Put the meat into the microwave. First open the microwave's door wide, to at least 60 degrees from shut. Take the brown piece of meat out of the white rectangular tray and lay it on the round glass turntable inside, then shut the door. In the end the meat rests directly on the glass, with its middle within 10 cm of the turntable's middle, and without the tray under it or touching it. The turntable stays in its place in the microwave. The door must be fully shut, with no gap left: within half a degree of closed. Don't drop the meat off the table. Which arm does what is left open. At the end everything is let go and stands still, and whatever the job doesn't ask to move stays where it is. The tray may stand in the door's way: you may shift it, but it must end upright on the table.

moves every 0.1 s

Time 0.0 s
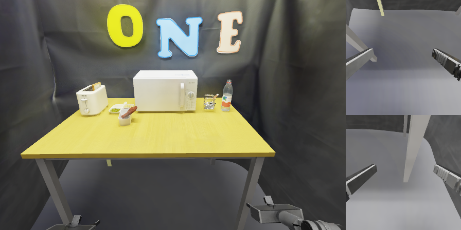C524 R602675384502566575600496501092e605636256 L405686371501565576600501499093e399638241 E500524

R497496496500498500500 L500496498500500500493 B500500502
R494493492499496498500 L501491498500501500493
R494492491499496498500 L502490497
R494492491499496498500 L502491496
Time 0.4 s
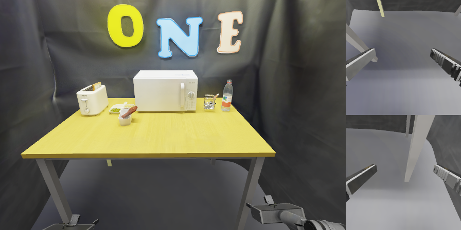C524 R600672382500566575600495504092e606636254 L405682369501565576600500498087e398638240 E500524

R493492490499496498500 L502491496
R493492490500496498500 L502490497499501500500
R493492491500496498500 L502490497
R494493492499496498500 L501491497
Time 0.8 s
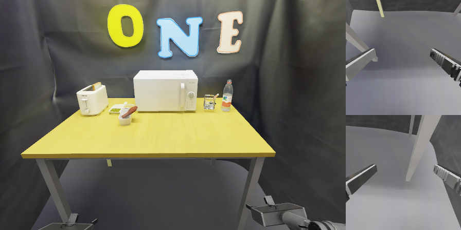C524 R597668378497566575599494509092e607636252 L405679368502566576600500498087e397638239 E500524

R494493492499496498500 L501492497500501500492
R494493491499496498500 L502491497500501500492
R494492490499495498500 L502490497499501500495
R494491490499495498500 L502490497
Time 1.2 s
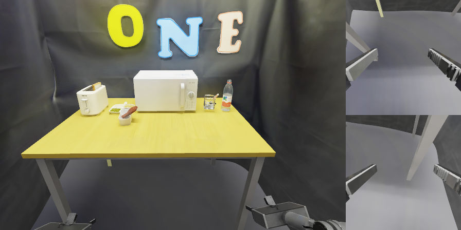C524 R595664375494567574599492515092e609636251 L406675365503566575600500497079e396638238 E500524

R493492490499496498500 L502490496
R493492491500496498500 L502490496
R493492491500496498500 L501491497500501500500
R494493491499496498500 L501492497
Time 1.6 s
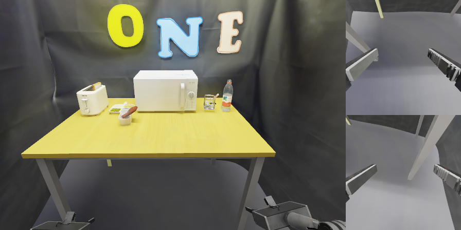C524 R592661371491568573598491520092e610636250 L406671364503566575600500496079e395638237 E500524

R494493491499496498500 L502492497499501500492
R494493491499496498500 L502490497499501500493
R493493491499496498500 L501490496
R493492491500496498500 L502490497
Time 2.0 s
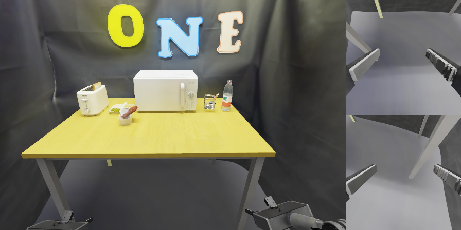C524 R589657368489569572596490525092e611635250 L407667362504567574600500495073e394638237 E500524

R493492490500495498500 L502491497500501501500
R494492490499495498500 L502490496
R494492490499496498500 L502490496499501500500
R494493491499496498500 L501492497
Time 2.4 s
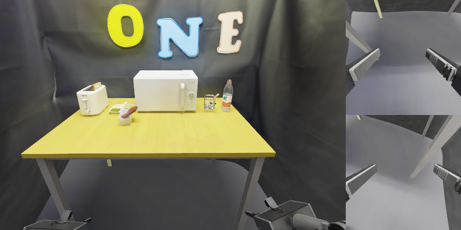C524 R586654363486570570595489531092e613635250 L407664359504567574600500494073e394638237 E500524

R494493492499496498500 L502492497500501500492
R494492491500496498500 L502490497500501500492
R493492490500496498500 L502490497500501500495
R493492490499496498500 L502490497
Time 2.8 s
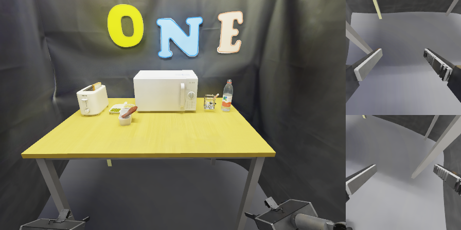C524 R583650360483570569593487535092e614635251 L408660358505567574600500493066e393638238 E500524

R494492491499496498500 L501490496
R494492491499495498500 L501491496499501500500
R493492491499495498500 L502491497
R494493492500496498500 L502491498
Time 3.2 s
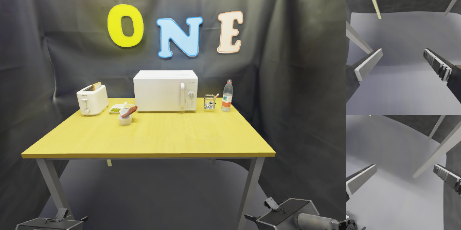C524 R581646356480571567590486541092e615634253 L408656356506568573600500492065e392637238 E500524

R494493491500497498500 L502491497500501500492
R494493490499496498500 L502490497500501500492
R494492491499496498500 L501490497
R494492491500496498500 L502490496
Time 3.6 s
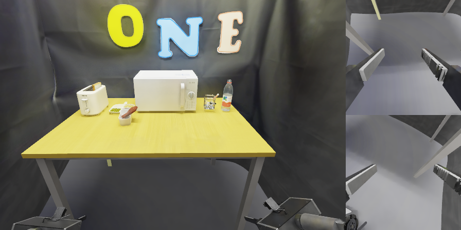C524 R578643353478572566588485545092e616634255 L409652354507568573600500491059e392637239 E500524

R493492490500496498500 L502490496499501500500
R493493490499496498500 L502490497
R493492491499495498500 L501490497
R494493492499496499500 L501491497500501501500
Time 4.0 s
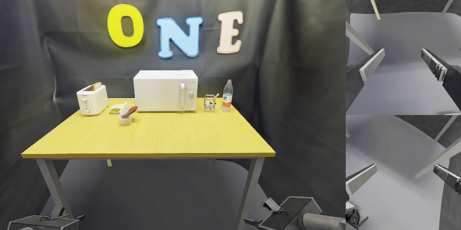C524 R575639349476573564585484551092e616633257 L409648352508569572599500490058e392637241 E500524

R495493492500496499500 L502492497500501501493
R494492491500496498500 L502491497500501500493
R494492490499496498500 L501490497
R494492491499496498500 L502490497
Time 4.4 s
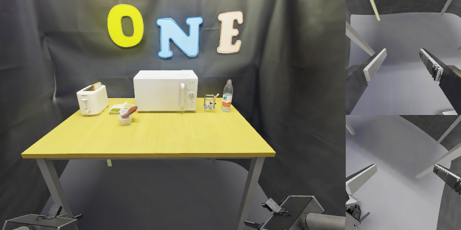C524 R572636345473574562582483555092e616632260 L410644350508569572599500489052e391637243 E500524

R493492491500496498500 L502490496499501500500
R493492491500496498500 L501490496
R493492490499496498500 L502490497
R494493492499496498500 L502491497
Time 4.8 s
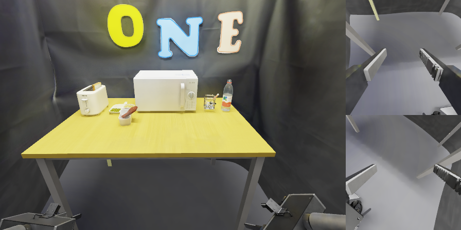C524 R570632342472575560578482559092e616631265 L410641348509569572599500488052e391637246 E500524

R494493492500496498500 L501490497500501500492
R494493491500496498500 L501490497500501500492
R494492490499496498500 L502490497500501500495
R494492491499496499500 L502490497
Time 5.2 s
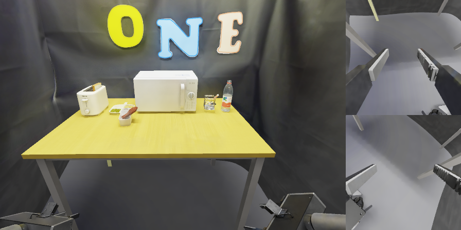C524 R567629339470576558575482563092e615629267 L411638346510569571599500487045e391636247 E500524

R494491491499496499500 L502489497499501501500
R494491490499496498500 L502489496
R493491490500496498500 L502489496
R494492491500496498500 L502491497
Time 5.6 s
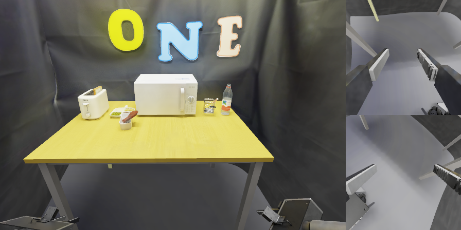C525 R563636332467577555571481568092e614635262 L410645341509570571599500487045e391641240 E500524

R495492491499496498500 L502490497500501500493
R494492491499496498500 L502489497499502500493
R493491490500496498500 L502489497
R493491490500495498500 L502489497e505485493
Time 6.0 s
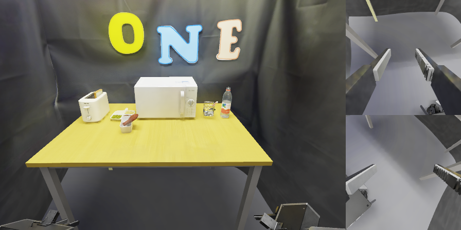C525 R561639331466578553567481571092e615636262 L413647342511570570599500484039e392641239 E500524

R494491490499495498500 L502489497e505485492
R494491490499496498500 L503489497
R494491490499496498500 L502489497500501500500
R494492491500496499500 L502491497
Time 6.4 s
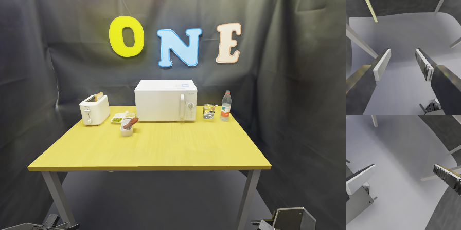C525 R558641330464579550563480575092e615635263 L412648344511570570599500484039e392640239 E500524

R494492492500496499500 L502491497499501500500
R494492491499496498500 L503490497
R494491490499496498500 L503489497499501500500
R494491490500496498500 L503489497
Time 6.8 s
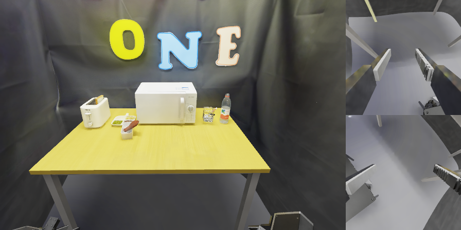C525 R555642323463580548559480578092e614635257 L413649339512571569598500483039e391640234 E500524

R494491490500496498500 L503489497500502501500
R494491490499496498500 L503489497
R493491490499496498500 L503489497
R494492491500496499500 L503490498
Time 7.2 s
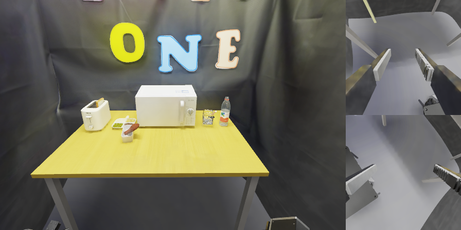C525 R552646320462581545554480582092e614637257 L414653338513571569598501481039e392641231 E500524

R494492491500496499500 L503490498499501500500
R494492491499496498500 L503490498
R494491491499495498500 L503489498
R494492490499495498500 L503489498499501500500
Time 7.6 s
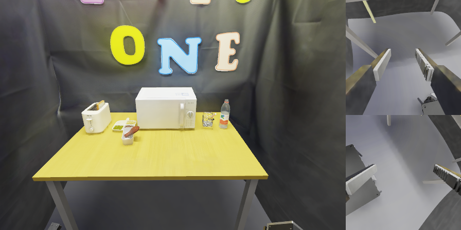C525 R551648316461582543550480584092e615638255 L417654337514572568598500480039e393641230 E500524

R494491490500496498500 L504489498
R494491490500496498500 L504489498500502500500
R494491490499496498500 L504489498
R494492491499496499500 L503491498
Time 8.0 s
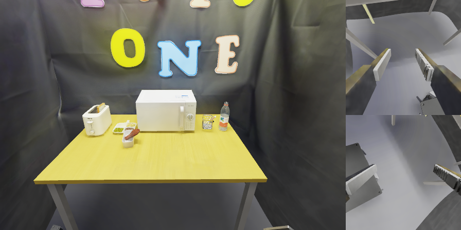C524 R547647312460583540546480587092e612636253 L416654335515572567597500478039e391639228 E500524

R494492491500496499500 L503491498499501500500
R494492490500496498500 L504490498
R494491490499496498500 L504488498499501501500
R494491490499495498500 L504489498
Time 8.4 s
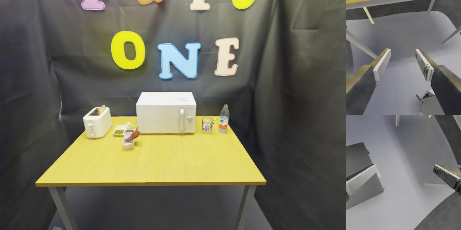C525 R546648310460583538542480589092e613636254 L420654338517573566597500475039e392639231 E500524

R494491490500495498500 L504489498500502500500
R494492490500496498500 L504489498
R494491490499496499500 L504489498
R494492491499496499500 L503491498499501500500
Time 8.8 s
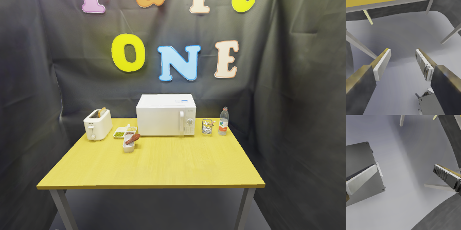C525 R537651303458584534535480592092e606638252 L414657331517573566597500476039e388640224 E500524

R494492491500496498500 L503491498
R494492491500496498500 L504490499
R494491490500496498500 L504489498499501501500
R494491490499496498500 L504489498
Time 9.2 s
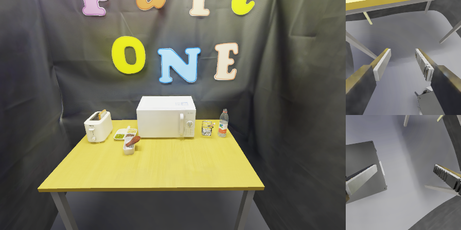C525 R538655304458585531530480593092e609641257 L419660334517574565597500475039e392643228 E500524

R494491490499495499500 L504489499500502500500
R494491490500495499500 L504489499
R494491490500496498500 L504489498499501500500
R495492491500496498500 L503490498
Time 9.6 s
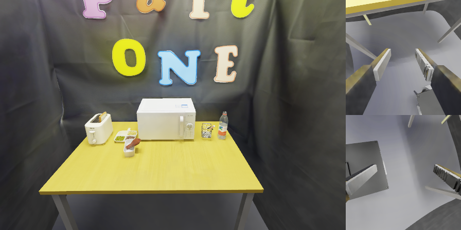C525 R534652301458586528523481595092e606638258 L419657334518574565596500474039e391639227 E500524

R495492491499496499496 L504490498499501500500
R494492491499496499500 L504490498500502501500
R494491490500496498500 L504489498
R494491490500496498500 L504490498499501500500
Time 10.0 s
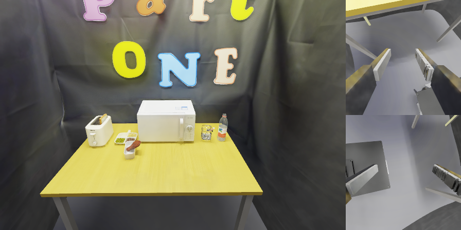C524 R534654294457587525519482596089e607639255 L424659330519575564596500471039e394640224 E500524

R494491490500496498500 L504490498e495488504
R494491490499495498500 L504489499499501500500
R494491490499495499500 L504489499
R495492492500496499500 L504490499500502500500
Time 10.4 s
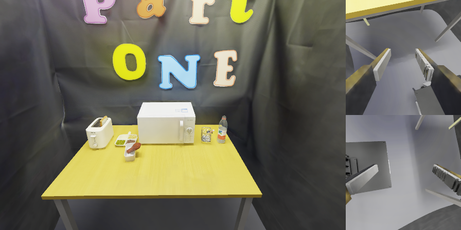C524 R535655290457588521512482598089e610640256 L429660327519575563596500471039e397640222 E500524

R498496495 L502494499
R500499498 L501498500
hold
hold
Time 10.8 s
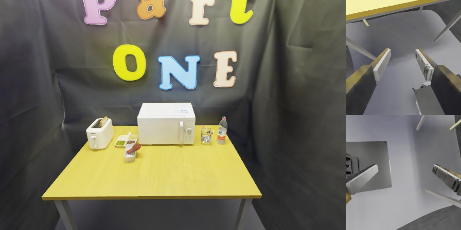C524 R535656289457588521511482598089e609640256 L429660327520575563596500470039e397640222 E500524

hold
B505499501
B510498502
B515496504
B518495504
B518495504
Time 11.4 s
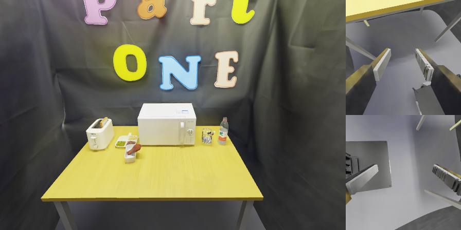C526 R530654289457588521510482598089e605639256 L425659327520575563595500470039e392639222 E500524

B518495505
B518495505
B518495505
B518495504
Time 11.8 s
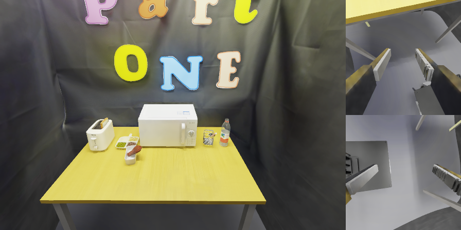C525 R533656292458588521511482598089e607640258 L428660331520575563595500470039e394640226 E500524

B518495504
B518495504
B518495505
B519494505
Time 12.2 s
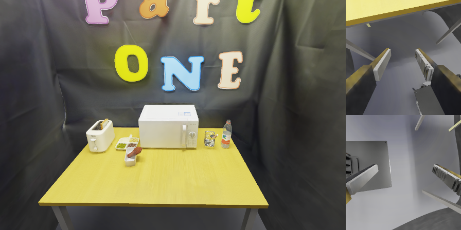C525 R530658290458588521511482598089e604642256 L425662328520575563595500469039e392642224 E500524

B519494504
B519494505
B518495504
B518495505
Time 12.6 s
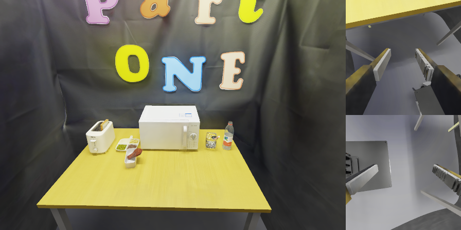C525 R531655291457588521510482598089e605639257 L425659329520575563595500470039e393639224 E500524

B518495505
B518495504
B518495505
B518495505
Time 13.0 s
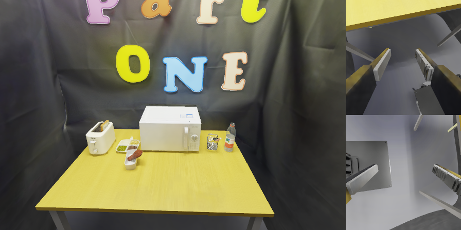C525 R530657290458588521511482598089e604641257 L425661329520575563595500470039e392641224 E500524

B518495504
B518495504
B518494504
B518494505
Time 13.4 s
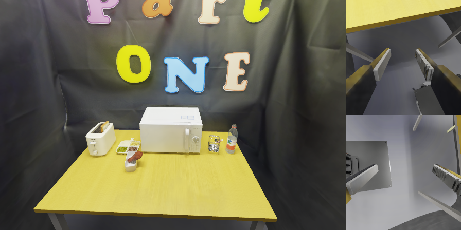C524 R530655291458588522512482598089e604639256 L425659331521575562595500468039e391639227 E500524

B518494505
B519495505
B519495505
B519495504
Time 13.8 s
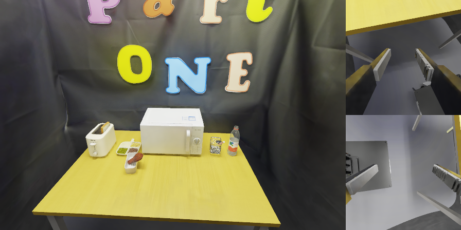C524 R529656290458588522513482597089e602640254 L424660331522575562595500468039e389640227 E500524

B518495504
B518495504
B518495504
B518495505
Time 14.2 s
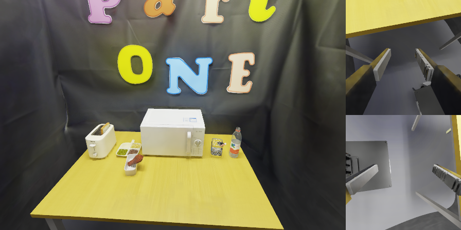C525 R528656293458588521511482598089e602640259 L423660332520575563595500470039e390640227 E500524

B518495505
B518495505
B518495504
B518494504
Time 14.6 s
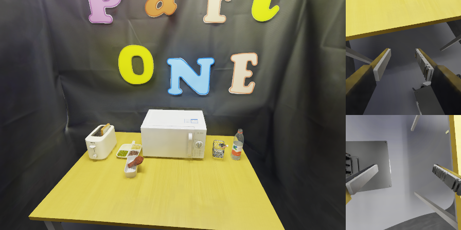C524 R530656290457588521510482598089e605640256 L425660327520575563595500470039e392640222 E500524

B518494505
B518494505
B518495505
B518495504
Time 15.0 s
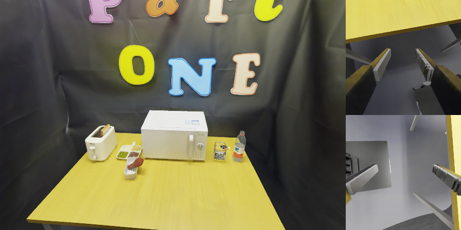C524 R526655290458588521511482598089e601639256 L421659329520575563595500469039e388639224 E500524

B518495504
B519495504
B519495505
B519495505
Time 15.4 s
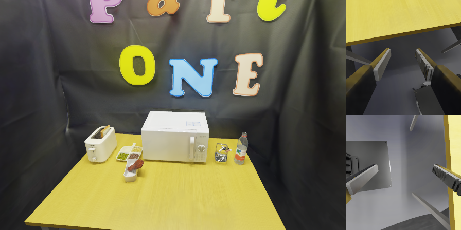C526 R530657290458588521512482598089e604641255 L425661329521575562595500469039e391641224 E500524

B518495505
B518494504
B518494504
B518494504
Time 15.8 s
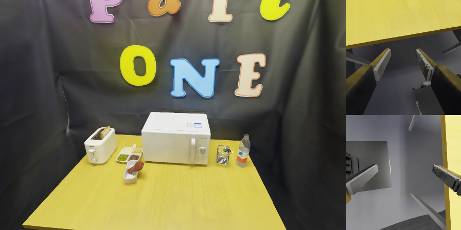C525 R528656292458588522512482598089e602640257 L423660331521575562595500469039e389640227 E500524

B518495505
B518495505
B518495504
B518495505
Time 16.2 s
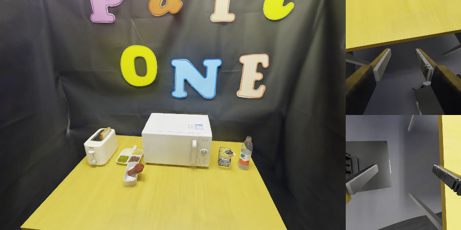C525 R530656290458588521511482598089e604641256 L425661329521575563595500469039e391641225 E500524

B518495504
B518495505
B518495505
B518494504
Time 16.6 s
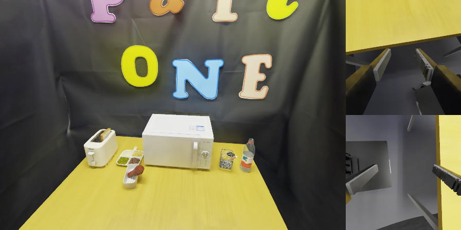C524 R530656290458588521511482598089e604640256 L425660329520575563595500469039e392640224 E500524

B518494504
B518494504
B518495505
B518495505
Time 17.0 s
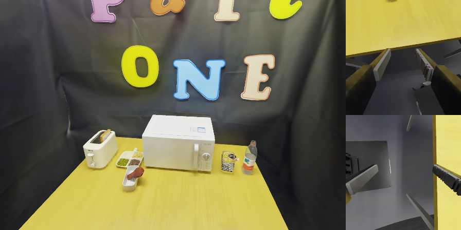C525 R531655290457588521510482598089e605639256 L425659328520575563595500470039e393639223 E500524

B518495505
B518495505
B519495504
B519495504
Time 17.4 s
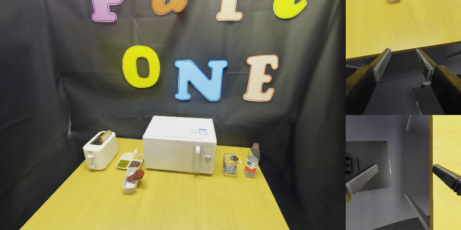C524 R531656289458588521511482598089e605640255 L426660328520575563595500470039e393640223 E500524

B519494504
B518494504
B518494505
B518495505
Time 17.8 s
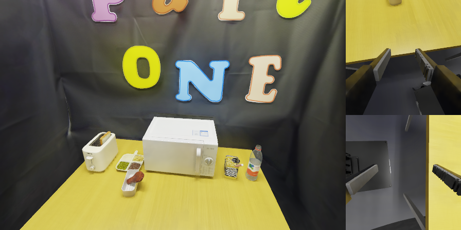C525 R531656289458588521511482598089e605640255 L425660327520575563595500470039e392640223 E500524

B518495505
B518495505
B518495504
B518495504
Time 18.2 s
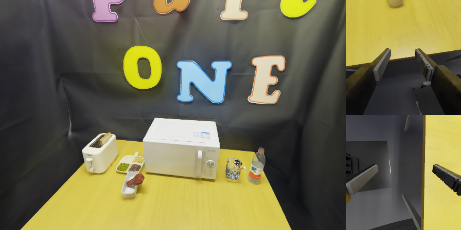C525 R532656291457588521511482598089e606640257 L426661329520575563595500470039e394641224 E500524

B518494504
B518494505
B518494505
B518495505
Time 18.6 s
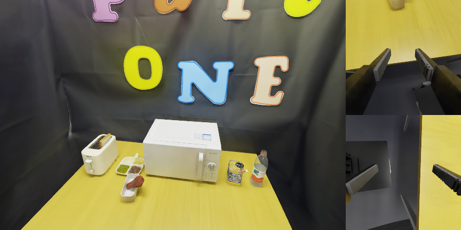C525 R530654291457588521511482598089e604638257 L425659329520575563595500470039e392638224 E500524

B518495505
B518495504
B518495504
B518495504
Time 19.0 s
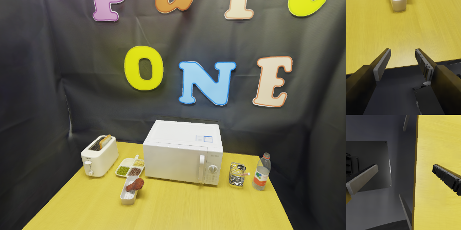C525 R526656289458588522512482598089e600640254 L421660328521575562595500469039e387640224 E500524

B518495505
B518494505
B518494505
B518494504
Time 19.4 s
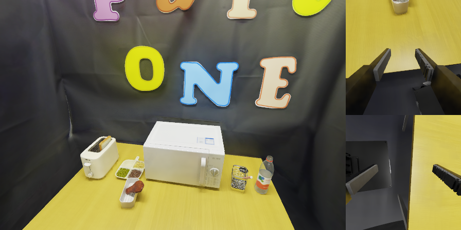C525 R533652291458588521511482598089e607636257 L427656330520575563595500469039e394636225 E500524

B518495504
B518495505
B518495505
B518495505
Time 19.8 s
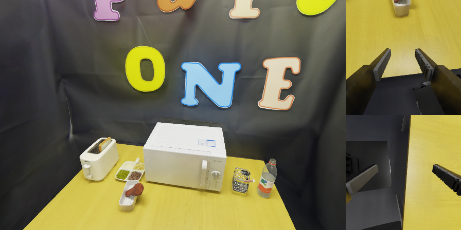C525 R530657289458588521511482598089e604641255 L425661327520575563595500470039e392641223 E500524

B518494504
B518494504
B518494504
B518495505
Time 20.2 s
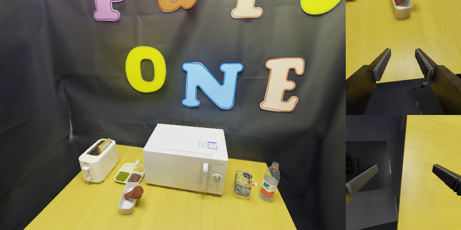C525 R531657290458588521511482598089e605641256 L426661329520575563595500469039e393641224 E500524

B518495505
B518495505
B518495505
B518495504
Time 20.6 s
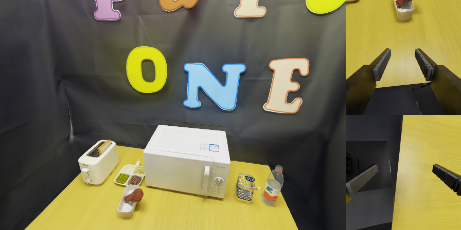C525 R530657289458588521511482598089e604641255 L425661328521575563595500469039e391641223 E500524

B518495504
B518494504
B518494504
B518494505
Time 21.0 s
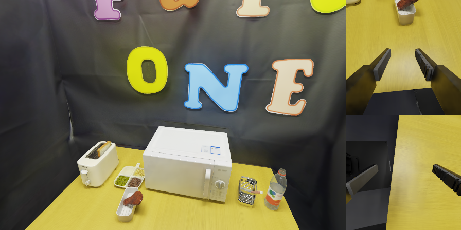C525 R529656292458588521511482598089e603640258 L423660331520575563595500470039e390640226 E500524

B518495505
B518495505
B518495505
B518495504
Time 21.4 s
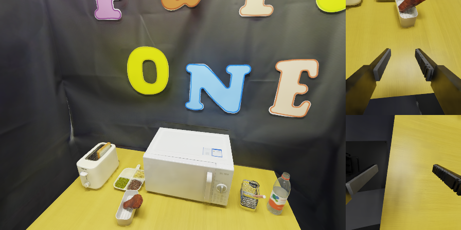C524 R534657293457588521511482598089e608641259 L429662331520575563595500470039e396642226 E500524

B518495504
B518494504
B518494504
B518494505
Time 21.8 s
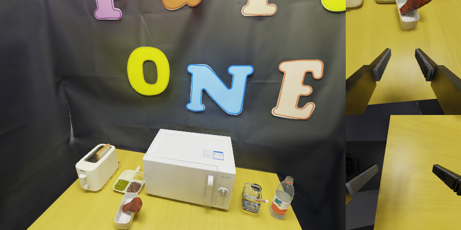C525 R533658291458588521511482598089e607642257 L427662330520575563595500470039e394642225 E500524

B519495505
B518495505
B518495505
B518495504
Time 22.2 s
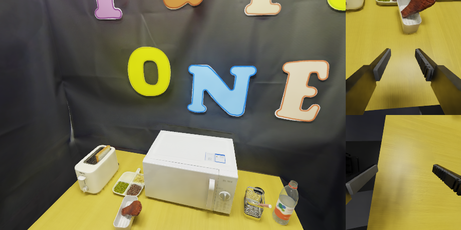C525 R531655289457588521510482598089e606639256 L426659327520575563595500470039e393639222 E500524

B518495504
B518495504
B514496503
B509497502
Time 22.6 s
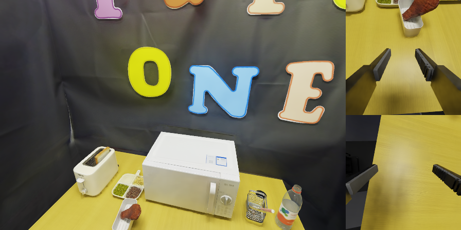C525 R531655290458588521511482598089e605639256 L426659328520575563595500470039e393639223 E500524

hold
hold
hold
hold
E500621
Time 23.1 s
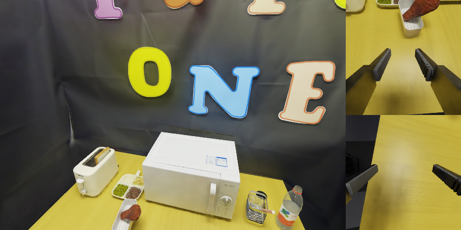C525 R531655289458588521511482598089e605639255 L426659328520575563595500470039e393639223 E500528

E500621
E500579
E500522
hold
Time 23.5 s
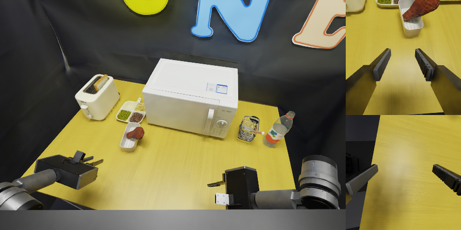C549 R531652285458588521511482598089e605636251 L426656324520575563595500469039e391636219 E500549

hold
L503502505500506501500
L505505509499513502500
L504504508500512502500
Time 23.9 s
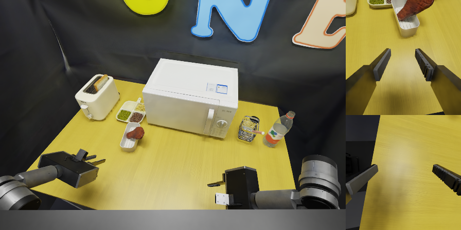C549 R531652285458588521511482598089e605636251 L427657326526576559591501459038e385635224 E500549

L504504509500512502500
L506505510499514502500
L504503509500511501500
L504504508500512501500
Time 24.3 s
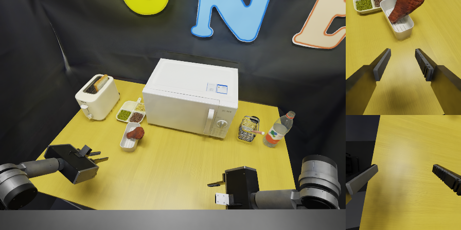C549 R531652285458588521511482598089e605636251 L430660329535577553582503443038e376632231 E500549

L505505509499515502500
L504503509500511501500
L504503509500511501500
L506506510499514502500
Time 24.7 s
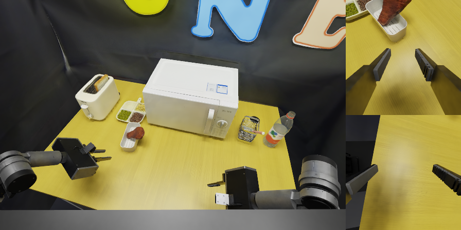C549 R531652285458588521511482598089e605636251 L432662332543578545569504428038e367627240 E500549

L504503510500511502500
L504503509500512501500
L505505509499515501500
L504503509499511501500
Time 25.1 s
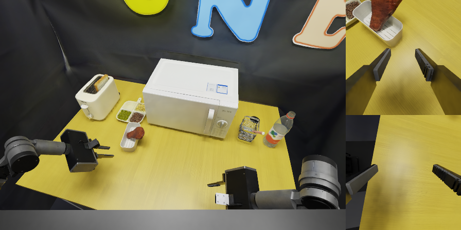C549 R531652285458588521511482598089e605636251 L434664336549580536554504416038e362622250 E500549

L505502509500511502500
L506505510500514502500
L504503509500511501500
L504503509500511501500
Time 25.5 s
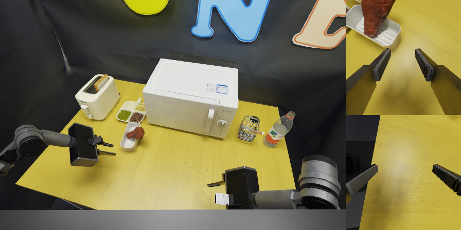C549 R531652285458588521511482598089e605636251 L436667340552581526538505408038e361618259 E500549

L506504510499515502500
L505502509499511501500
L505502508500511501500
L506505509500515501500
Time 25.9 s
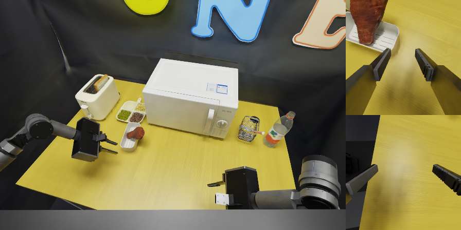C549 R531652285458588521511482598089e605636251 L438669343555582515519506402038e363614270 E500549

L505502509500511501500
L506502509499511501500
L507505510499515502500
L506502509500511501500
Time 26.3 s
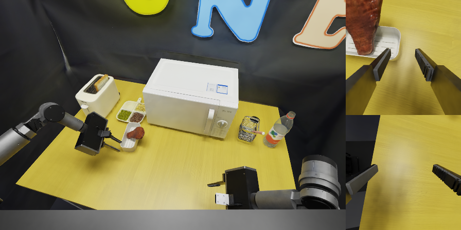C549 R531652285458588521511482598089e605636251 L440671347554584504500505400038e369610280 E500549

L506502508500510501500
L506505508499513501500
L506503508500511501500
L506504504500505501500
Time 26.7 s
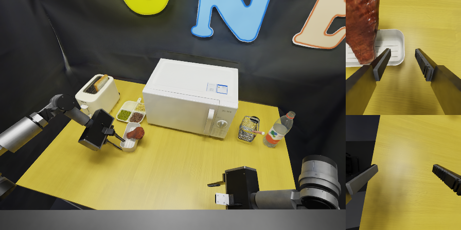C549 R531652285458588521511482598089e605636251 L442674350553585496485504401038e375607288 E500549

L506506501
L505507500500501500500
L504507501
L505506500
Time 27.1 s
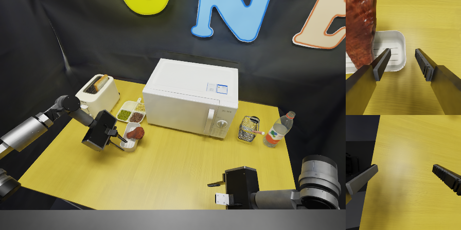C549 R531652285458588521511482598089e605636251 L444676350553585495484504401038e377608289 E500549

L504505500500501500500
L502503500
L502503500
L503503500
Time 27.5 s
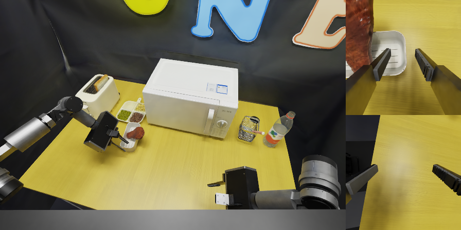C549 R531652285458588521511482598089e605636251 L445678350553585494483504402038e378608289 E500549

L503503500
L503503500
L502504500
L502504499
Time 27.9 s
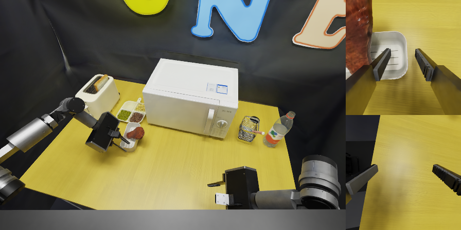C549 R531652285458588521511482598089e605636251 L446679350553585494483504402038e379609289 E500549

L502503499
L503503500
L503503500
L502503499
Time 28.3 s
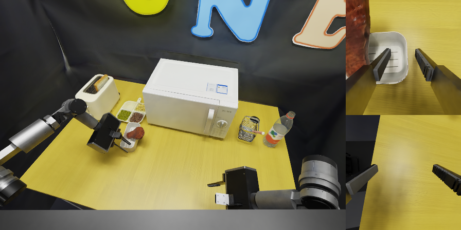C549 R531652285458588521511482598089e605636251 L447681350553585495483504402038e380609289 E500549

L502503499
L502503500
L502503500
L502502500
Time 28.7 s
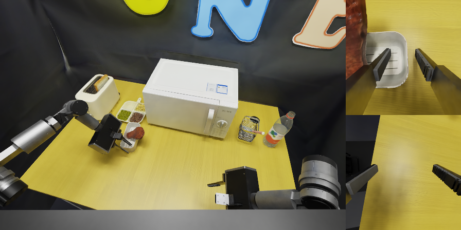C549 R531652285458588521511482598089e605636251 L448682350553585494483504402038e381610289 E500549

hold
hold
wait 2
L497499498
L494498496
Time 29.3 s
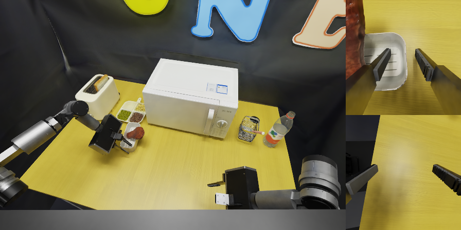C549 R531652285458588521511482598089e605636251 L448682349553585494482505402038e381610289 E500549

L496498498500500500492
L498500500500500500492
L500500500500500500484
L500499500500500500484
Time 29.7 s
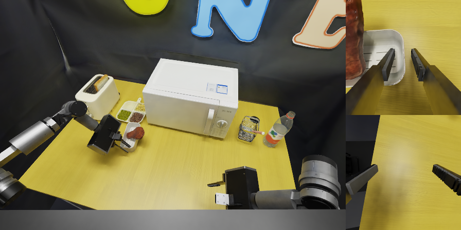C549 R531652285458588521511482598089e605636251 L447682349553585495482505402023e380610288 E500549

L500499500500500500484
L500500500500500500487
L500499500500500500490
L500499500500500500493
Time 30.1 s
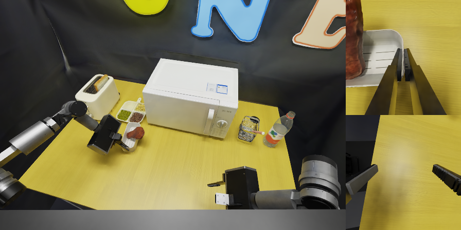C549 R531652285458588521511482598089e605636251 L447682349553585495482505402003e380610288 E500549

hold
hold
hold
hold
L504499495
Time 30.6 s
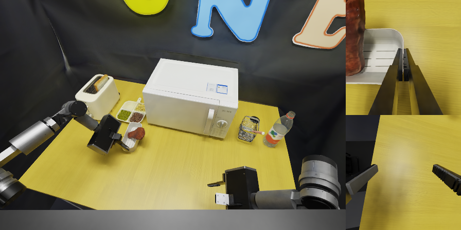C549 R531652285458588521511482598089e605636251 L447682349553585495483505402002e380610288 E500549

L508499491
L509500489
L509499489
L509499489
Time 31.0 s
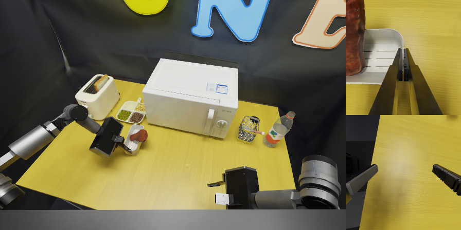C549 R531652285458588521511482598089e605636251 L451681344553585494483504402002e379612286 E500549

L509499489
L506500493
L506500494
L508500491
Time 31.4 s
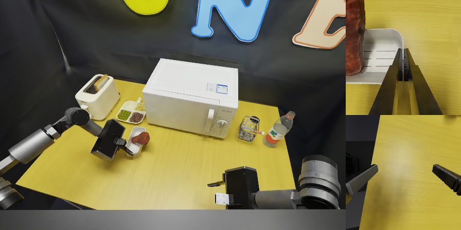C549 R531652285458588521511482598089e605636251 L454681341553585494483504402002e379614284 E500549

L509500489
L510500489
L510500490
L509500490
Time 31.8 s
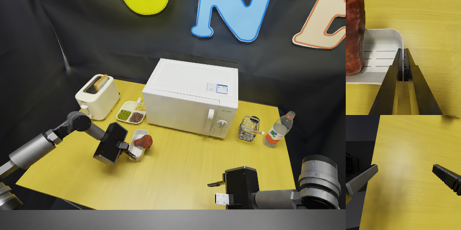C549 R531652285458588521511482598089e605636251 L457681336553585494483504402002e379616281 E500549

L505500493
L506500493
L509500491
L510500489
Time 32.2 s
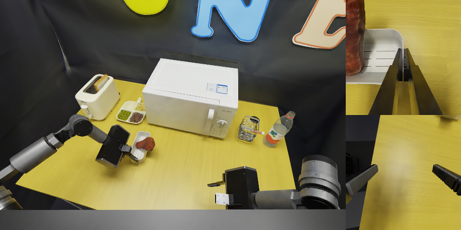C549 R531652285458588521511482598089e605636251 L461682333553585495483504402002e380618280 E500549

L509500489
L509500489
L510500489
L506500493
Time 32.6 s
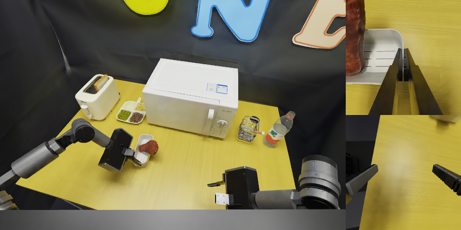C549 R531652285458588521511482598089e605636251 L464682329553585495483504402002e381620278 E500549

L506499493
L508499491
L510500489
L510500489
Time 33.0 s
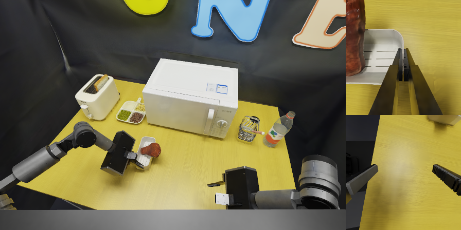C549 R531652285458588521511482598089e605636251 L468681325553585495483504402002e382621276 E500549

L509500489
L509500489
L506500493
L507500494
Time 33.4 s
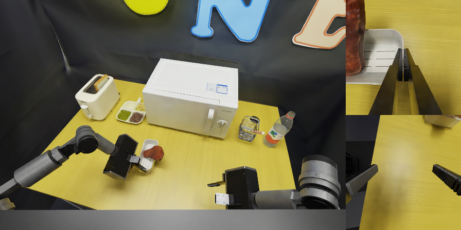C549 R531652285458588521511482598089e605636251 L471682322553585495483504402002e383623274 E500549

L509500491
L510499489
L509499489
L509500489
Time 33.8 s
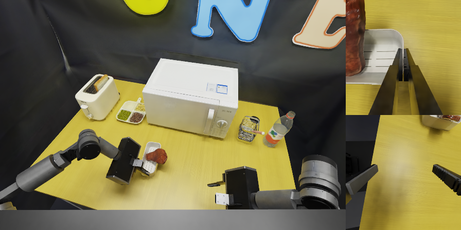C549 R531652285458588521511482598089e605636251 L475681317553585495483504402002e384625273 E500549

L510500489
L506500493
L506500494
L509500491
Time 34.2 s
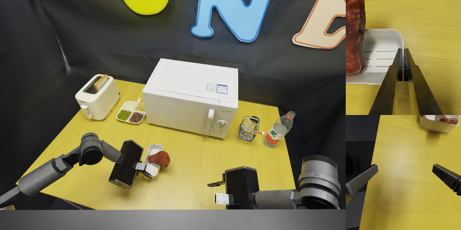C549 R531652285458588521511482598089e605636251 L478682314553585495483505402002e386626271 E500549

L510499489
L509499489
L509500489
L510500489
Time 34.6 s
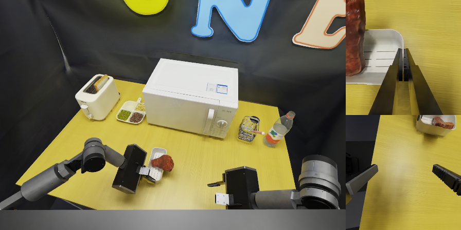C549 R531652285458588521511482598089e605636251 L482681309553585495483504402002e388628269 E500549

L506500493e510507491
L506500493e511507490
L509500490
L510499489
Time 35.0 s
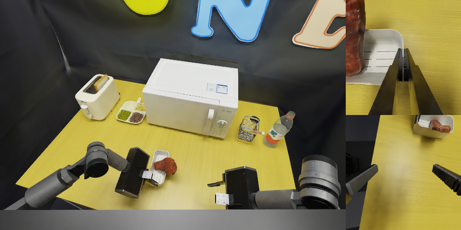C549 R531652285458588521511482598089e605636251 L485682306553585495483504402002e392630266 E500549

L510499489
L510500489
L510500489e515508487
L506500493e514507487
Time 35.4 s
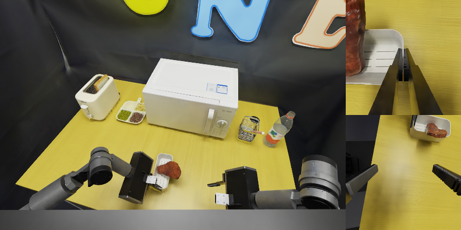C549 R531652285458588521511482598089e605636251 L489682302553585495483504402002e396632262 E500549

L506500492
L508500491
L510500489
L510499489e515506487
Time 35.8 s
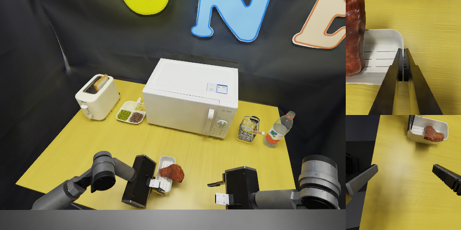C549 R531652285458588521511482598089e605636251 L492682298553585495483505402002e399634259 E500549

L510499489e517506485
L510500488
L506500493
L506500493
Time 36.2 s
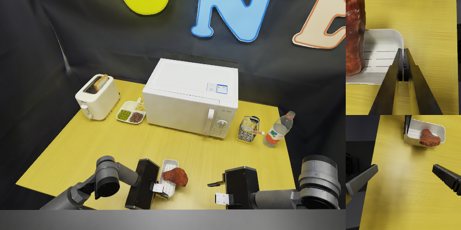C549 R531652285458588521511482598089e605636251 L495682295553585495483505402002e404636255 E500549

L508499491e515504486
L510499489e518504483
L510500488
L510500489
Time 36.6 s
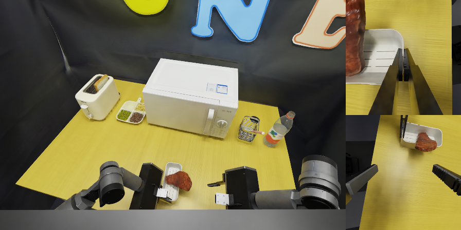C549 R531652285458588521511482598089e605636251 L499682290553585495483505402002e409637249 E500549

L510500489
L506499493e515502486
L506499493e517502483
L509500490
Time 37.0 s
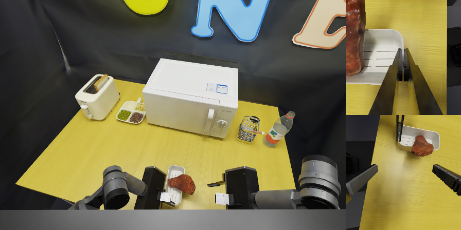C549 R531652285458588521511482598089e605636251 L502682287553585495483504402002e414638245 E500549

L510500489
L510499489
L510499489e517500482
L509500489e519499479
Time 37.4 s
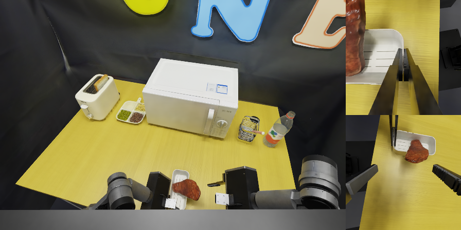C549 R531652285458588521511482598089e605636251 L507681282553585495483504402002e419638240 E500549

L506500493
L506500493
L509500491
L510501489e516497482
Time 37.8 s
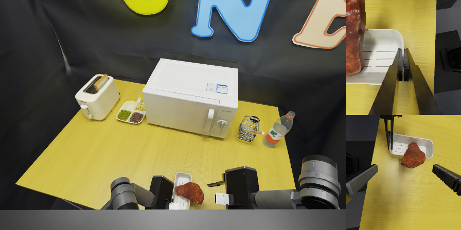C549 R531652285458588521511482598089e605636251 L510682279553585495483505402002e422638236 E500549

L510500489e519496479
L510500488
L509501488
L506501493
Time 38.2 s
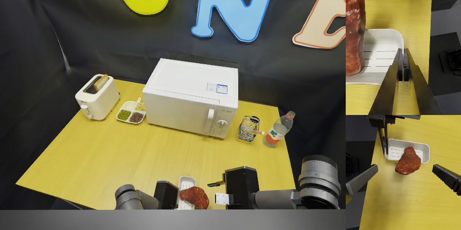C549 R531652285458588521511482598089e605636251 L513682275553585495483505402002e427637230 E500549

L502500497499500500532e510497490
L500500500500500500532e509497491
L500499500500500500523
L500499500500500500510
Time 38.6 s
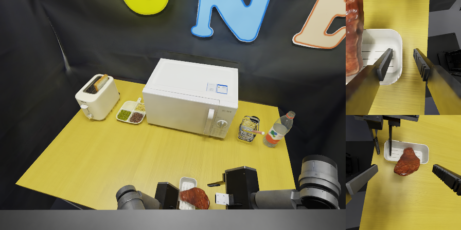C549 R531652285458588521511482598089e605636251 L514682274553585494483504402033e429636227 E500549

hold
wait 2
L497495501500500500505
L494490501500500500505
L493488502
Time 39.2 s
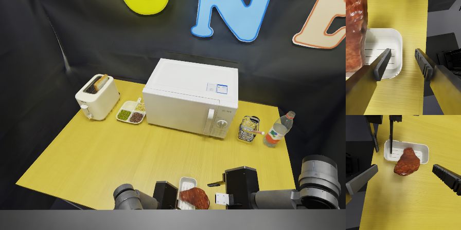C549 R531652285458588521511482598089e605636251 L512680274553585494483504401038e430636227 E500549

L493488502500499500500e509496491
L493487502e512495489
L493487501
L494490502500499499500
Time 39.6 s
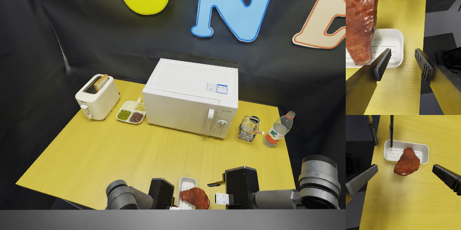C549 R531652285458588521511482598089e605636251 L509675275553585495484504401038e433635225 E500549

L495493507500496498500
L496495511501493498500e507496489
L497495513501492498500e509495487
L497495513500492497500
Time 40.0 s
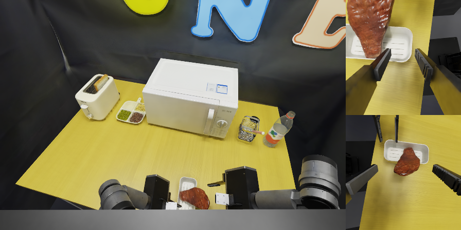C549 R531652285458588521511482598089e605636251 L507673280556583501493505400038e434634222 E500549

L498497508500495498500
L498497509500494499500
L497496512501492498500
L497495514501492497500
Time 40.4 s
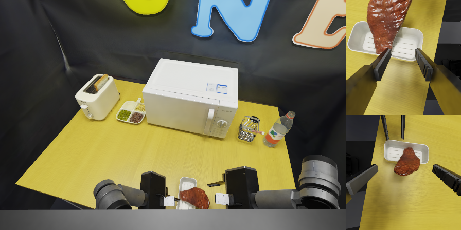C549 R531652285458588521511482598089e605636251 L506671284558581507503506400038e435633220 E500549

L497496513501492498500e508495491
L498497509500495499500e508495492
L498497509500494498500
L497496512501492497500
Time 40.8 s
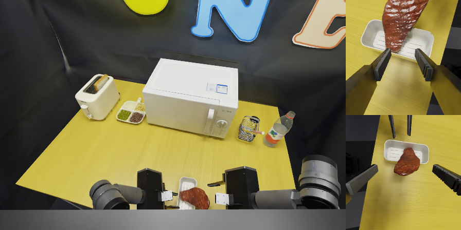C549 R531652285458588521511482598089e605636251 L505670289559579513513507401038e437632217 E500549

L497496513501492498500
L497496513501492498500
L498497509500495498500
L498497509500495498500
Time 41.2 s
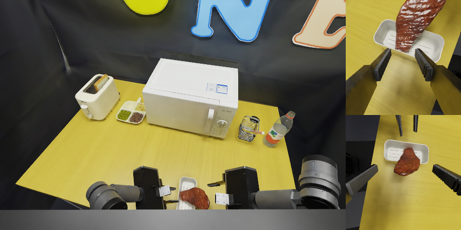C549 R531652285458588521511482598089e605636251 L504668294560578520523507403038e438631215 E500549

L498496513501492498500
L497495514501491498500
L497495513500492497500
L498497509500495498500
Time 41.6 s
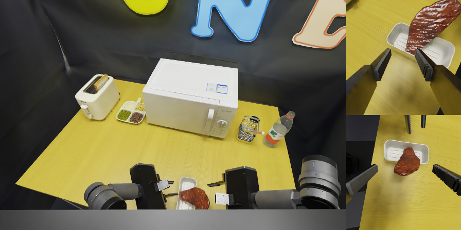C549 R531652285458588521511482598089e605636250 L503667299560575527534507406038e439630214 E500549

L497497509501495499500e497501499
L497496512501492498500e496501498
L497496514501492497500
L497496513501492497500
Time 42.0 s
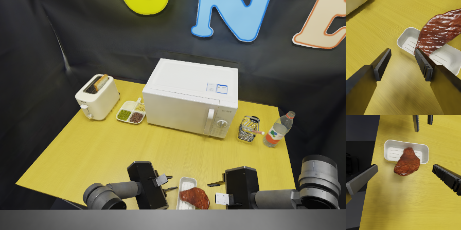C549 R531652285458588521511482598089e605636250 L502665304559573535544507411038e439630213 E500549

L497498509500494499500
L497498509500495499500
L497496512501493498500e498500500
L497495513501492497500e498500499
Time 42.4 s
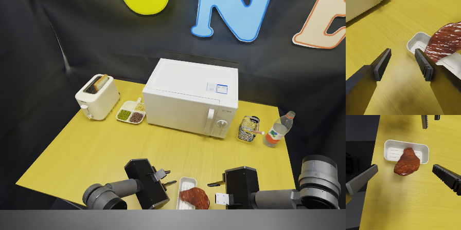C549 R531652285458588521511482598089e605636250 L501663309557571541553506416038e440630212 E500549

L497496513501492498500
L498497509500494499500
L497497509500494498500
L497496512501493497500e497501501
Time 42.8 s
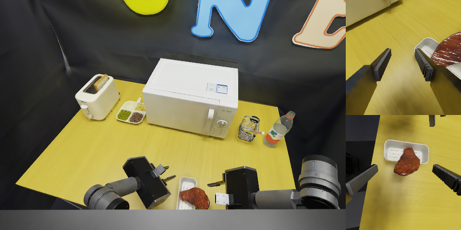C549 R531652285458588521511482598089e605636250 L499662314555569547562504422038e441629211 E500549

L497496514501492498500e496502502
L496497514501492498500
L497497509501495498500
L499497509500495499500
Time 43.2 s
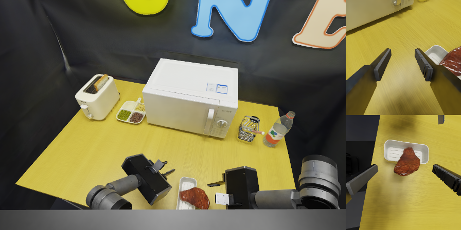C549 R531652285458588521511482598089e605636250 L498661319552567553569504428038e441629211 E500549

L499496512500494498500
L499494514501493498500e498502506
L499495513501493498500e495504507
L500496510501496499500
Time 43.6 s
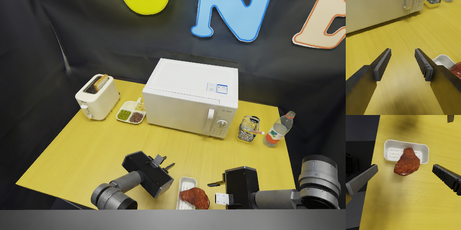C549 R531652285458588521511482598089e605636250 L498659324549565558576502435038e442629213 E500549

L502496509501498499500
L505495511501498499500
L506493512501498498500
L505493512501498498500e496505514
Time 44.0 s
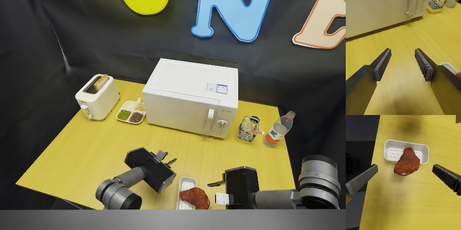C549 R531652285458588521511482598089e605636250 L500657328548563561578501437038e444629216 E500549

L505494512501498499500e493506515
L503496508
L505495507
L508494508500500499500
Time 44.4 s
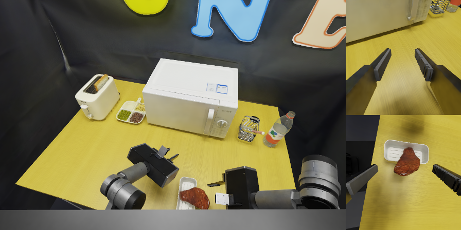C549 R531652285458588521511482598089e605636250 L502655332548562562578501438038e443630220 E500549

L509493509501501498500e495504516
L509494509e492506518
L509494510
L509493510501501499500
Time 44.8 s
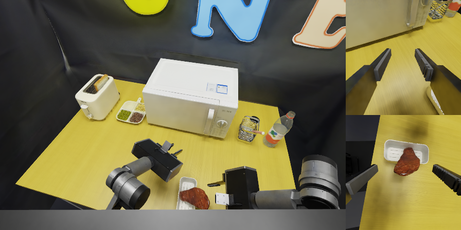C549 R531652285458588521511482598089e605636250 L506653336550561562578500437038e442631227 E500549

L508493509
L509494508501501500500e496502517
L510493509501502499500e494503519
L509494509
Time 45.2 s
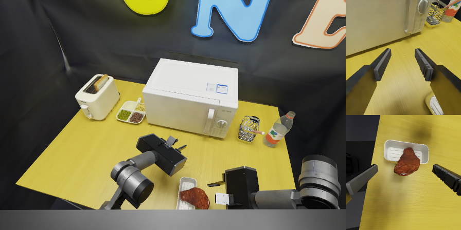C549 R531652285458588521511482598089e605636251 L510650339552559562576500435038e442632233 E500549

L510493509501501500500
L510493509501502500500e498500517
L510493509e494501519
L509494509501502499500
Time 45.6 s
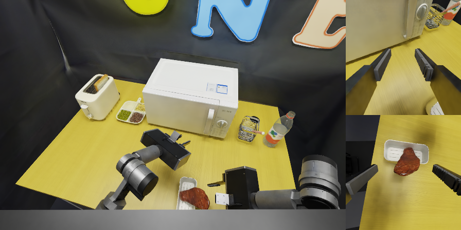C549 R531652285458588521511482598089e605636251 L515648343554558561575500434038e442631239 E500549

L507494507
L507495507
L509494508501501500500
L510493509501502499500e496499517
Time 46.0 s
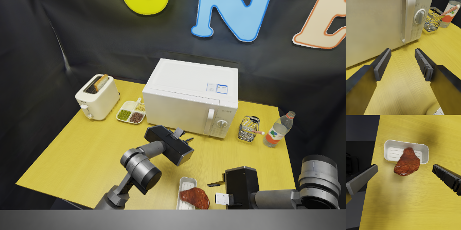C549 R531652285458588521511482598089e605636251 L518646346556557560574500432038e442631243 E500549

L510493509e494499519
L510494509501502500500
L510493508
L509493508501502499500
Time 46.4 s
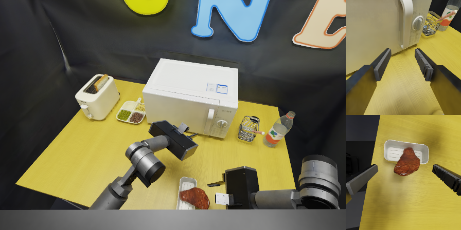C549 R531652285458588521511482598089e605636251 L522643349558556559572500430038e442630250 E500549

L508494507e496498513
L507495506
L506495506501501500500
L506495506
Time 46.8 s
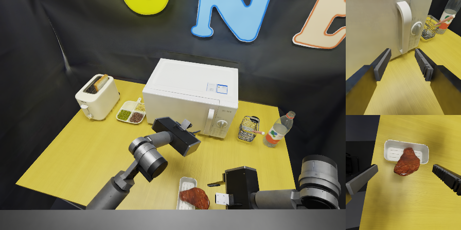C549 R531652285458588521511482598089e605636251 L525642352559555559571500429038e441629254 E500549

L506496505501501499500
L506496505e494498512
L505496504e493498514
L504497504501501500500
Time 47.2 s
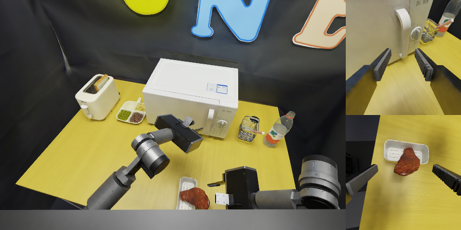C549 R531652285458588521511482598089e605636251 L528640354560554559570500429038e440628258 E500549

L504497504
L503498503
L503498503500501500500
L503497502
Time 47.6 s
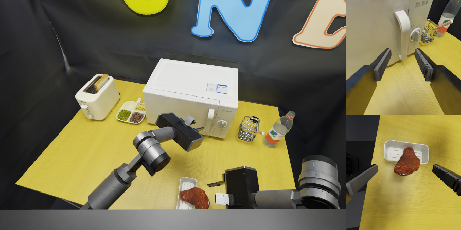C549 R531652285458588521511482598089e605636251 L529639355561554558569500428038e440627260 E500549

L503497502
L503498503
L503498503500501500500e496498508
L503497503e494498509
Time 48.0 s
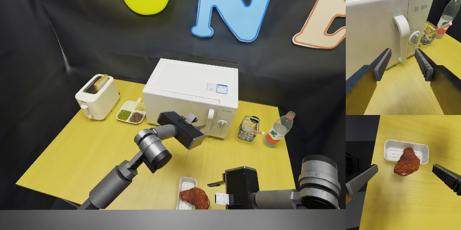C549 R531652285458588521511482598089e605636251 L530638356561554558569500427038e440626262 E500549

L502498503
L503497502
L503497502501501499500
L503498503
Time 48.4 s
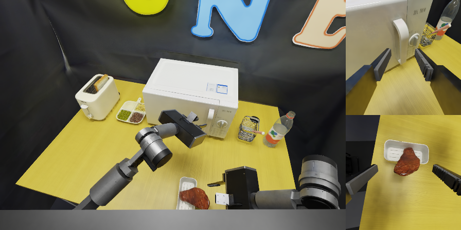C549 R531652285458588521511482598089e605636251 L532637357562553558568500427038e440626264 E500549

L502499501
hold
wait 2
L504502504
L508505507
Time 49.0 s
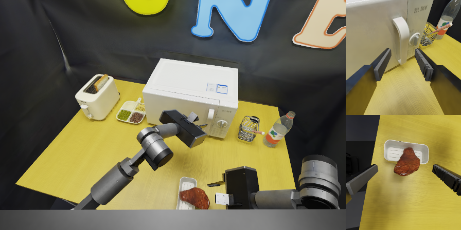C549 R531652285458588521511482598089e605636251 L533639358562553557568500426038e440625265 E500549

L510506507
L510506507
L510506508e500494511
L510506508e499494513
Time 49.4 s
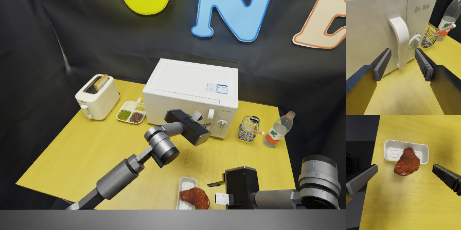C549 R531652285458588521511482598089e605636251 L537642361563553557568500427038e442623268 E500549

L509506508
L507504505
L507504505
L508506507
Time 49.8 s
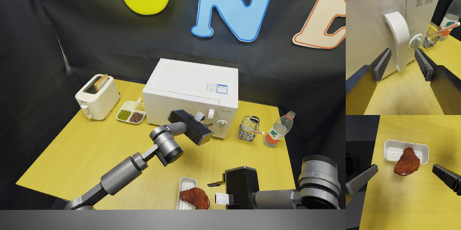C549 R531652285458588521511482598089e605636251 L540645364562553557568500426038e443621271 E500549

L509506508e501491513
L506503506e498493512
L506503506
L508506507
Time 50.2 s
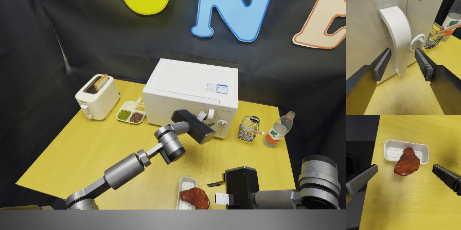C549 R531652285458588521511482598089e605636251 L543647366562553557568500426038e443618274 E500549

L508505507
L504501504500500500462
L501499501500500500462e497498505
L500499500500500500472e496499504
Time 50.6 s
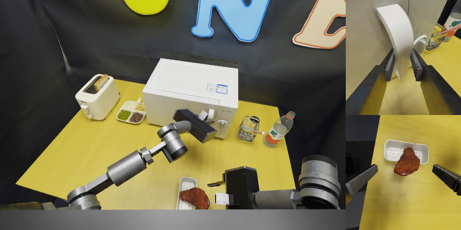C549 R531652285458588521511482598089e605636250 L545648368562553557568500426022e444617276 E500549

L500500500500500500479
L500500500500500500479
L500500499500500500479
L498499496500502500490
L497499492500503500490
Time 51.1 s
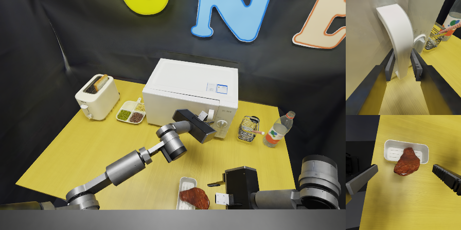C549 R531652285458588521511482598089e605636251 L544648367563553556566500425022e442617276 E500549

L496500489500504500490
L494500487500505500490
L494500487499505500490
L496500491500503500490
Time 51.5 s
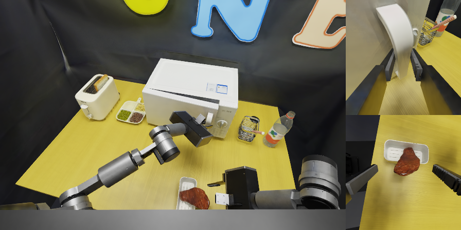C549 R531652285458588521511482598089e605636251 L542648362567554552561500421022e437620276 E500549

L495500491500503500490
L494500489500504500490
L493500488500505500490e491507494
L493500488500505500490e492507493
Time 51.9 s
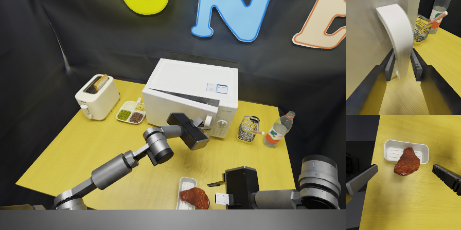C549 R531652285458588521511482598089e605636251 L540648357570554548556500417022e433623275 E500549

L493499487500505499490
L493500487499505499490
L494500489499504500490
L493500489500504500490e493505495
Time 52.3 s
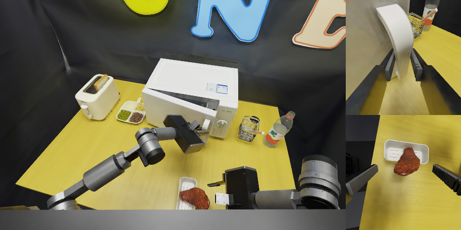C549 R531652285458588521511482598089e605636251 L537648352573553542550500413022e427625275 E500549

L491500489500505500490e492506494
L491500488500505500490
L492500488500505500490
L492499489499504500490
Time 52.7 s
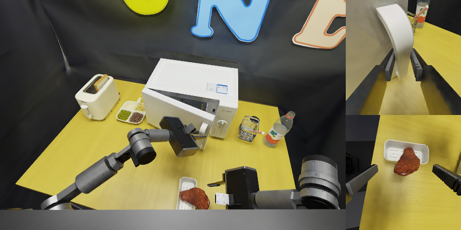C549 R531652285458588521511482598089e605636251 L533648347576554537543500410022e423626273 E500549

L491500489499505500490
L492500490500504499490
L492499490500504499490e493504494
L491499490500505500490e494503495
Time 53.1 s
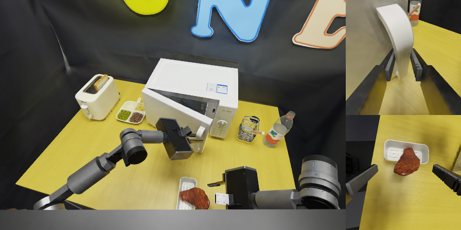C549 R531652285458588521511482598089e605636251 L530648343579553531537500407022e418627273 E500549

L490499489499505500490
L490500489499505500490
L490500490500505500490
L490500490500504500490
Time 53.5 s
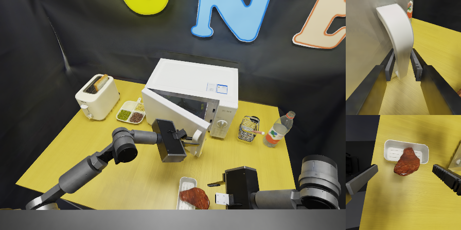C549 R531652285458588521511482598089e605636251 L525648338581553525530500405022e413628273 E500549

L491500491500504500490
L491500491500504500490
L490499491500505500490e491501498
L489500491499505500490e491500499
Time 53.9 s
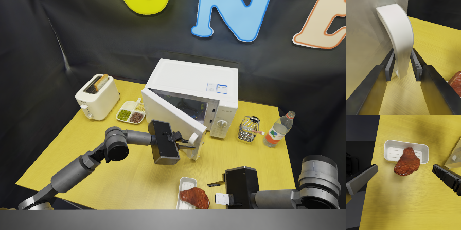C549 R531652285458588521511482598089e605636251 L521648335582554520523500403022e408628274 E500549

L489500491499505500490
L489499491500505500490
L489499491500505500490
L489500492500504500490
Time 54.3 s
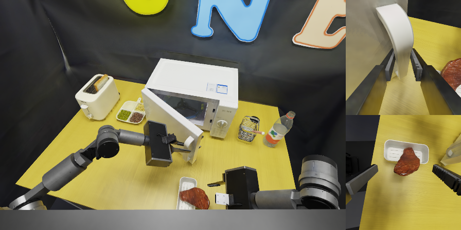C549 R531652285458588521511482598089e605636251 L517648331583554514516500401022e402627275 E500549

L489500492500504500490
L488500492499505500490
L488500492499505500490
L488500492500505500490
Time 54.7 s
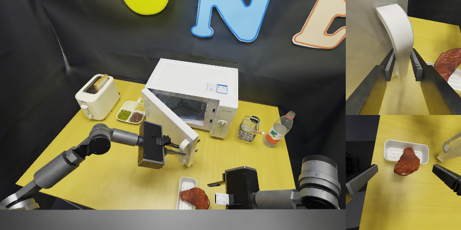C549 R531652285458588521511482598089e605636251 L512648328584553508509500400022e397626276 E500549

L488500492500505500490
L488499492500505500490
L489499493500504500490
L489500494499504500490
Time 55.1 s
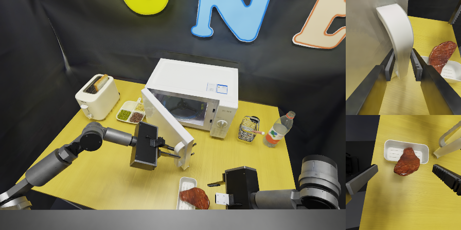C549 R531652285458588521511482598089e605636251 L507648325584553502502500400022e392624276 E500549

L488500494499505500490
L487499494500505500490
L486499494500505500490
L487500494500505500490
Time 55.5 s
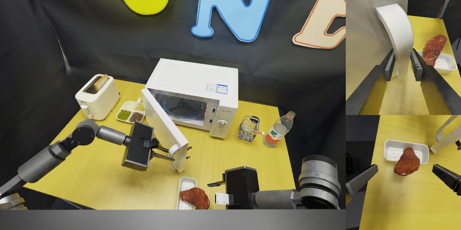C549 R531652285458588521511482598089e605636251 L501648322584553495494500400022e387622277 E500549

L487500494499504500490
L488500494499504500490
L488499494500505500490
L487499495500505500490
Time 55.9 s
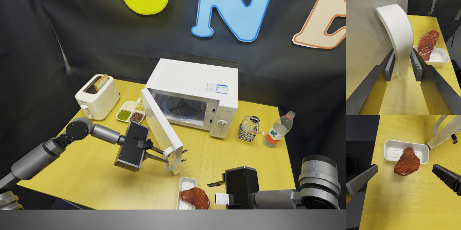C549 R531652285458588521511482598089e605636251 L496648320584553490488500401022e384621278 E500549

L486500496500505500490
L486500496500505500490
L487499495499505500490
L487499495500505500490
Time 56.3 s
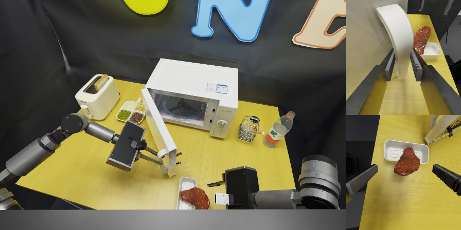C549 R531652285458588521511482598089e605636251 L491648318583553483480500402022e381619279 E500549

L488499496500504500490
L487500497500504500490
L486500497500505500490
L486499497499505500490
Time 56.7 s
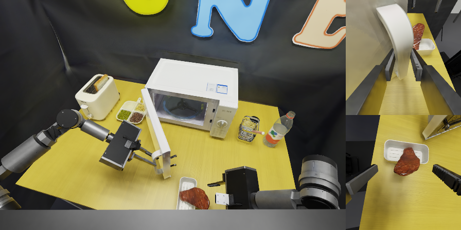C549 R531652285458588521511482598089e605636251 L485648317582553478473500404022e378617280 E500549

L486499497499505500490
L487499498500504500490
L487499498500504500490
L488499497500504500490
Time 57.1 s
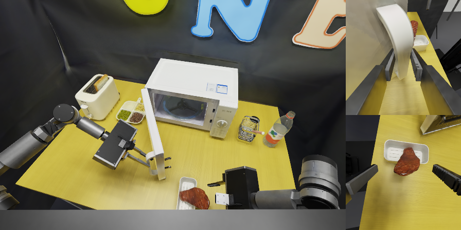C549 R531652285458588521511482598089e605636251 L480648316580553472467500406022e377615281 E500549

L493499498
L494499499500503500490
L492500499500504500490
L491499500500503500490
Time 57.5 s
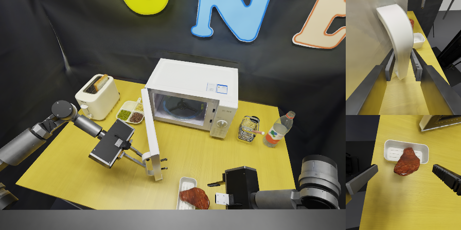C549 R531652285458588521511482598089e605636251 L476648315579553469463500407022e376613282 E500549

L492499500500502500490
L493500499500502500490
L494500499500502500490
L495499500500502500490
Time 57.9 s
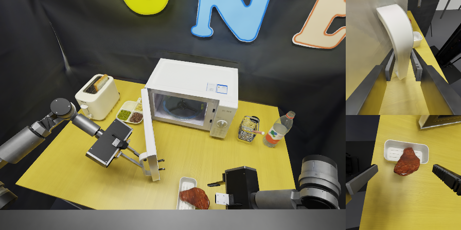C549 R531652285458588521511482598089e605636251 L474648315578553466460500408022e375613283 E500549

L495499500500502500490
L495499499
L496500499500502500490
L496500500e504500502
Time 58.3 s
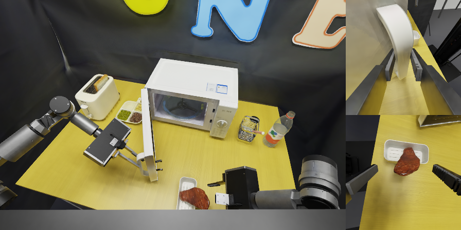C549 R531652285458588521511482598089e605636251 L471648315577553464458500409022e375612284 E500549

L496499500500502500490
L496500500
L496499499500502500490
L495500499
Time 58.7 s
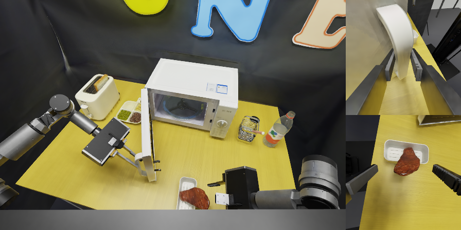C549 R531652285458588521511482598089e605636251 L470648315576553463456500410022e376612284 E500549

L496499500
L496499500500502500490
L496500499
L497499500
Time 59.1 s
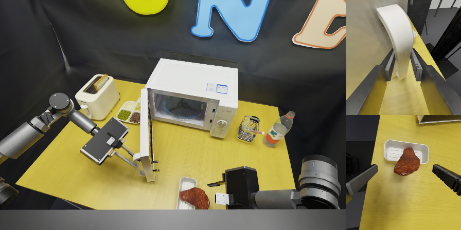C549 R531652285458588521511482598089e605636250 L468648315575553461454500411022e376611285 E500549

L499500500
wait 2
R498505502500502500500
R497511504500504499500
R498513505500505499500
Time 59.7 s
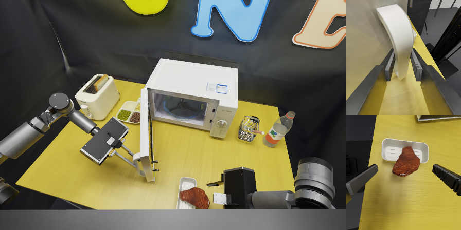C549 R530655286459588523514481597089e605636249 L468648315575553461454500411022e376611285 E500549

R498512505500505500500
R497512505500505500500
R497513505501505499500
R497513505501504499500
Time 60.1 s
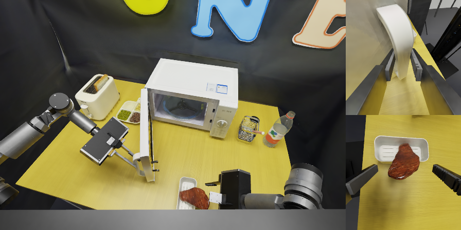C549 R529660288462588527521480596089e606637245 L468648315575553461454500411022e376611285 E500549

R498509503500503500500
R498508503500503500500
R497510503
R497510503500502500500
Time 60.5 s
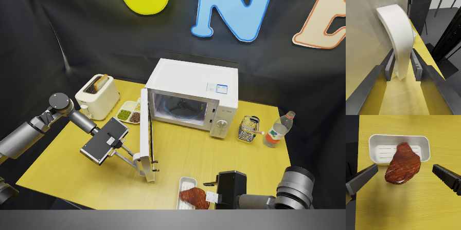C549 R528664290463588528525480595089e606637242 L468648315575553461454500411022e376611285 E500549

R498509503
R498508503500502500500
R498507503
R498506502
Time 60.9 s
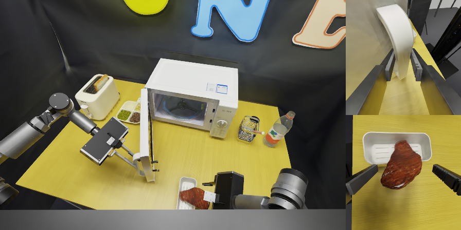C549 R527667291463588529527480594089e607637241 L468648315575553461454500411022e376611285 E500549

R498505502500501500500
R498503502
R499503501
R499504501
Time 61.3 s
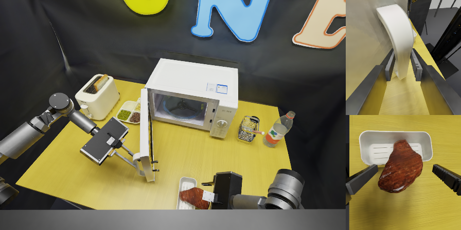C549 R527669292464588530528480594089e607637240 L468648315575553461454500411022e376611285 E500549

R498504501
R498503502
R498503501
R498504501
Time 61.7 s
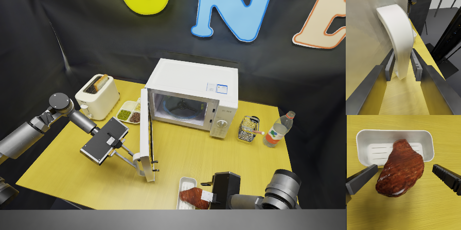C549 R526671292464588530528480594089e607637240 L468648315575553461454500411022e376611285 E500549

R498504501
R499503502
R499503502
R498504501
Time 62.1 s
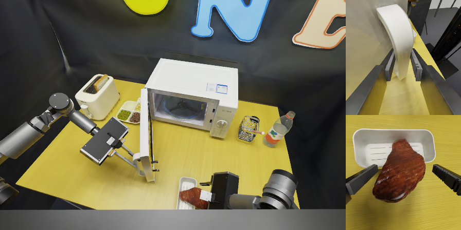C549 R526673293464588530528480594089e607637240 L468648315575553461454500411022e376611285 E500549

R498504501
R499503501
hold
hold
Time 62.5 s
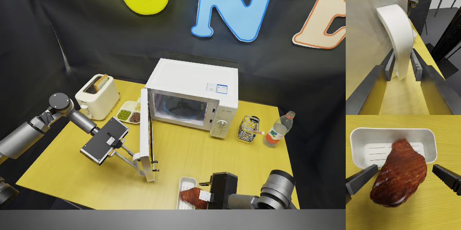C549 R525674293464588530528480594089e607637240 L468648315575553461454500411022e376611285 E500549

hold
hold
R499499500500501500492
R500499500500501500492
R500500500500500500484
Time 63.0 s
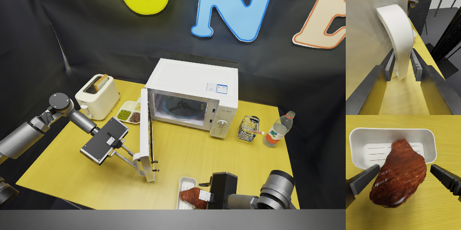C549 R525674293464588530528480594079e607637239 L468648315575553461454500411022e376611285 E500549

R500500500500500500484
R500499500500500500484
R500499500500500500484
R500500500500500500484
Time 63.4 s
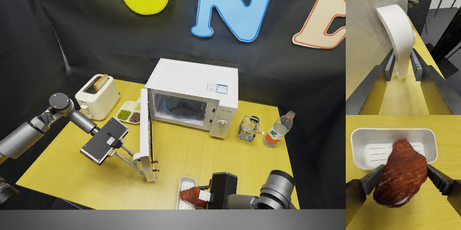C549 R525674293464588530528480594063e607637239 L468648315575553461454500411022e376611285 E500549

R500500500500500500484
R500500500500500500492
R500500500500500500492
R501494501500500500492
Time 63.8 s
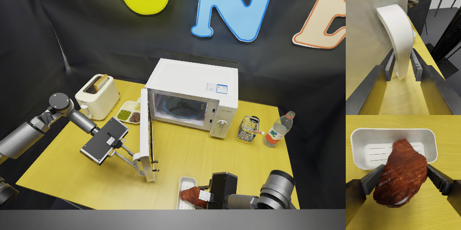C549 R525673293464588530528480594063e606637240 L468648315575553461454500411022e376611285 E500549

R502488502
R502486502
R502485502
R502485502
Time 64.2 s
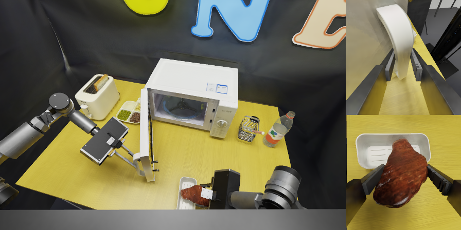C549 R526668294464589529528480594063e605637242 L468648315575553461454500411022e376611285 E500549

R501490502
R501490502
R502487502
R502486503
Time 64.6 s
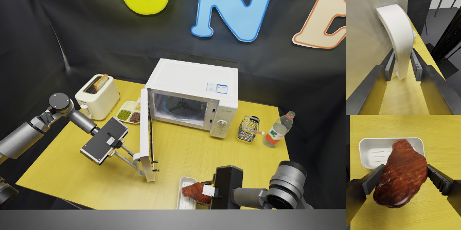C549 R527663295464589529528480594063e603637246 L468648315575553461454500411022e376611285 E500549

R502486503
R502486502
R501490502
R500495501
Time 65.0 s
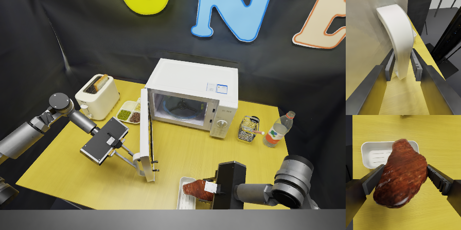C549 R528659295464589529528480594063e601637249 L468648315575553461454500411022e376611285 E500549

hold
hold
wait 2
R499501506501503501490
R498501512502505503490
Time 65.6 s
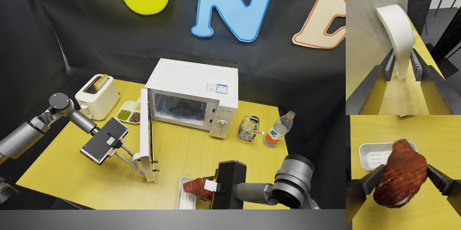C549 R527658297464588532531479593063e601637249 L468648315575553461454500411022e376611285 E500549

R498500514503506504490
R499501514503506504490
R499501514502506504490
R498501514502506503490
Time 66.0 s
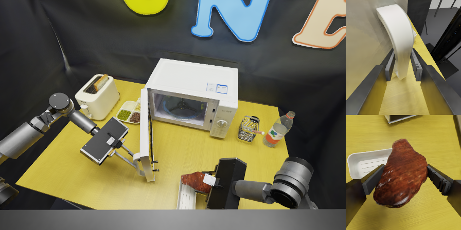C549 R526658303462584538540478589063e602637246 L468648315575553461454500411022e376611285 E500549

R498501514502506503490
R498501514502506504490
R498501514503506504490
R499501514503506503490
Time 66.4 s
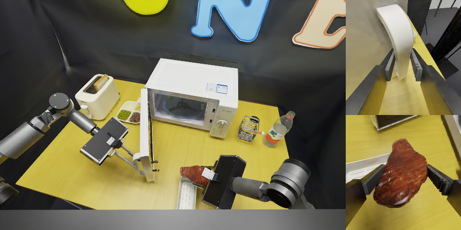C549 R525659309461580545549477584063e602637243 L468648315575553461454500411022e376611285 E500549

R499501514502506503490
R498501514502506504490
R498501514503506504490
R498500514503506504490
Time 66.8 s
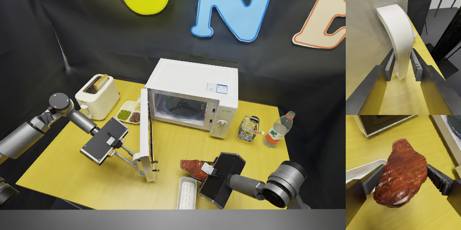C549 R525659315461577551558477578063e602638240 L468648315575553461454500411022e376611285 E500549

R498500513502506504490
R498501513502506503490
R498501514503506503490
R498500515503506504490
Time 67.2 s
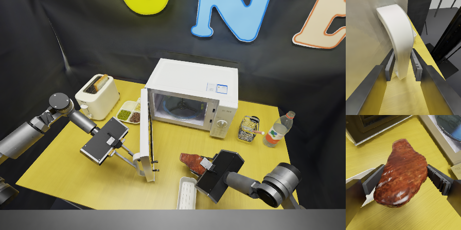C549 R525660321462573557566478572063e601638238 L468648315575553461454500411022e376611285 E500549

R498501514502506504490
R498501513502506504490
R498501514503506503490
R498500514503506503490
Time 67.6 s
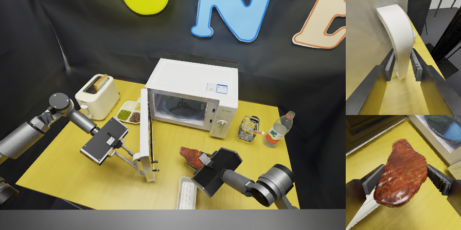C549 R524660327464568563574479564063e599638236 L468648315575553461454500411022e376611285 E500549

R498500514502506504490
R498501514502506504490
R498501514503506504490
R498500514503506504490
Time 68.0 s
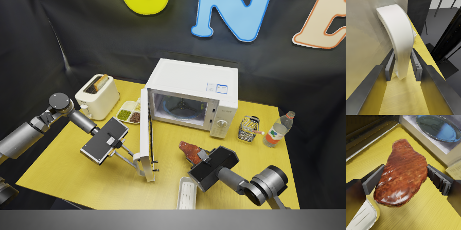C549 R523661333466564569580482557063e596638234 L468648315575553461454500411022e376611285 E500549

R498500513502506503490
R498500514502506503490
R498500514503506504490
R498500514503506504490
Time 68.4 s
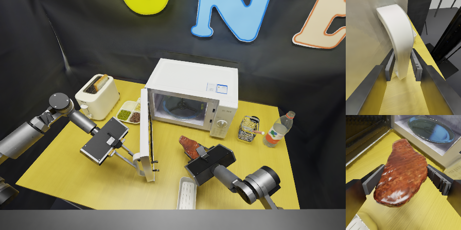C549 R522661339469560574586484549063e592638233 L468648315575553461454500411022e376611285 E500549

R498501513502506503490
R498500514503506503490
R498500514503506504490
R498500514502505504490
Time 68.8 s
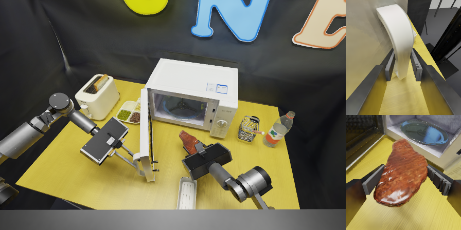C549 R521662345473556579591487540063e587638232 L468648315575553461454500411022e376611285 E500549

R498501514502505504490
R498500514503506503490
R498500514503506503490
R497500514503506504490
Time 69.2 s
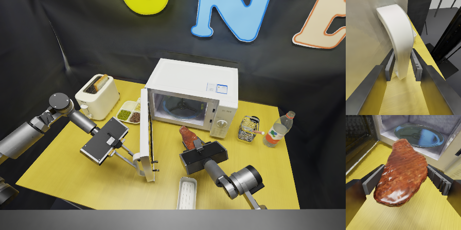C549 R521662351477551583594491532063e582638232 L468648315575553461454500411022e376611285 E500549

R498500514502506504490
R497500514502505503490
R498500509502503502490
R498500508501502501490
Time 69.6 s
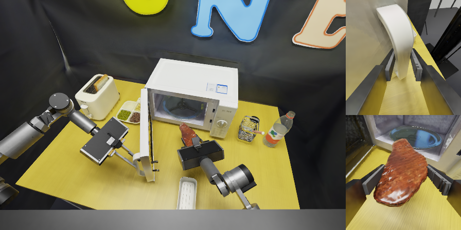C549 R520663355481549585597494525063e577637233 L468648315575553461454500411022e376611285 E500549

R499500512501503501490
R498500514502503502490
R498500514502503502490
R498500514501503502490
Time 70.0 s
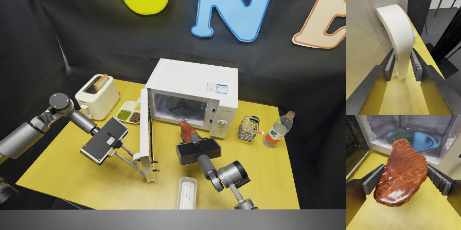C549 R519664361483546587598496521063e573636235 L468648315575553461454500411022e376611285 E500549

R498499514501503502490
R498500514501503502490
R497500514
R497500514501501501490
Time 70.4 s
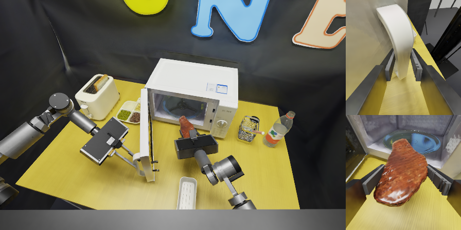C549 R518664367485545588599499517063e570635239 L468648315575553461454500411022e376611285 E500549

R498500515
R498500515501502501490
R498500515
R498500513
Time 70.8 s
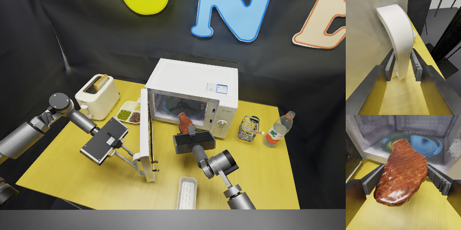C549 R518665373487544589599499515062e567633244 L468648315575553461454500411022e376611285 E500549

R499500513501501500490
R498500514
R497500514
R498500515
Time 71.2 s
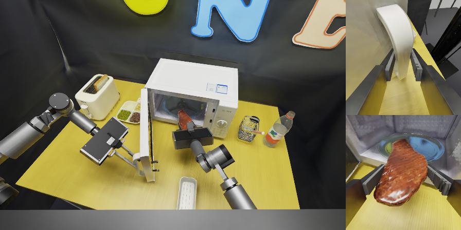C549 R517665378487544589599500514062e566632249 L468648315575553461454500411022e376611285 E500549

R498500515
R498500514
R498500514
R498500513
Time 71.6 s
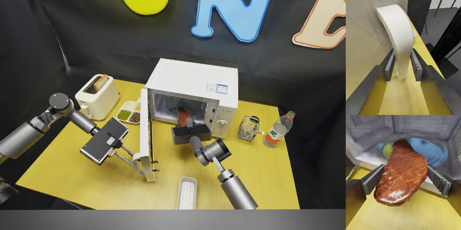C549 R516666384487544589599500514062e565630255 L468648315575553461454500411022e376611285 E500549

R498500513
R498500513
R498500514
R498500515
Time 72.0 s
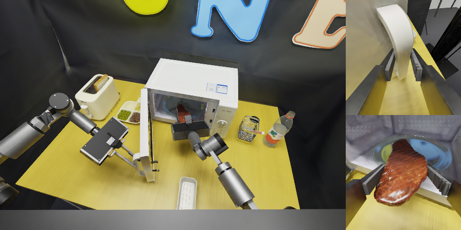C549 R515667390487544589599500514062e564628260 L468648315575553461454500411022e376611285 E500549

R498500515
R498499515
R498499514
R498500513
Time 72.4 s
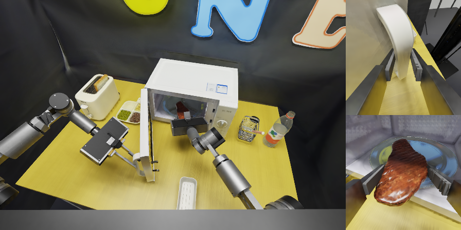C549 R515667395487543589599500514062e563624267 L468648315575553461454500411022e376611285 E500549

R498501513
R498501513
R498500513
R498500511
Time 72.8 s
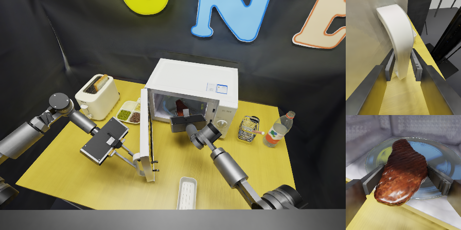C549 R514668400487543589599500514062e562621272 L468648315575553461454500411022e376611285 E500549

R498501510
R498501509
R499500509
R499499506
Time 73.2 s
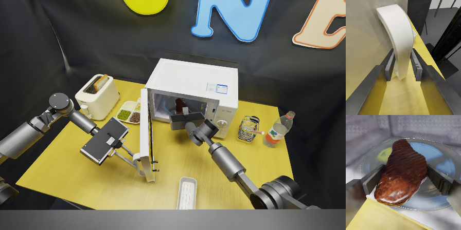C549 R514669404488544589599500514062e561618277 L468648315575553461454500411022e376611285 E500549

R499501505
R499503504
R499503504
R499503504
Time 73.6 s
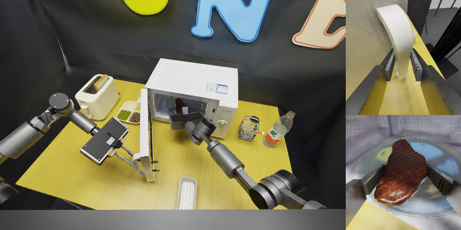C549 R513671406488543589599500514062e560615279 L468648315575553461454500411022e376611285 E500549

R499502504
R500501503
R500500502
R500502502
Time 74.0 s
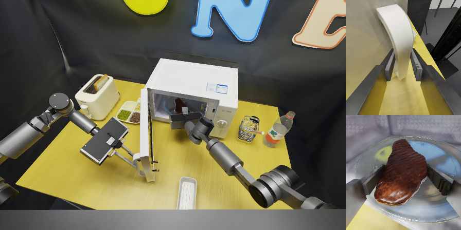C549 R513672407488543589599500514062e560613281 L468648315575553461454500411022e376611285 E500549

R499503503
R499502504
R499501504
R499501503
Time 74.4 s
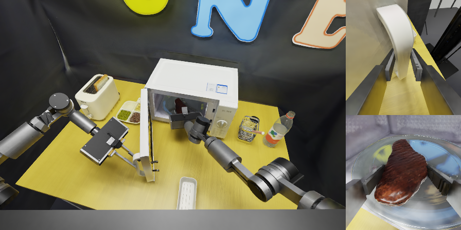C549 R513673408488543589599500514062e558610284 L468648315575553461454500411022e376611285 E500549

R499502503
R499502503
R499501502
hold
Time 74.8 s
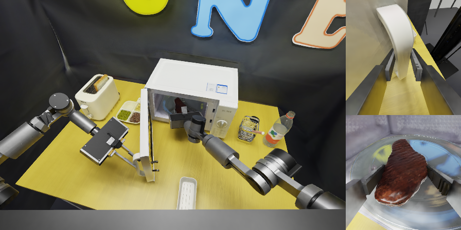C549 R512673409488543589599500514062e557607287 L468648315575553461454500411022e376611285 E500549

hold
hold
hold
R500500500500500500519
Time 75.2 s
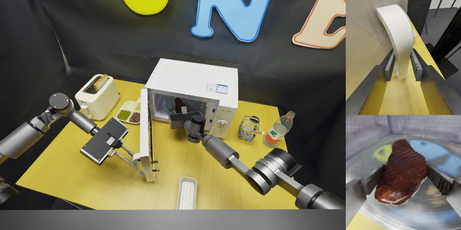C549 R512673409488543589599500514065e556606287 L468648315575553461454500411022e376611285 E500549

R500500501500500500519
R500500500500500500512
hold
hold
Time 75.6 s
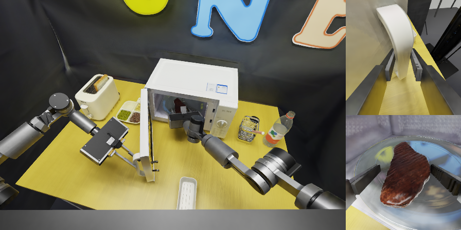C549 R511673409487543589599500514080e556607286 L468648315575553461454500411022e376611285 E500549

hold
R501496496
R501492491
R505494489
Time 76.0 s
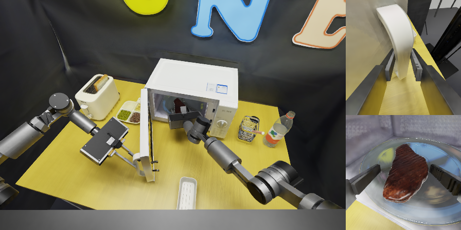C549 R511671407486542589599499515080e559612282 L468648315575553461454500411022e376611285 E500549

R504495491
R503496490
R502496488
R502496486
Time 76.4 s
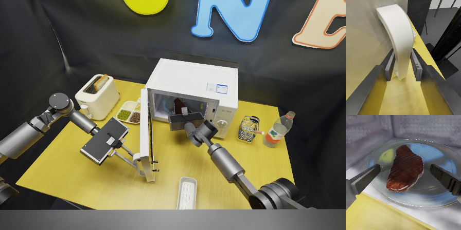C549 R512668403487542590599500515080e560618274 L468648315575553461454500411022e376611285 E500549

R503496486
R503497488
R502498488
R502499486
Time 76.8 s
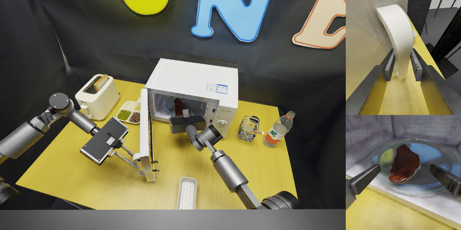C549 R513667397487542590599500514080e561623268 L468648315575553461454500411022e376611285 E500549

R502499485
R502499486
R503499486
R503498486
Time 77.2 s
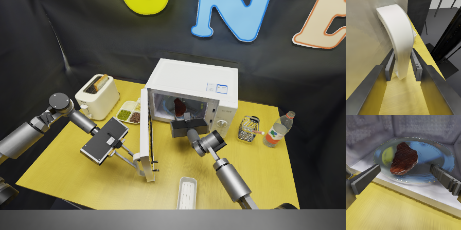C549 R514666392487543590599501514080e562626261 L468648315575553461454500411022e376611285 E500549

R502499487
R502499487
R503499486
R502499485
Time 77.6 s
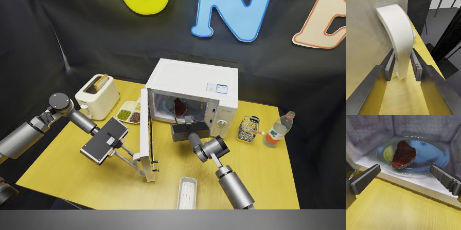C549 R515665386487543590599501514080e562629256 L468648315575553461454500411022e376611285 E500549

R502498485
R502498486
R503499487
R502499488
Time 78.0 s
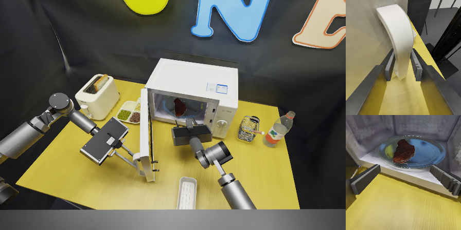C549 R516664380487543590599501514080e563631250 L468648315575553461454500411022e376611285 E500549

R501499491
R501499492
R502499491
R502500491
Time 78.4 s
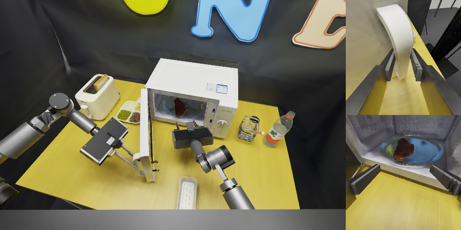C549 R517664377487543590599501514080e564631246 L468648315575553461454500411022e376611285 E500549

R501499492
R501499493
R501499494
R501500494
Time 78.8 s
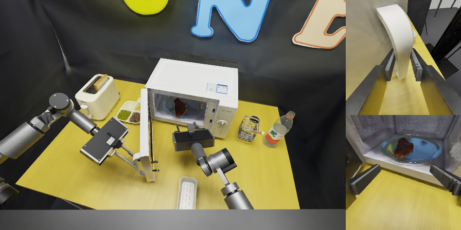C549 R517663374487543590599501514080e564632244 L468648315575553461454500411022e376611285 E500549

R501500495
R501499495
R501499495
R501499496
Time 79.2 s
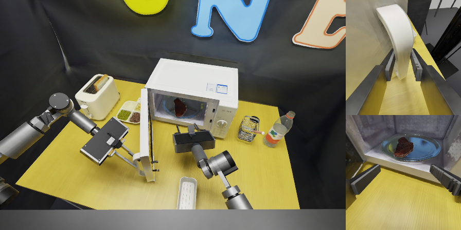C549 R517663372487543590599501514080e564632242 L468648315575553461454500411022e376611285 E500549

R501499496
R501499496
R501500495
R501500495
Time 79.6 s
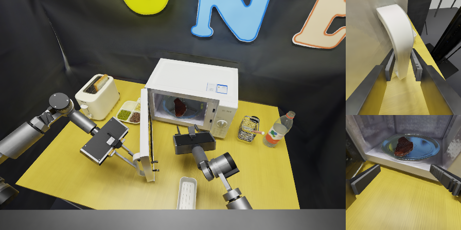C549 R518663370487543590599501514080e565633240 L468648315575553461454500411022e376611285 E500549

R501499496
R501499496
R501500496
R500500498
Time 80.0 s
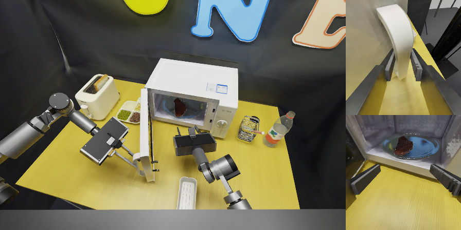C549 R518663369487543590599501514080e565633238 L468648315575553461454500411022e376611285 E500549

hold
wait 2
R505499496499499500500 L506499500500498500490
R509498493498497500500 L512499501500496500490
R511499492498497499500 L514500501500495500490
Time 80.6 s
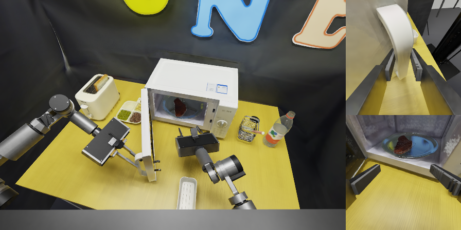C549 R520662367485544588599500517080e569634238 L471648315576553464457500410022e376612284 E500549

R511499492498497499500 L515500501500495500490
R510498492498497499500 L514500500500495500490
R510498493498497499500 L514500501500495500490
R509498493499497500500 L513500501500495500490
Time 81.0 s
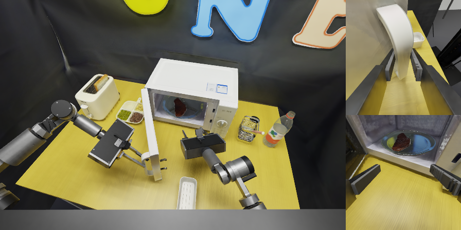C549 R524661364482547587598500521080e576636237 L477648315579554470464500407022e377614282 E500549

R509499493499497500500 L513500501500495500490
R510499492498497499500 L514500502500495500490
R511498493498497499500 L514499503500495500490
R511498493498497499500 L514500503500495500490
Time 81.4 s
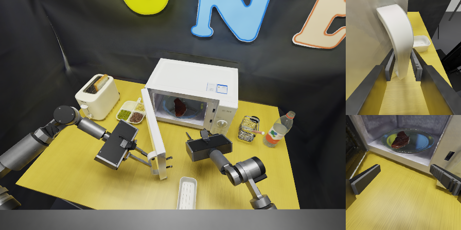C549 R528661361478549584597499526080e583638237 L483648316581554475471500404022e378616280 E500549

R511498492498497499500 L514500503500495500490
R510498492498497499500 L515500502500495500490
R509499493498497499500 L513500502500495500490
R509498493499497499500 L512499503500496500490
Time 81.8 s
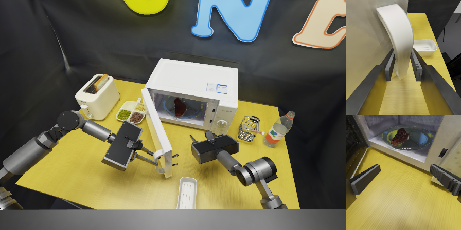C549 R532660358475551582595499530080e589638236 L488648317582554481478500403022e380619279 E500549

R510498493499497499500 L513500504500495500490
R511499493498497499500 L514500505500495499490e510508495
R510498492498497499500 L514499504500495499490
R510498492498497499500 L514499505500495500490
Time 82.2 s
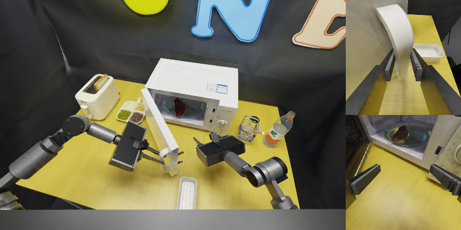C549 R536659354472554579594498535080e596638236 L494648319584553487485500401022e384621277 E500549

R511498493498497499500 L514500505500495500490
R510498494498497500500 L513499504500495500490
R509499493498497500500 L512499505500495500490
R510498492499497499500 L513500506500495500490
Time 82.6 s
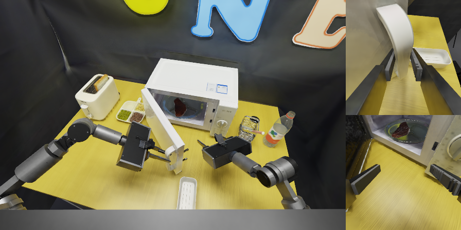C549 R540659351468556576592499539080e603638236 L499648321584554493492500400022e387623276 E500549

R511498492499497499500 L514499506500495500490
R511498493498497499500 L513499506500495500490
R511498493498497499500 L513499506500495500490
R510498492498497499500 L513500506500495500490
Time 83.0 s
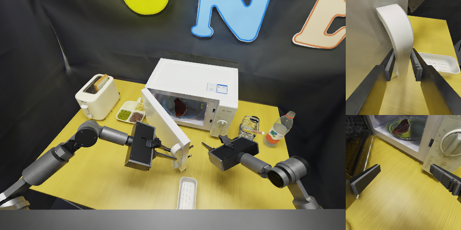C549 R544658348466559573590498543080e609637236 L505648324584554499499500400022e391625276 E500549

R509498493498497499500 L512499506500495500490
R509498493498497499500 L512499506500495500490
R510498493499497499500 L512499507500495499490
R511498493499497499500 L513499508500495499490
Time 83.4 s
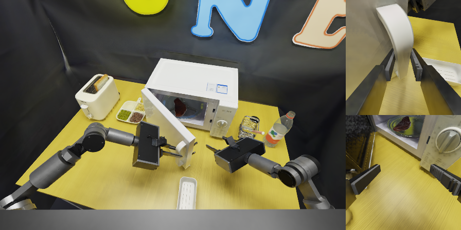C549 R548657345463561571588498548080e615635236 L510648326584553505506500400022e396626274 E500549

R511498493498497499500 L513500508500495500490
R511498492498497499500 L513499508500495500490
R511498492498497499500 L512499508500495500490
R509498493498497499500 L511499507500495500490
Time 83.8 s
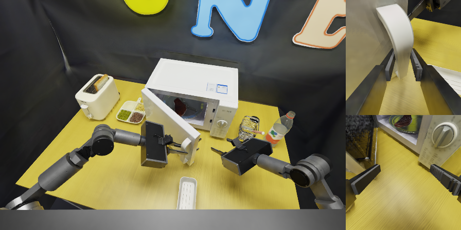C549 R552657341461563567586499552080e621633236 L515648329584554511513500401022e401628274 E500549

R509498494498497499500 L511499508500495500490
R510498493498497499500 L511499509500495500490
R511498492499497499500 L511499509500495500490
R511498492499497499500 L512499509500495499490
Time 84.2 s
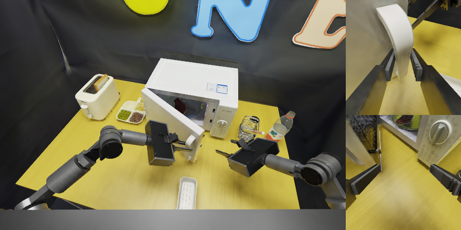C549 R556656339459565564583498556080e627631236 L519648333583554517520500402022e407628273 E500549

R510498493498497499500 L512499509500495499490
R510498493498497499500 L511499509500495500490
R509498493498497500500 L510499509500495500490
R510498493498497500500 L510499509500495500490
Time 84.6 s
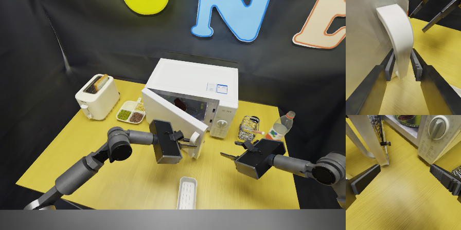C549 R560655335456567560580500559080e632628235 L524648337581553523527500404022e413629272 E500549

R510498493498497499500 L510499510500495500490
R510498492498497499500 L510499511500495500490
R510498492499497499500 L510499511500495500490
R511498493499497499500 L510499510500494500490
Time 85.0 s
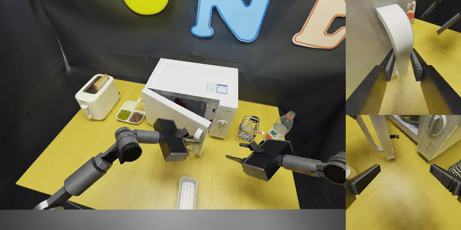C549 R564654332454569556578500563080e637625234 L528648341579554529534500406022e419629271 E500549

R511498492498497499500 L510499511500494499490
R510498493498497499500 L509499510500495499490
R505499497 L509499510500496500490
L509500511500495500490
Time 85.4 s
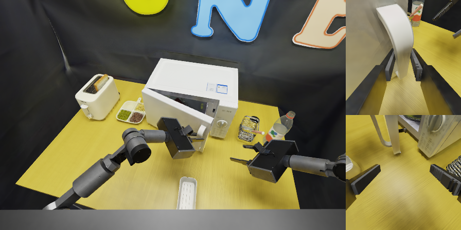C549 R567654330453570553575500566080e640623234 L532648345577553535541500409022e425628270 E500549

L509499511500495500490
L509498512500495500490
L509498512500495500490
L509499511500495499490
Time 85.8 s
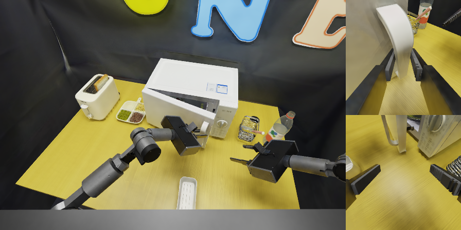C549 R567654330453571553575500566080e640623234 L535648350574553540547500412022e431627269 E500549

L508499510500495499490
L507499511500495500490
L507499512500495500490
L507498512500495500490
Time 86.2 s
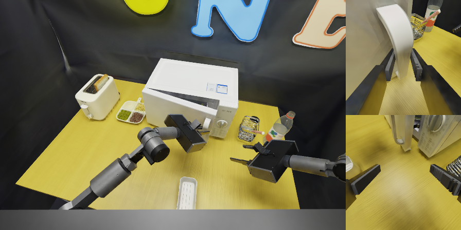C549 R567654330453571553575500566080e640623234 L538648355571553545554500416022e437625268 E500549

L507499511500495500490
L506499510500496500490
L505499509500497500490
L505499509500497500490
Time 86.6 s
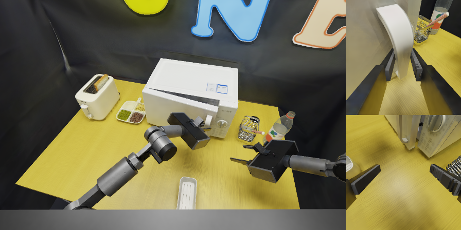C549 R567654330453571553575500566080e640623234 L541648359569553549558500419022e441623269 E500549

L505499508500497499490
L504499506500497500490e500496507
L503499506500497500490e498496508
L502500506
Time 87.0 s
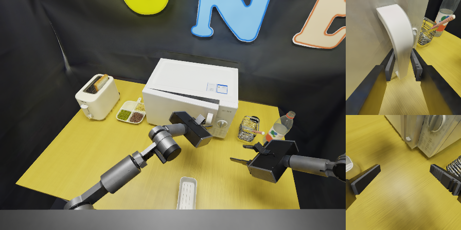C549 R567654330453571553575500566080e640623234 L542648362567553552561500421022e442621271 E500549

L502499505500498500490
L502499505
L502500505499498500490
L502499504
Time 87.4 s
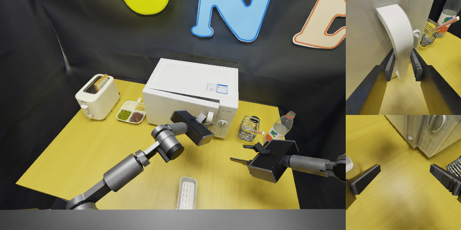C549 R567654330453571553575500566080e640623234 L543648364565554553563500422022e444620271 E500549

L502499504500498499490e496498507
L501500504e495498508
L501499503
L501499503500498500490
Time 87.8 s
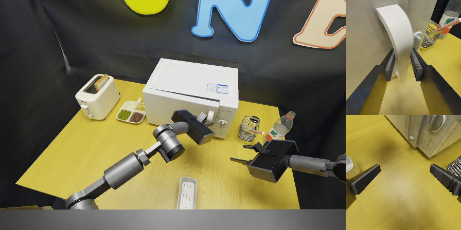C549 R567654330453571553575500566080e640623234 L544648365565553555564500423022e443619273 E500549

L501500504
L502499504500498500490e499496507
L502499504e497496508
L501500503
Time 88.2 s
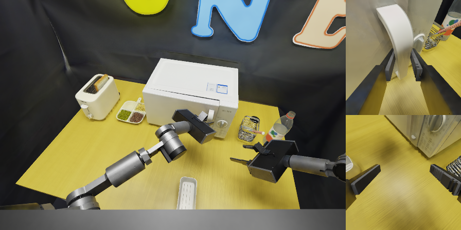C549 R567654330453571553575500566080e640623234 L544648367563553556566500425022e443618275 E500549

L501500503500498500490
L501500502
Le498498504
Le497499504
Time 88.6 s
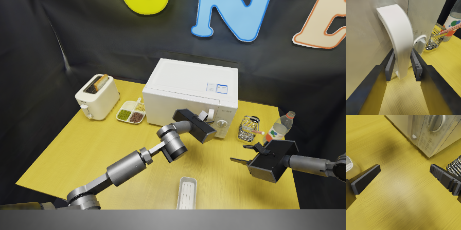C549 R567654330453571553575500566080e640623234 L544648368562553557567500426022e444617276 E500549

hold
L500500500500500500518
L500499500500500500518
L500499500500500500514
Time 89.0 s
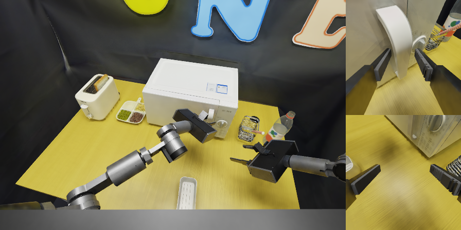C549 R567654330453571553575500566080e640623234 L545648368562553557567500426038e443617276 E500549

hold
hold
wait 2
L496497497
L492494493
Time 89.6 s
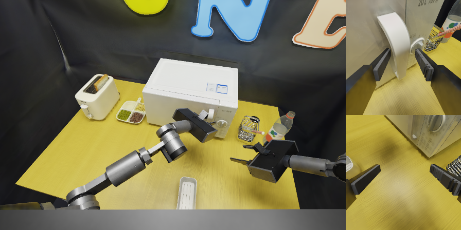C549 R567654330453571553575500566080e640623234 L544646367563553557567500426039e443618275 E500549

L490494492
L491493492
L491493492
L491494492
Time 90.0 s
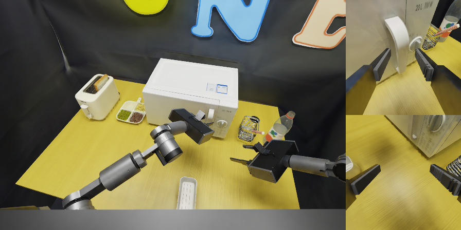C549 R567654330453571553575500566080e640623234 L540643363563553557567500426039e440621273 E500549

L491494492
L491494492
L491493492
L491493492
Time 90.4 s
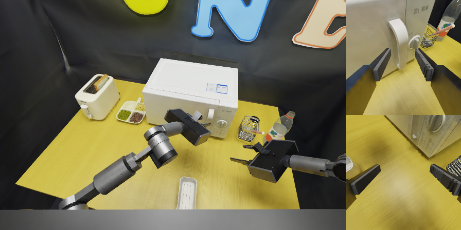C549 R567654330453571553575500566080e640623234 L536640360563553557567500426039e437623272 E500549

L491493492
L492494492e502505489
L496497496e504503491
hold
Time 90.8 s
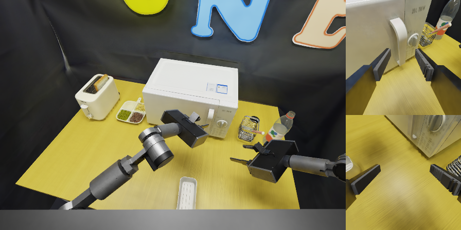C549 R567654330453571553575500566080e640623234 L534639357563553557567501426039e437625269 E500549

hold
hold
hold
hold
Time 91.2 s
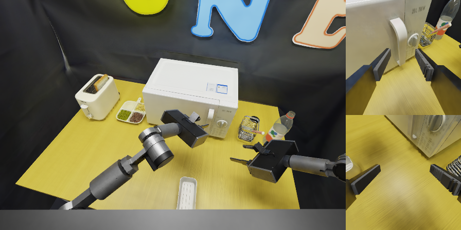C549 R567654330453571553575500566080e640623234 L534639357563553557567500426039e437625269 E500549

hold
hold
hold
hold
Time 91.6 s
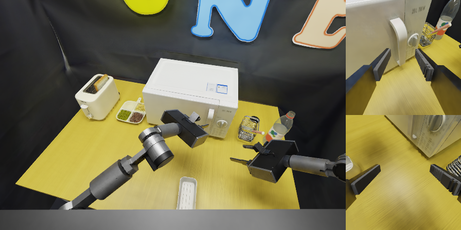C549 R567654330453571553575500566080e640623234 L534639357563553557567500426039e437625269 E500549

hold
hold
hold
hold
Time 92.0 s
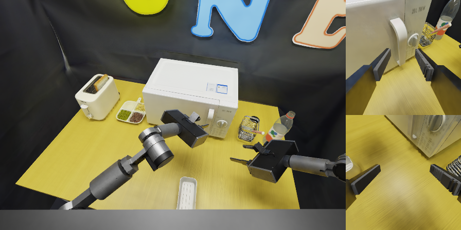C549 R567654330453571553575500566080e640623234 L534639357563553557567500426039e437625269 E500549

done
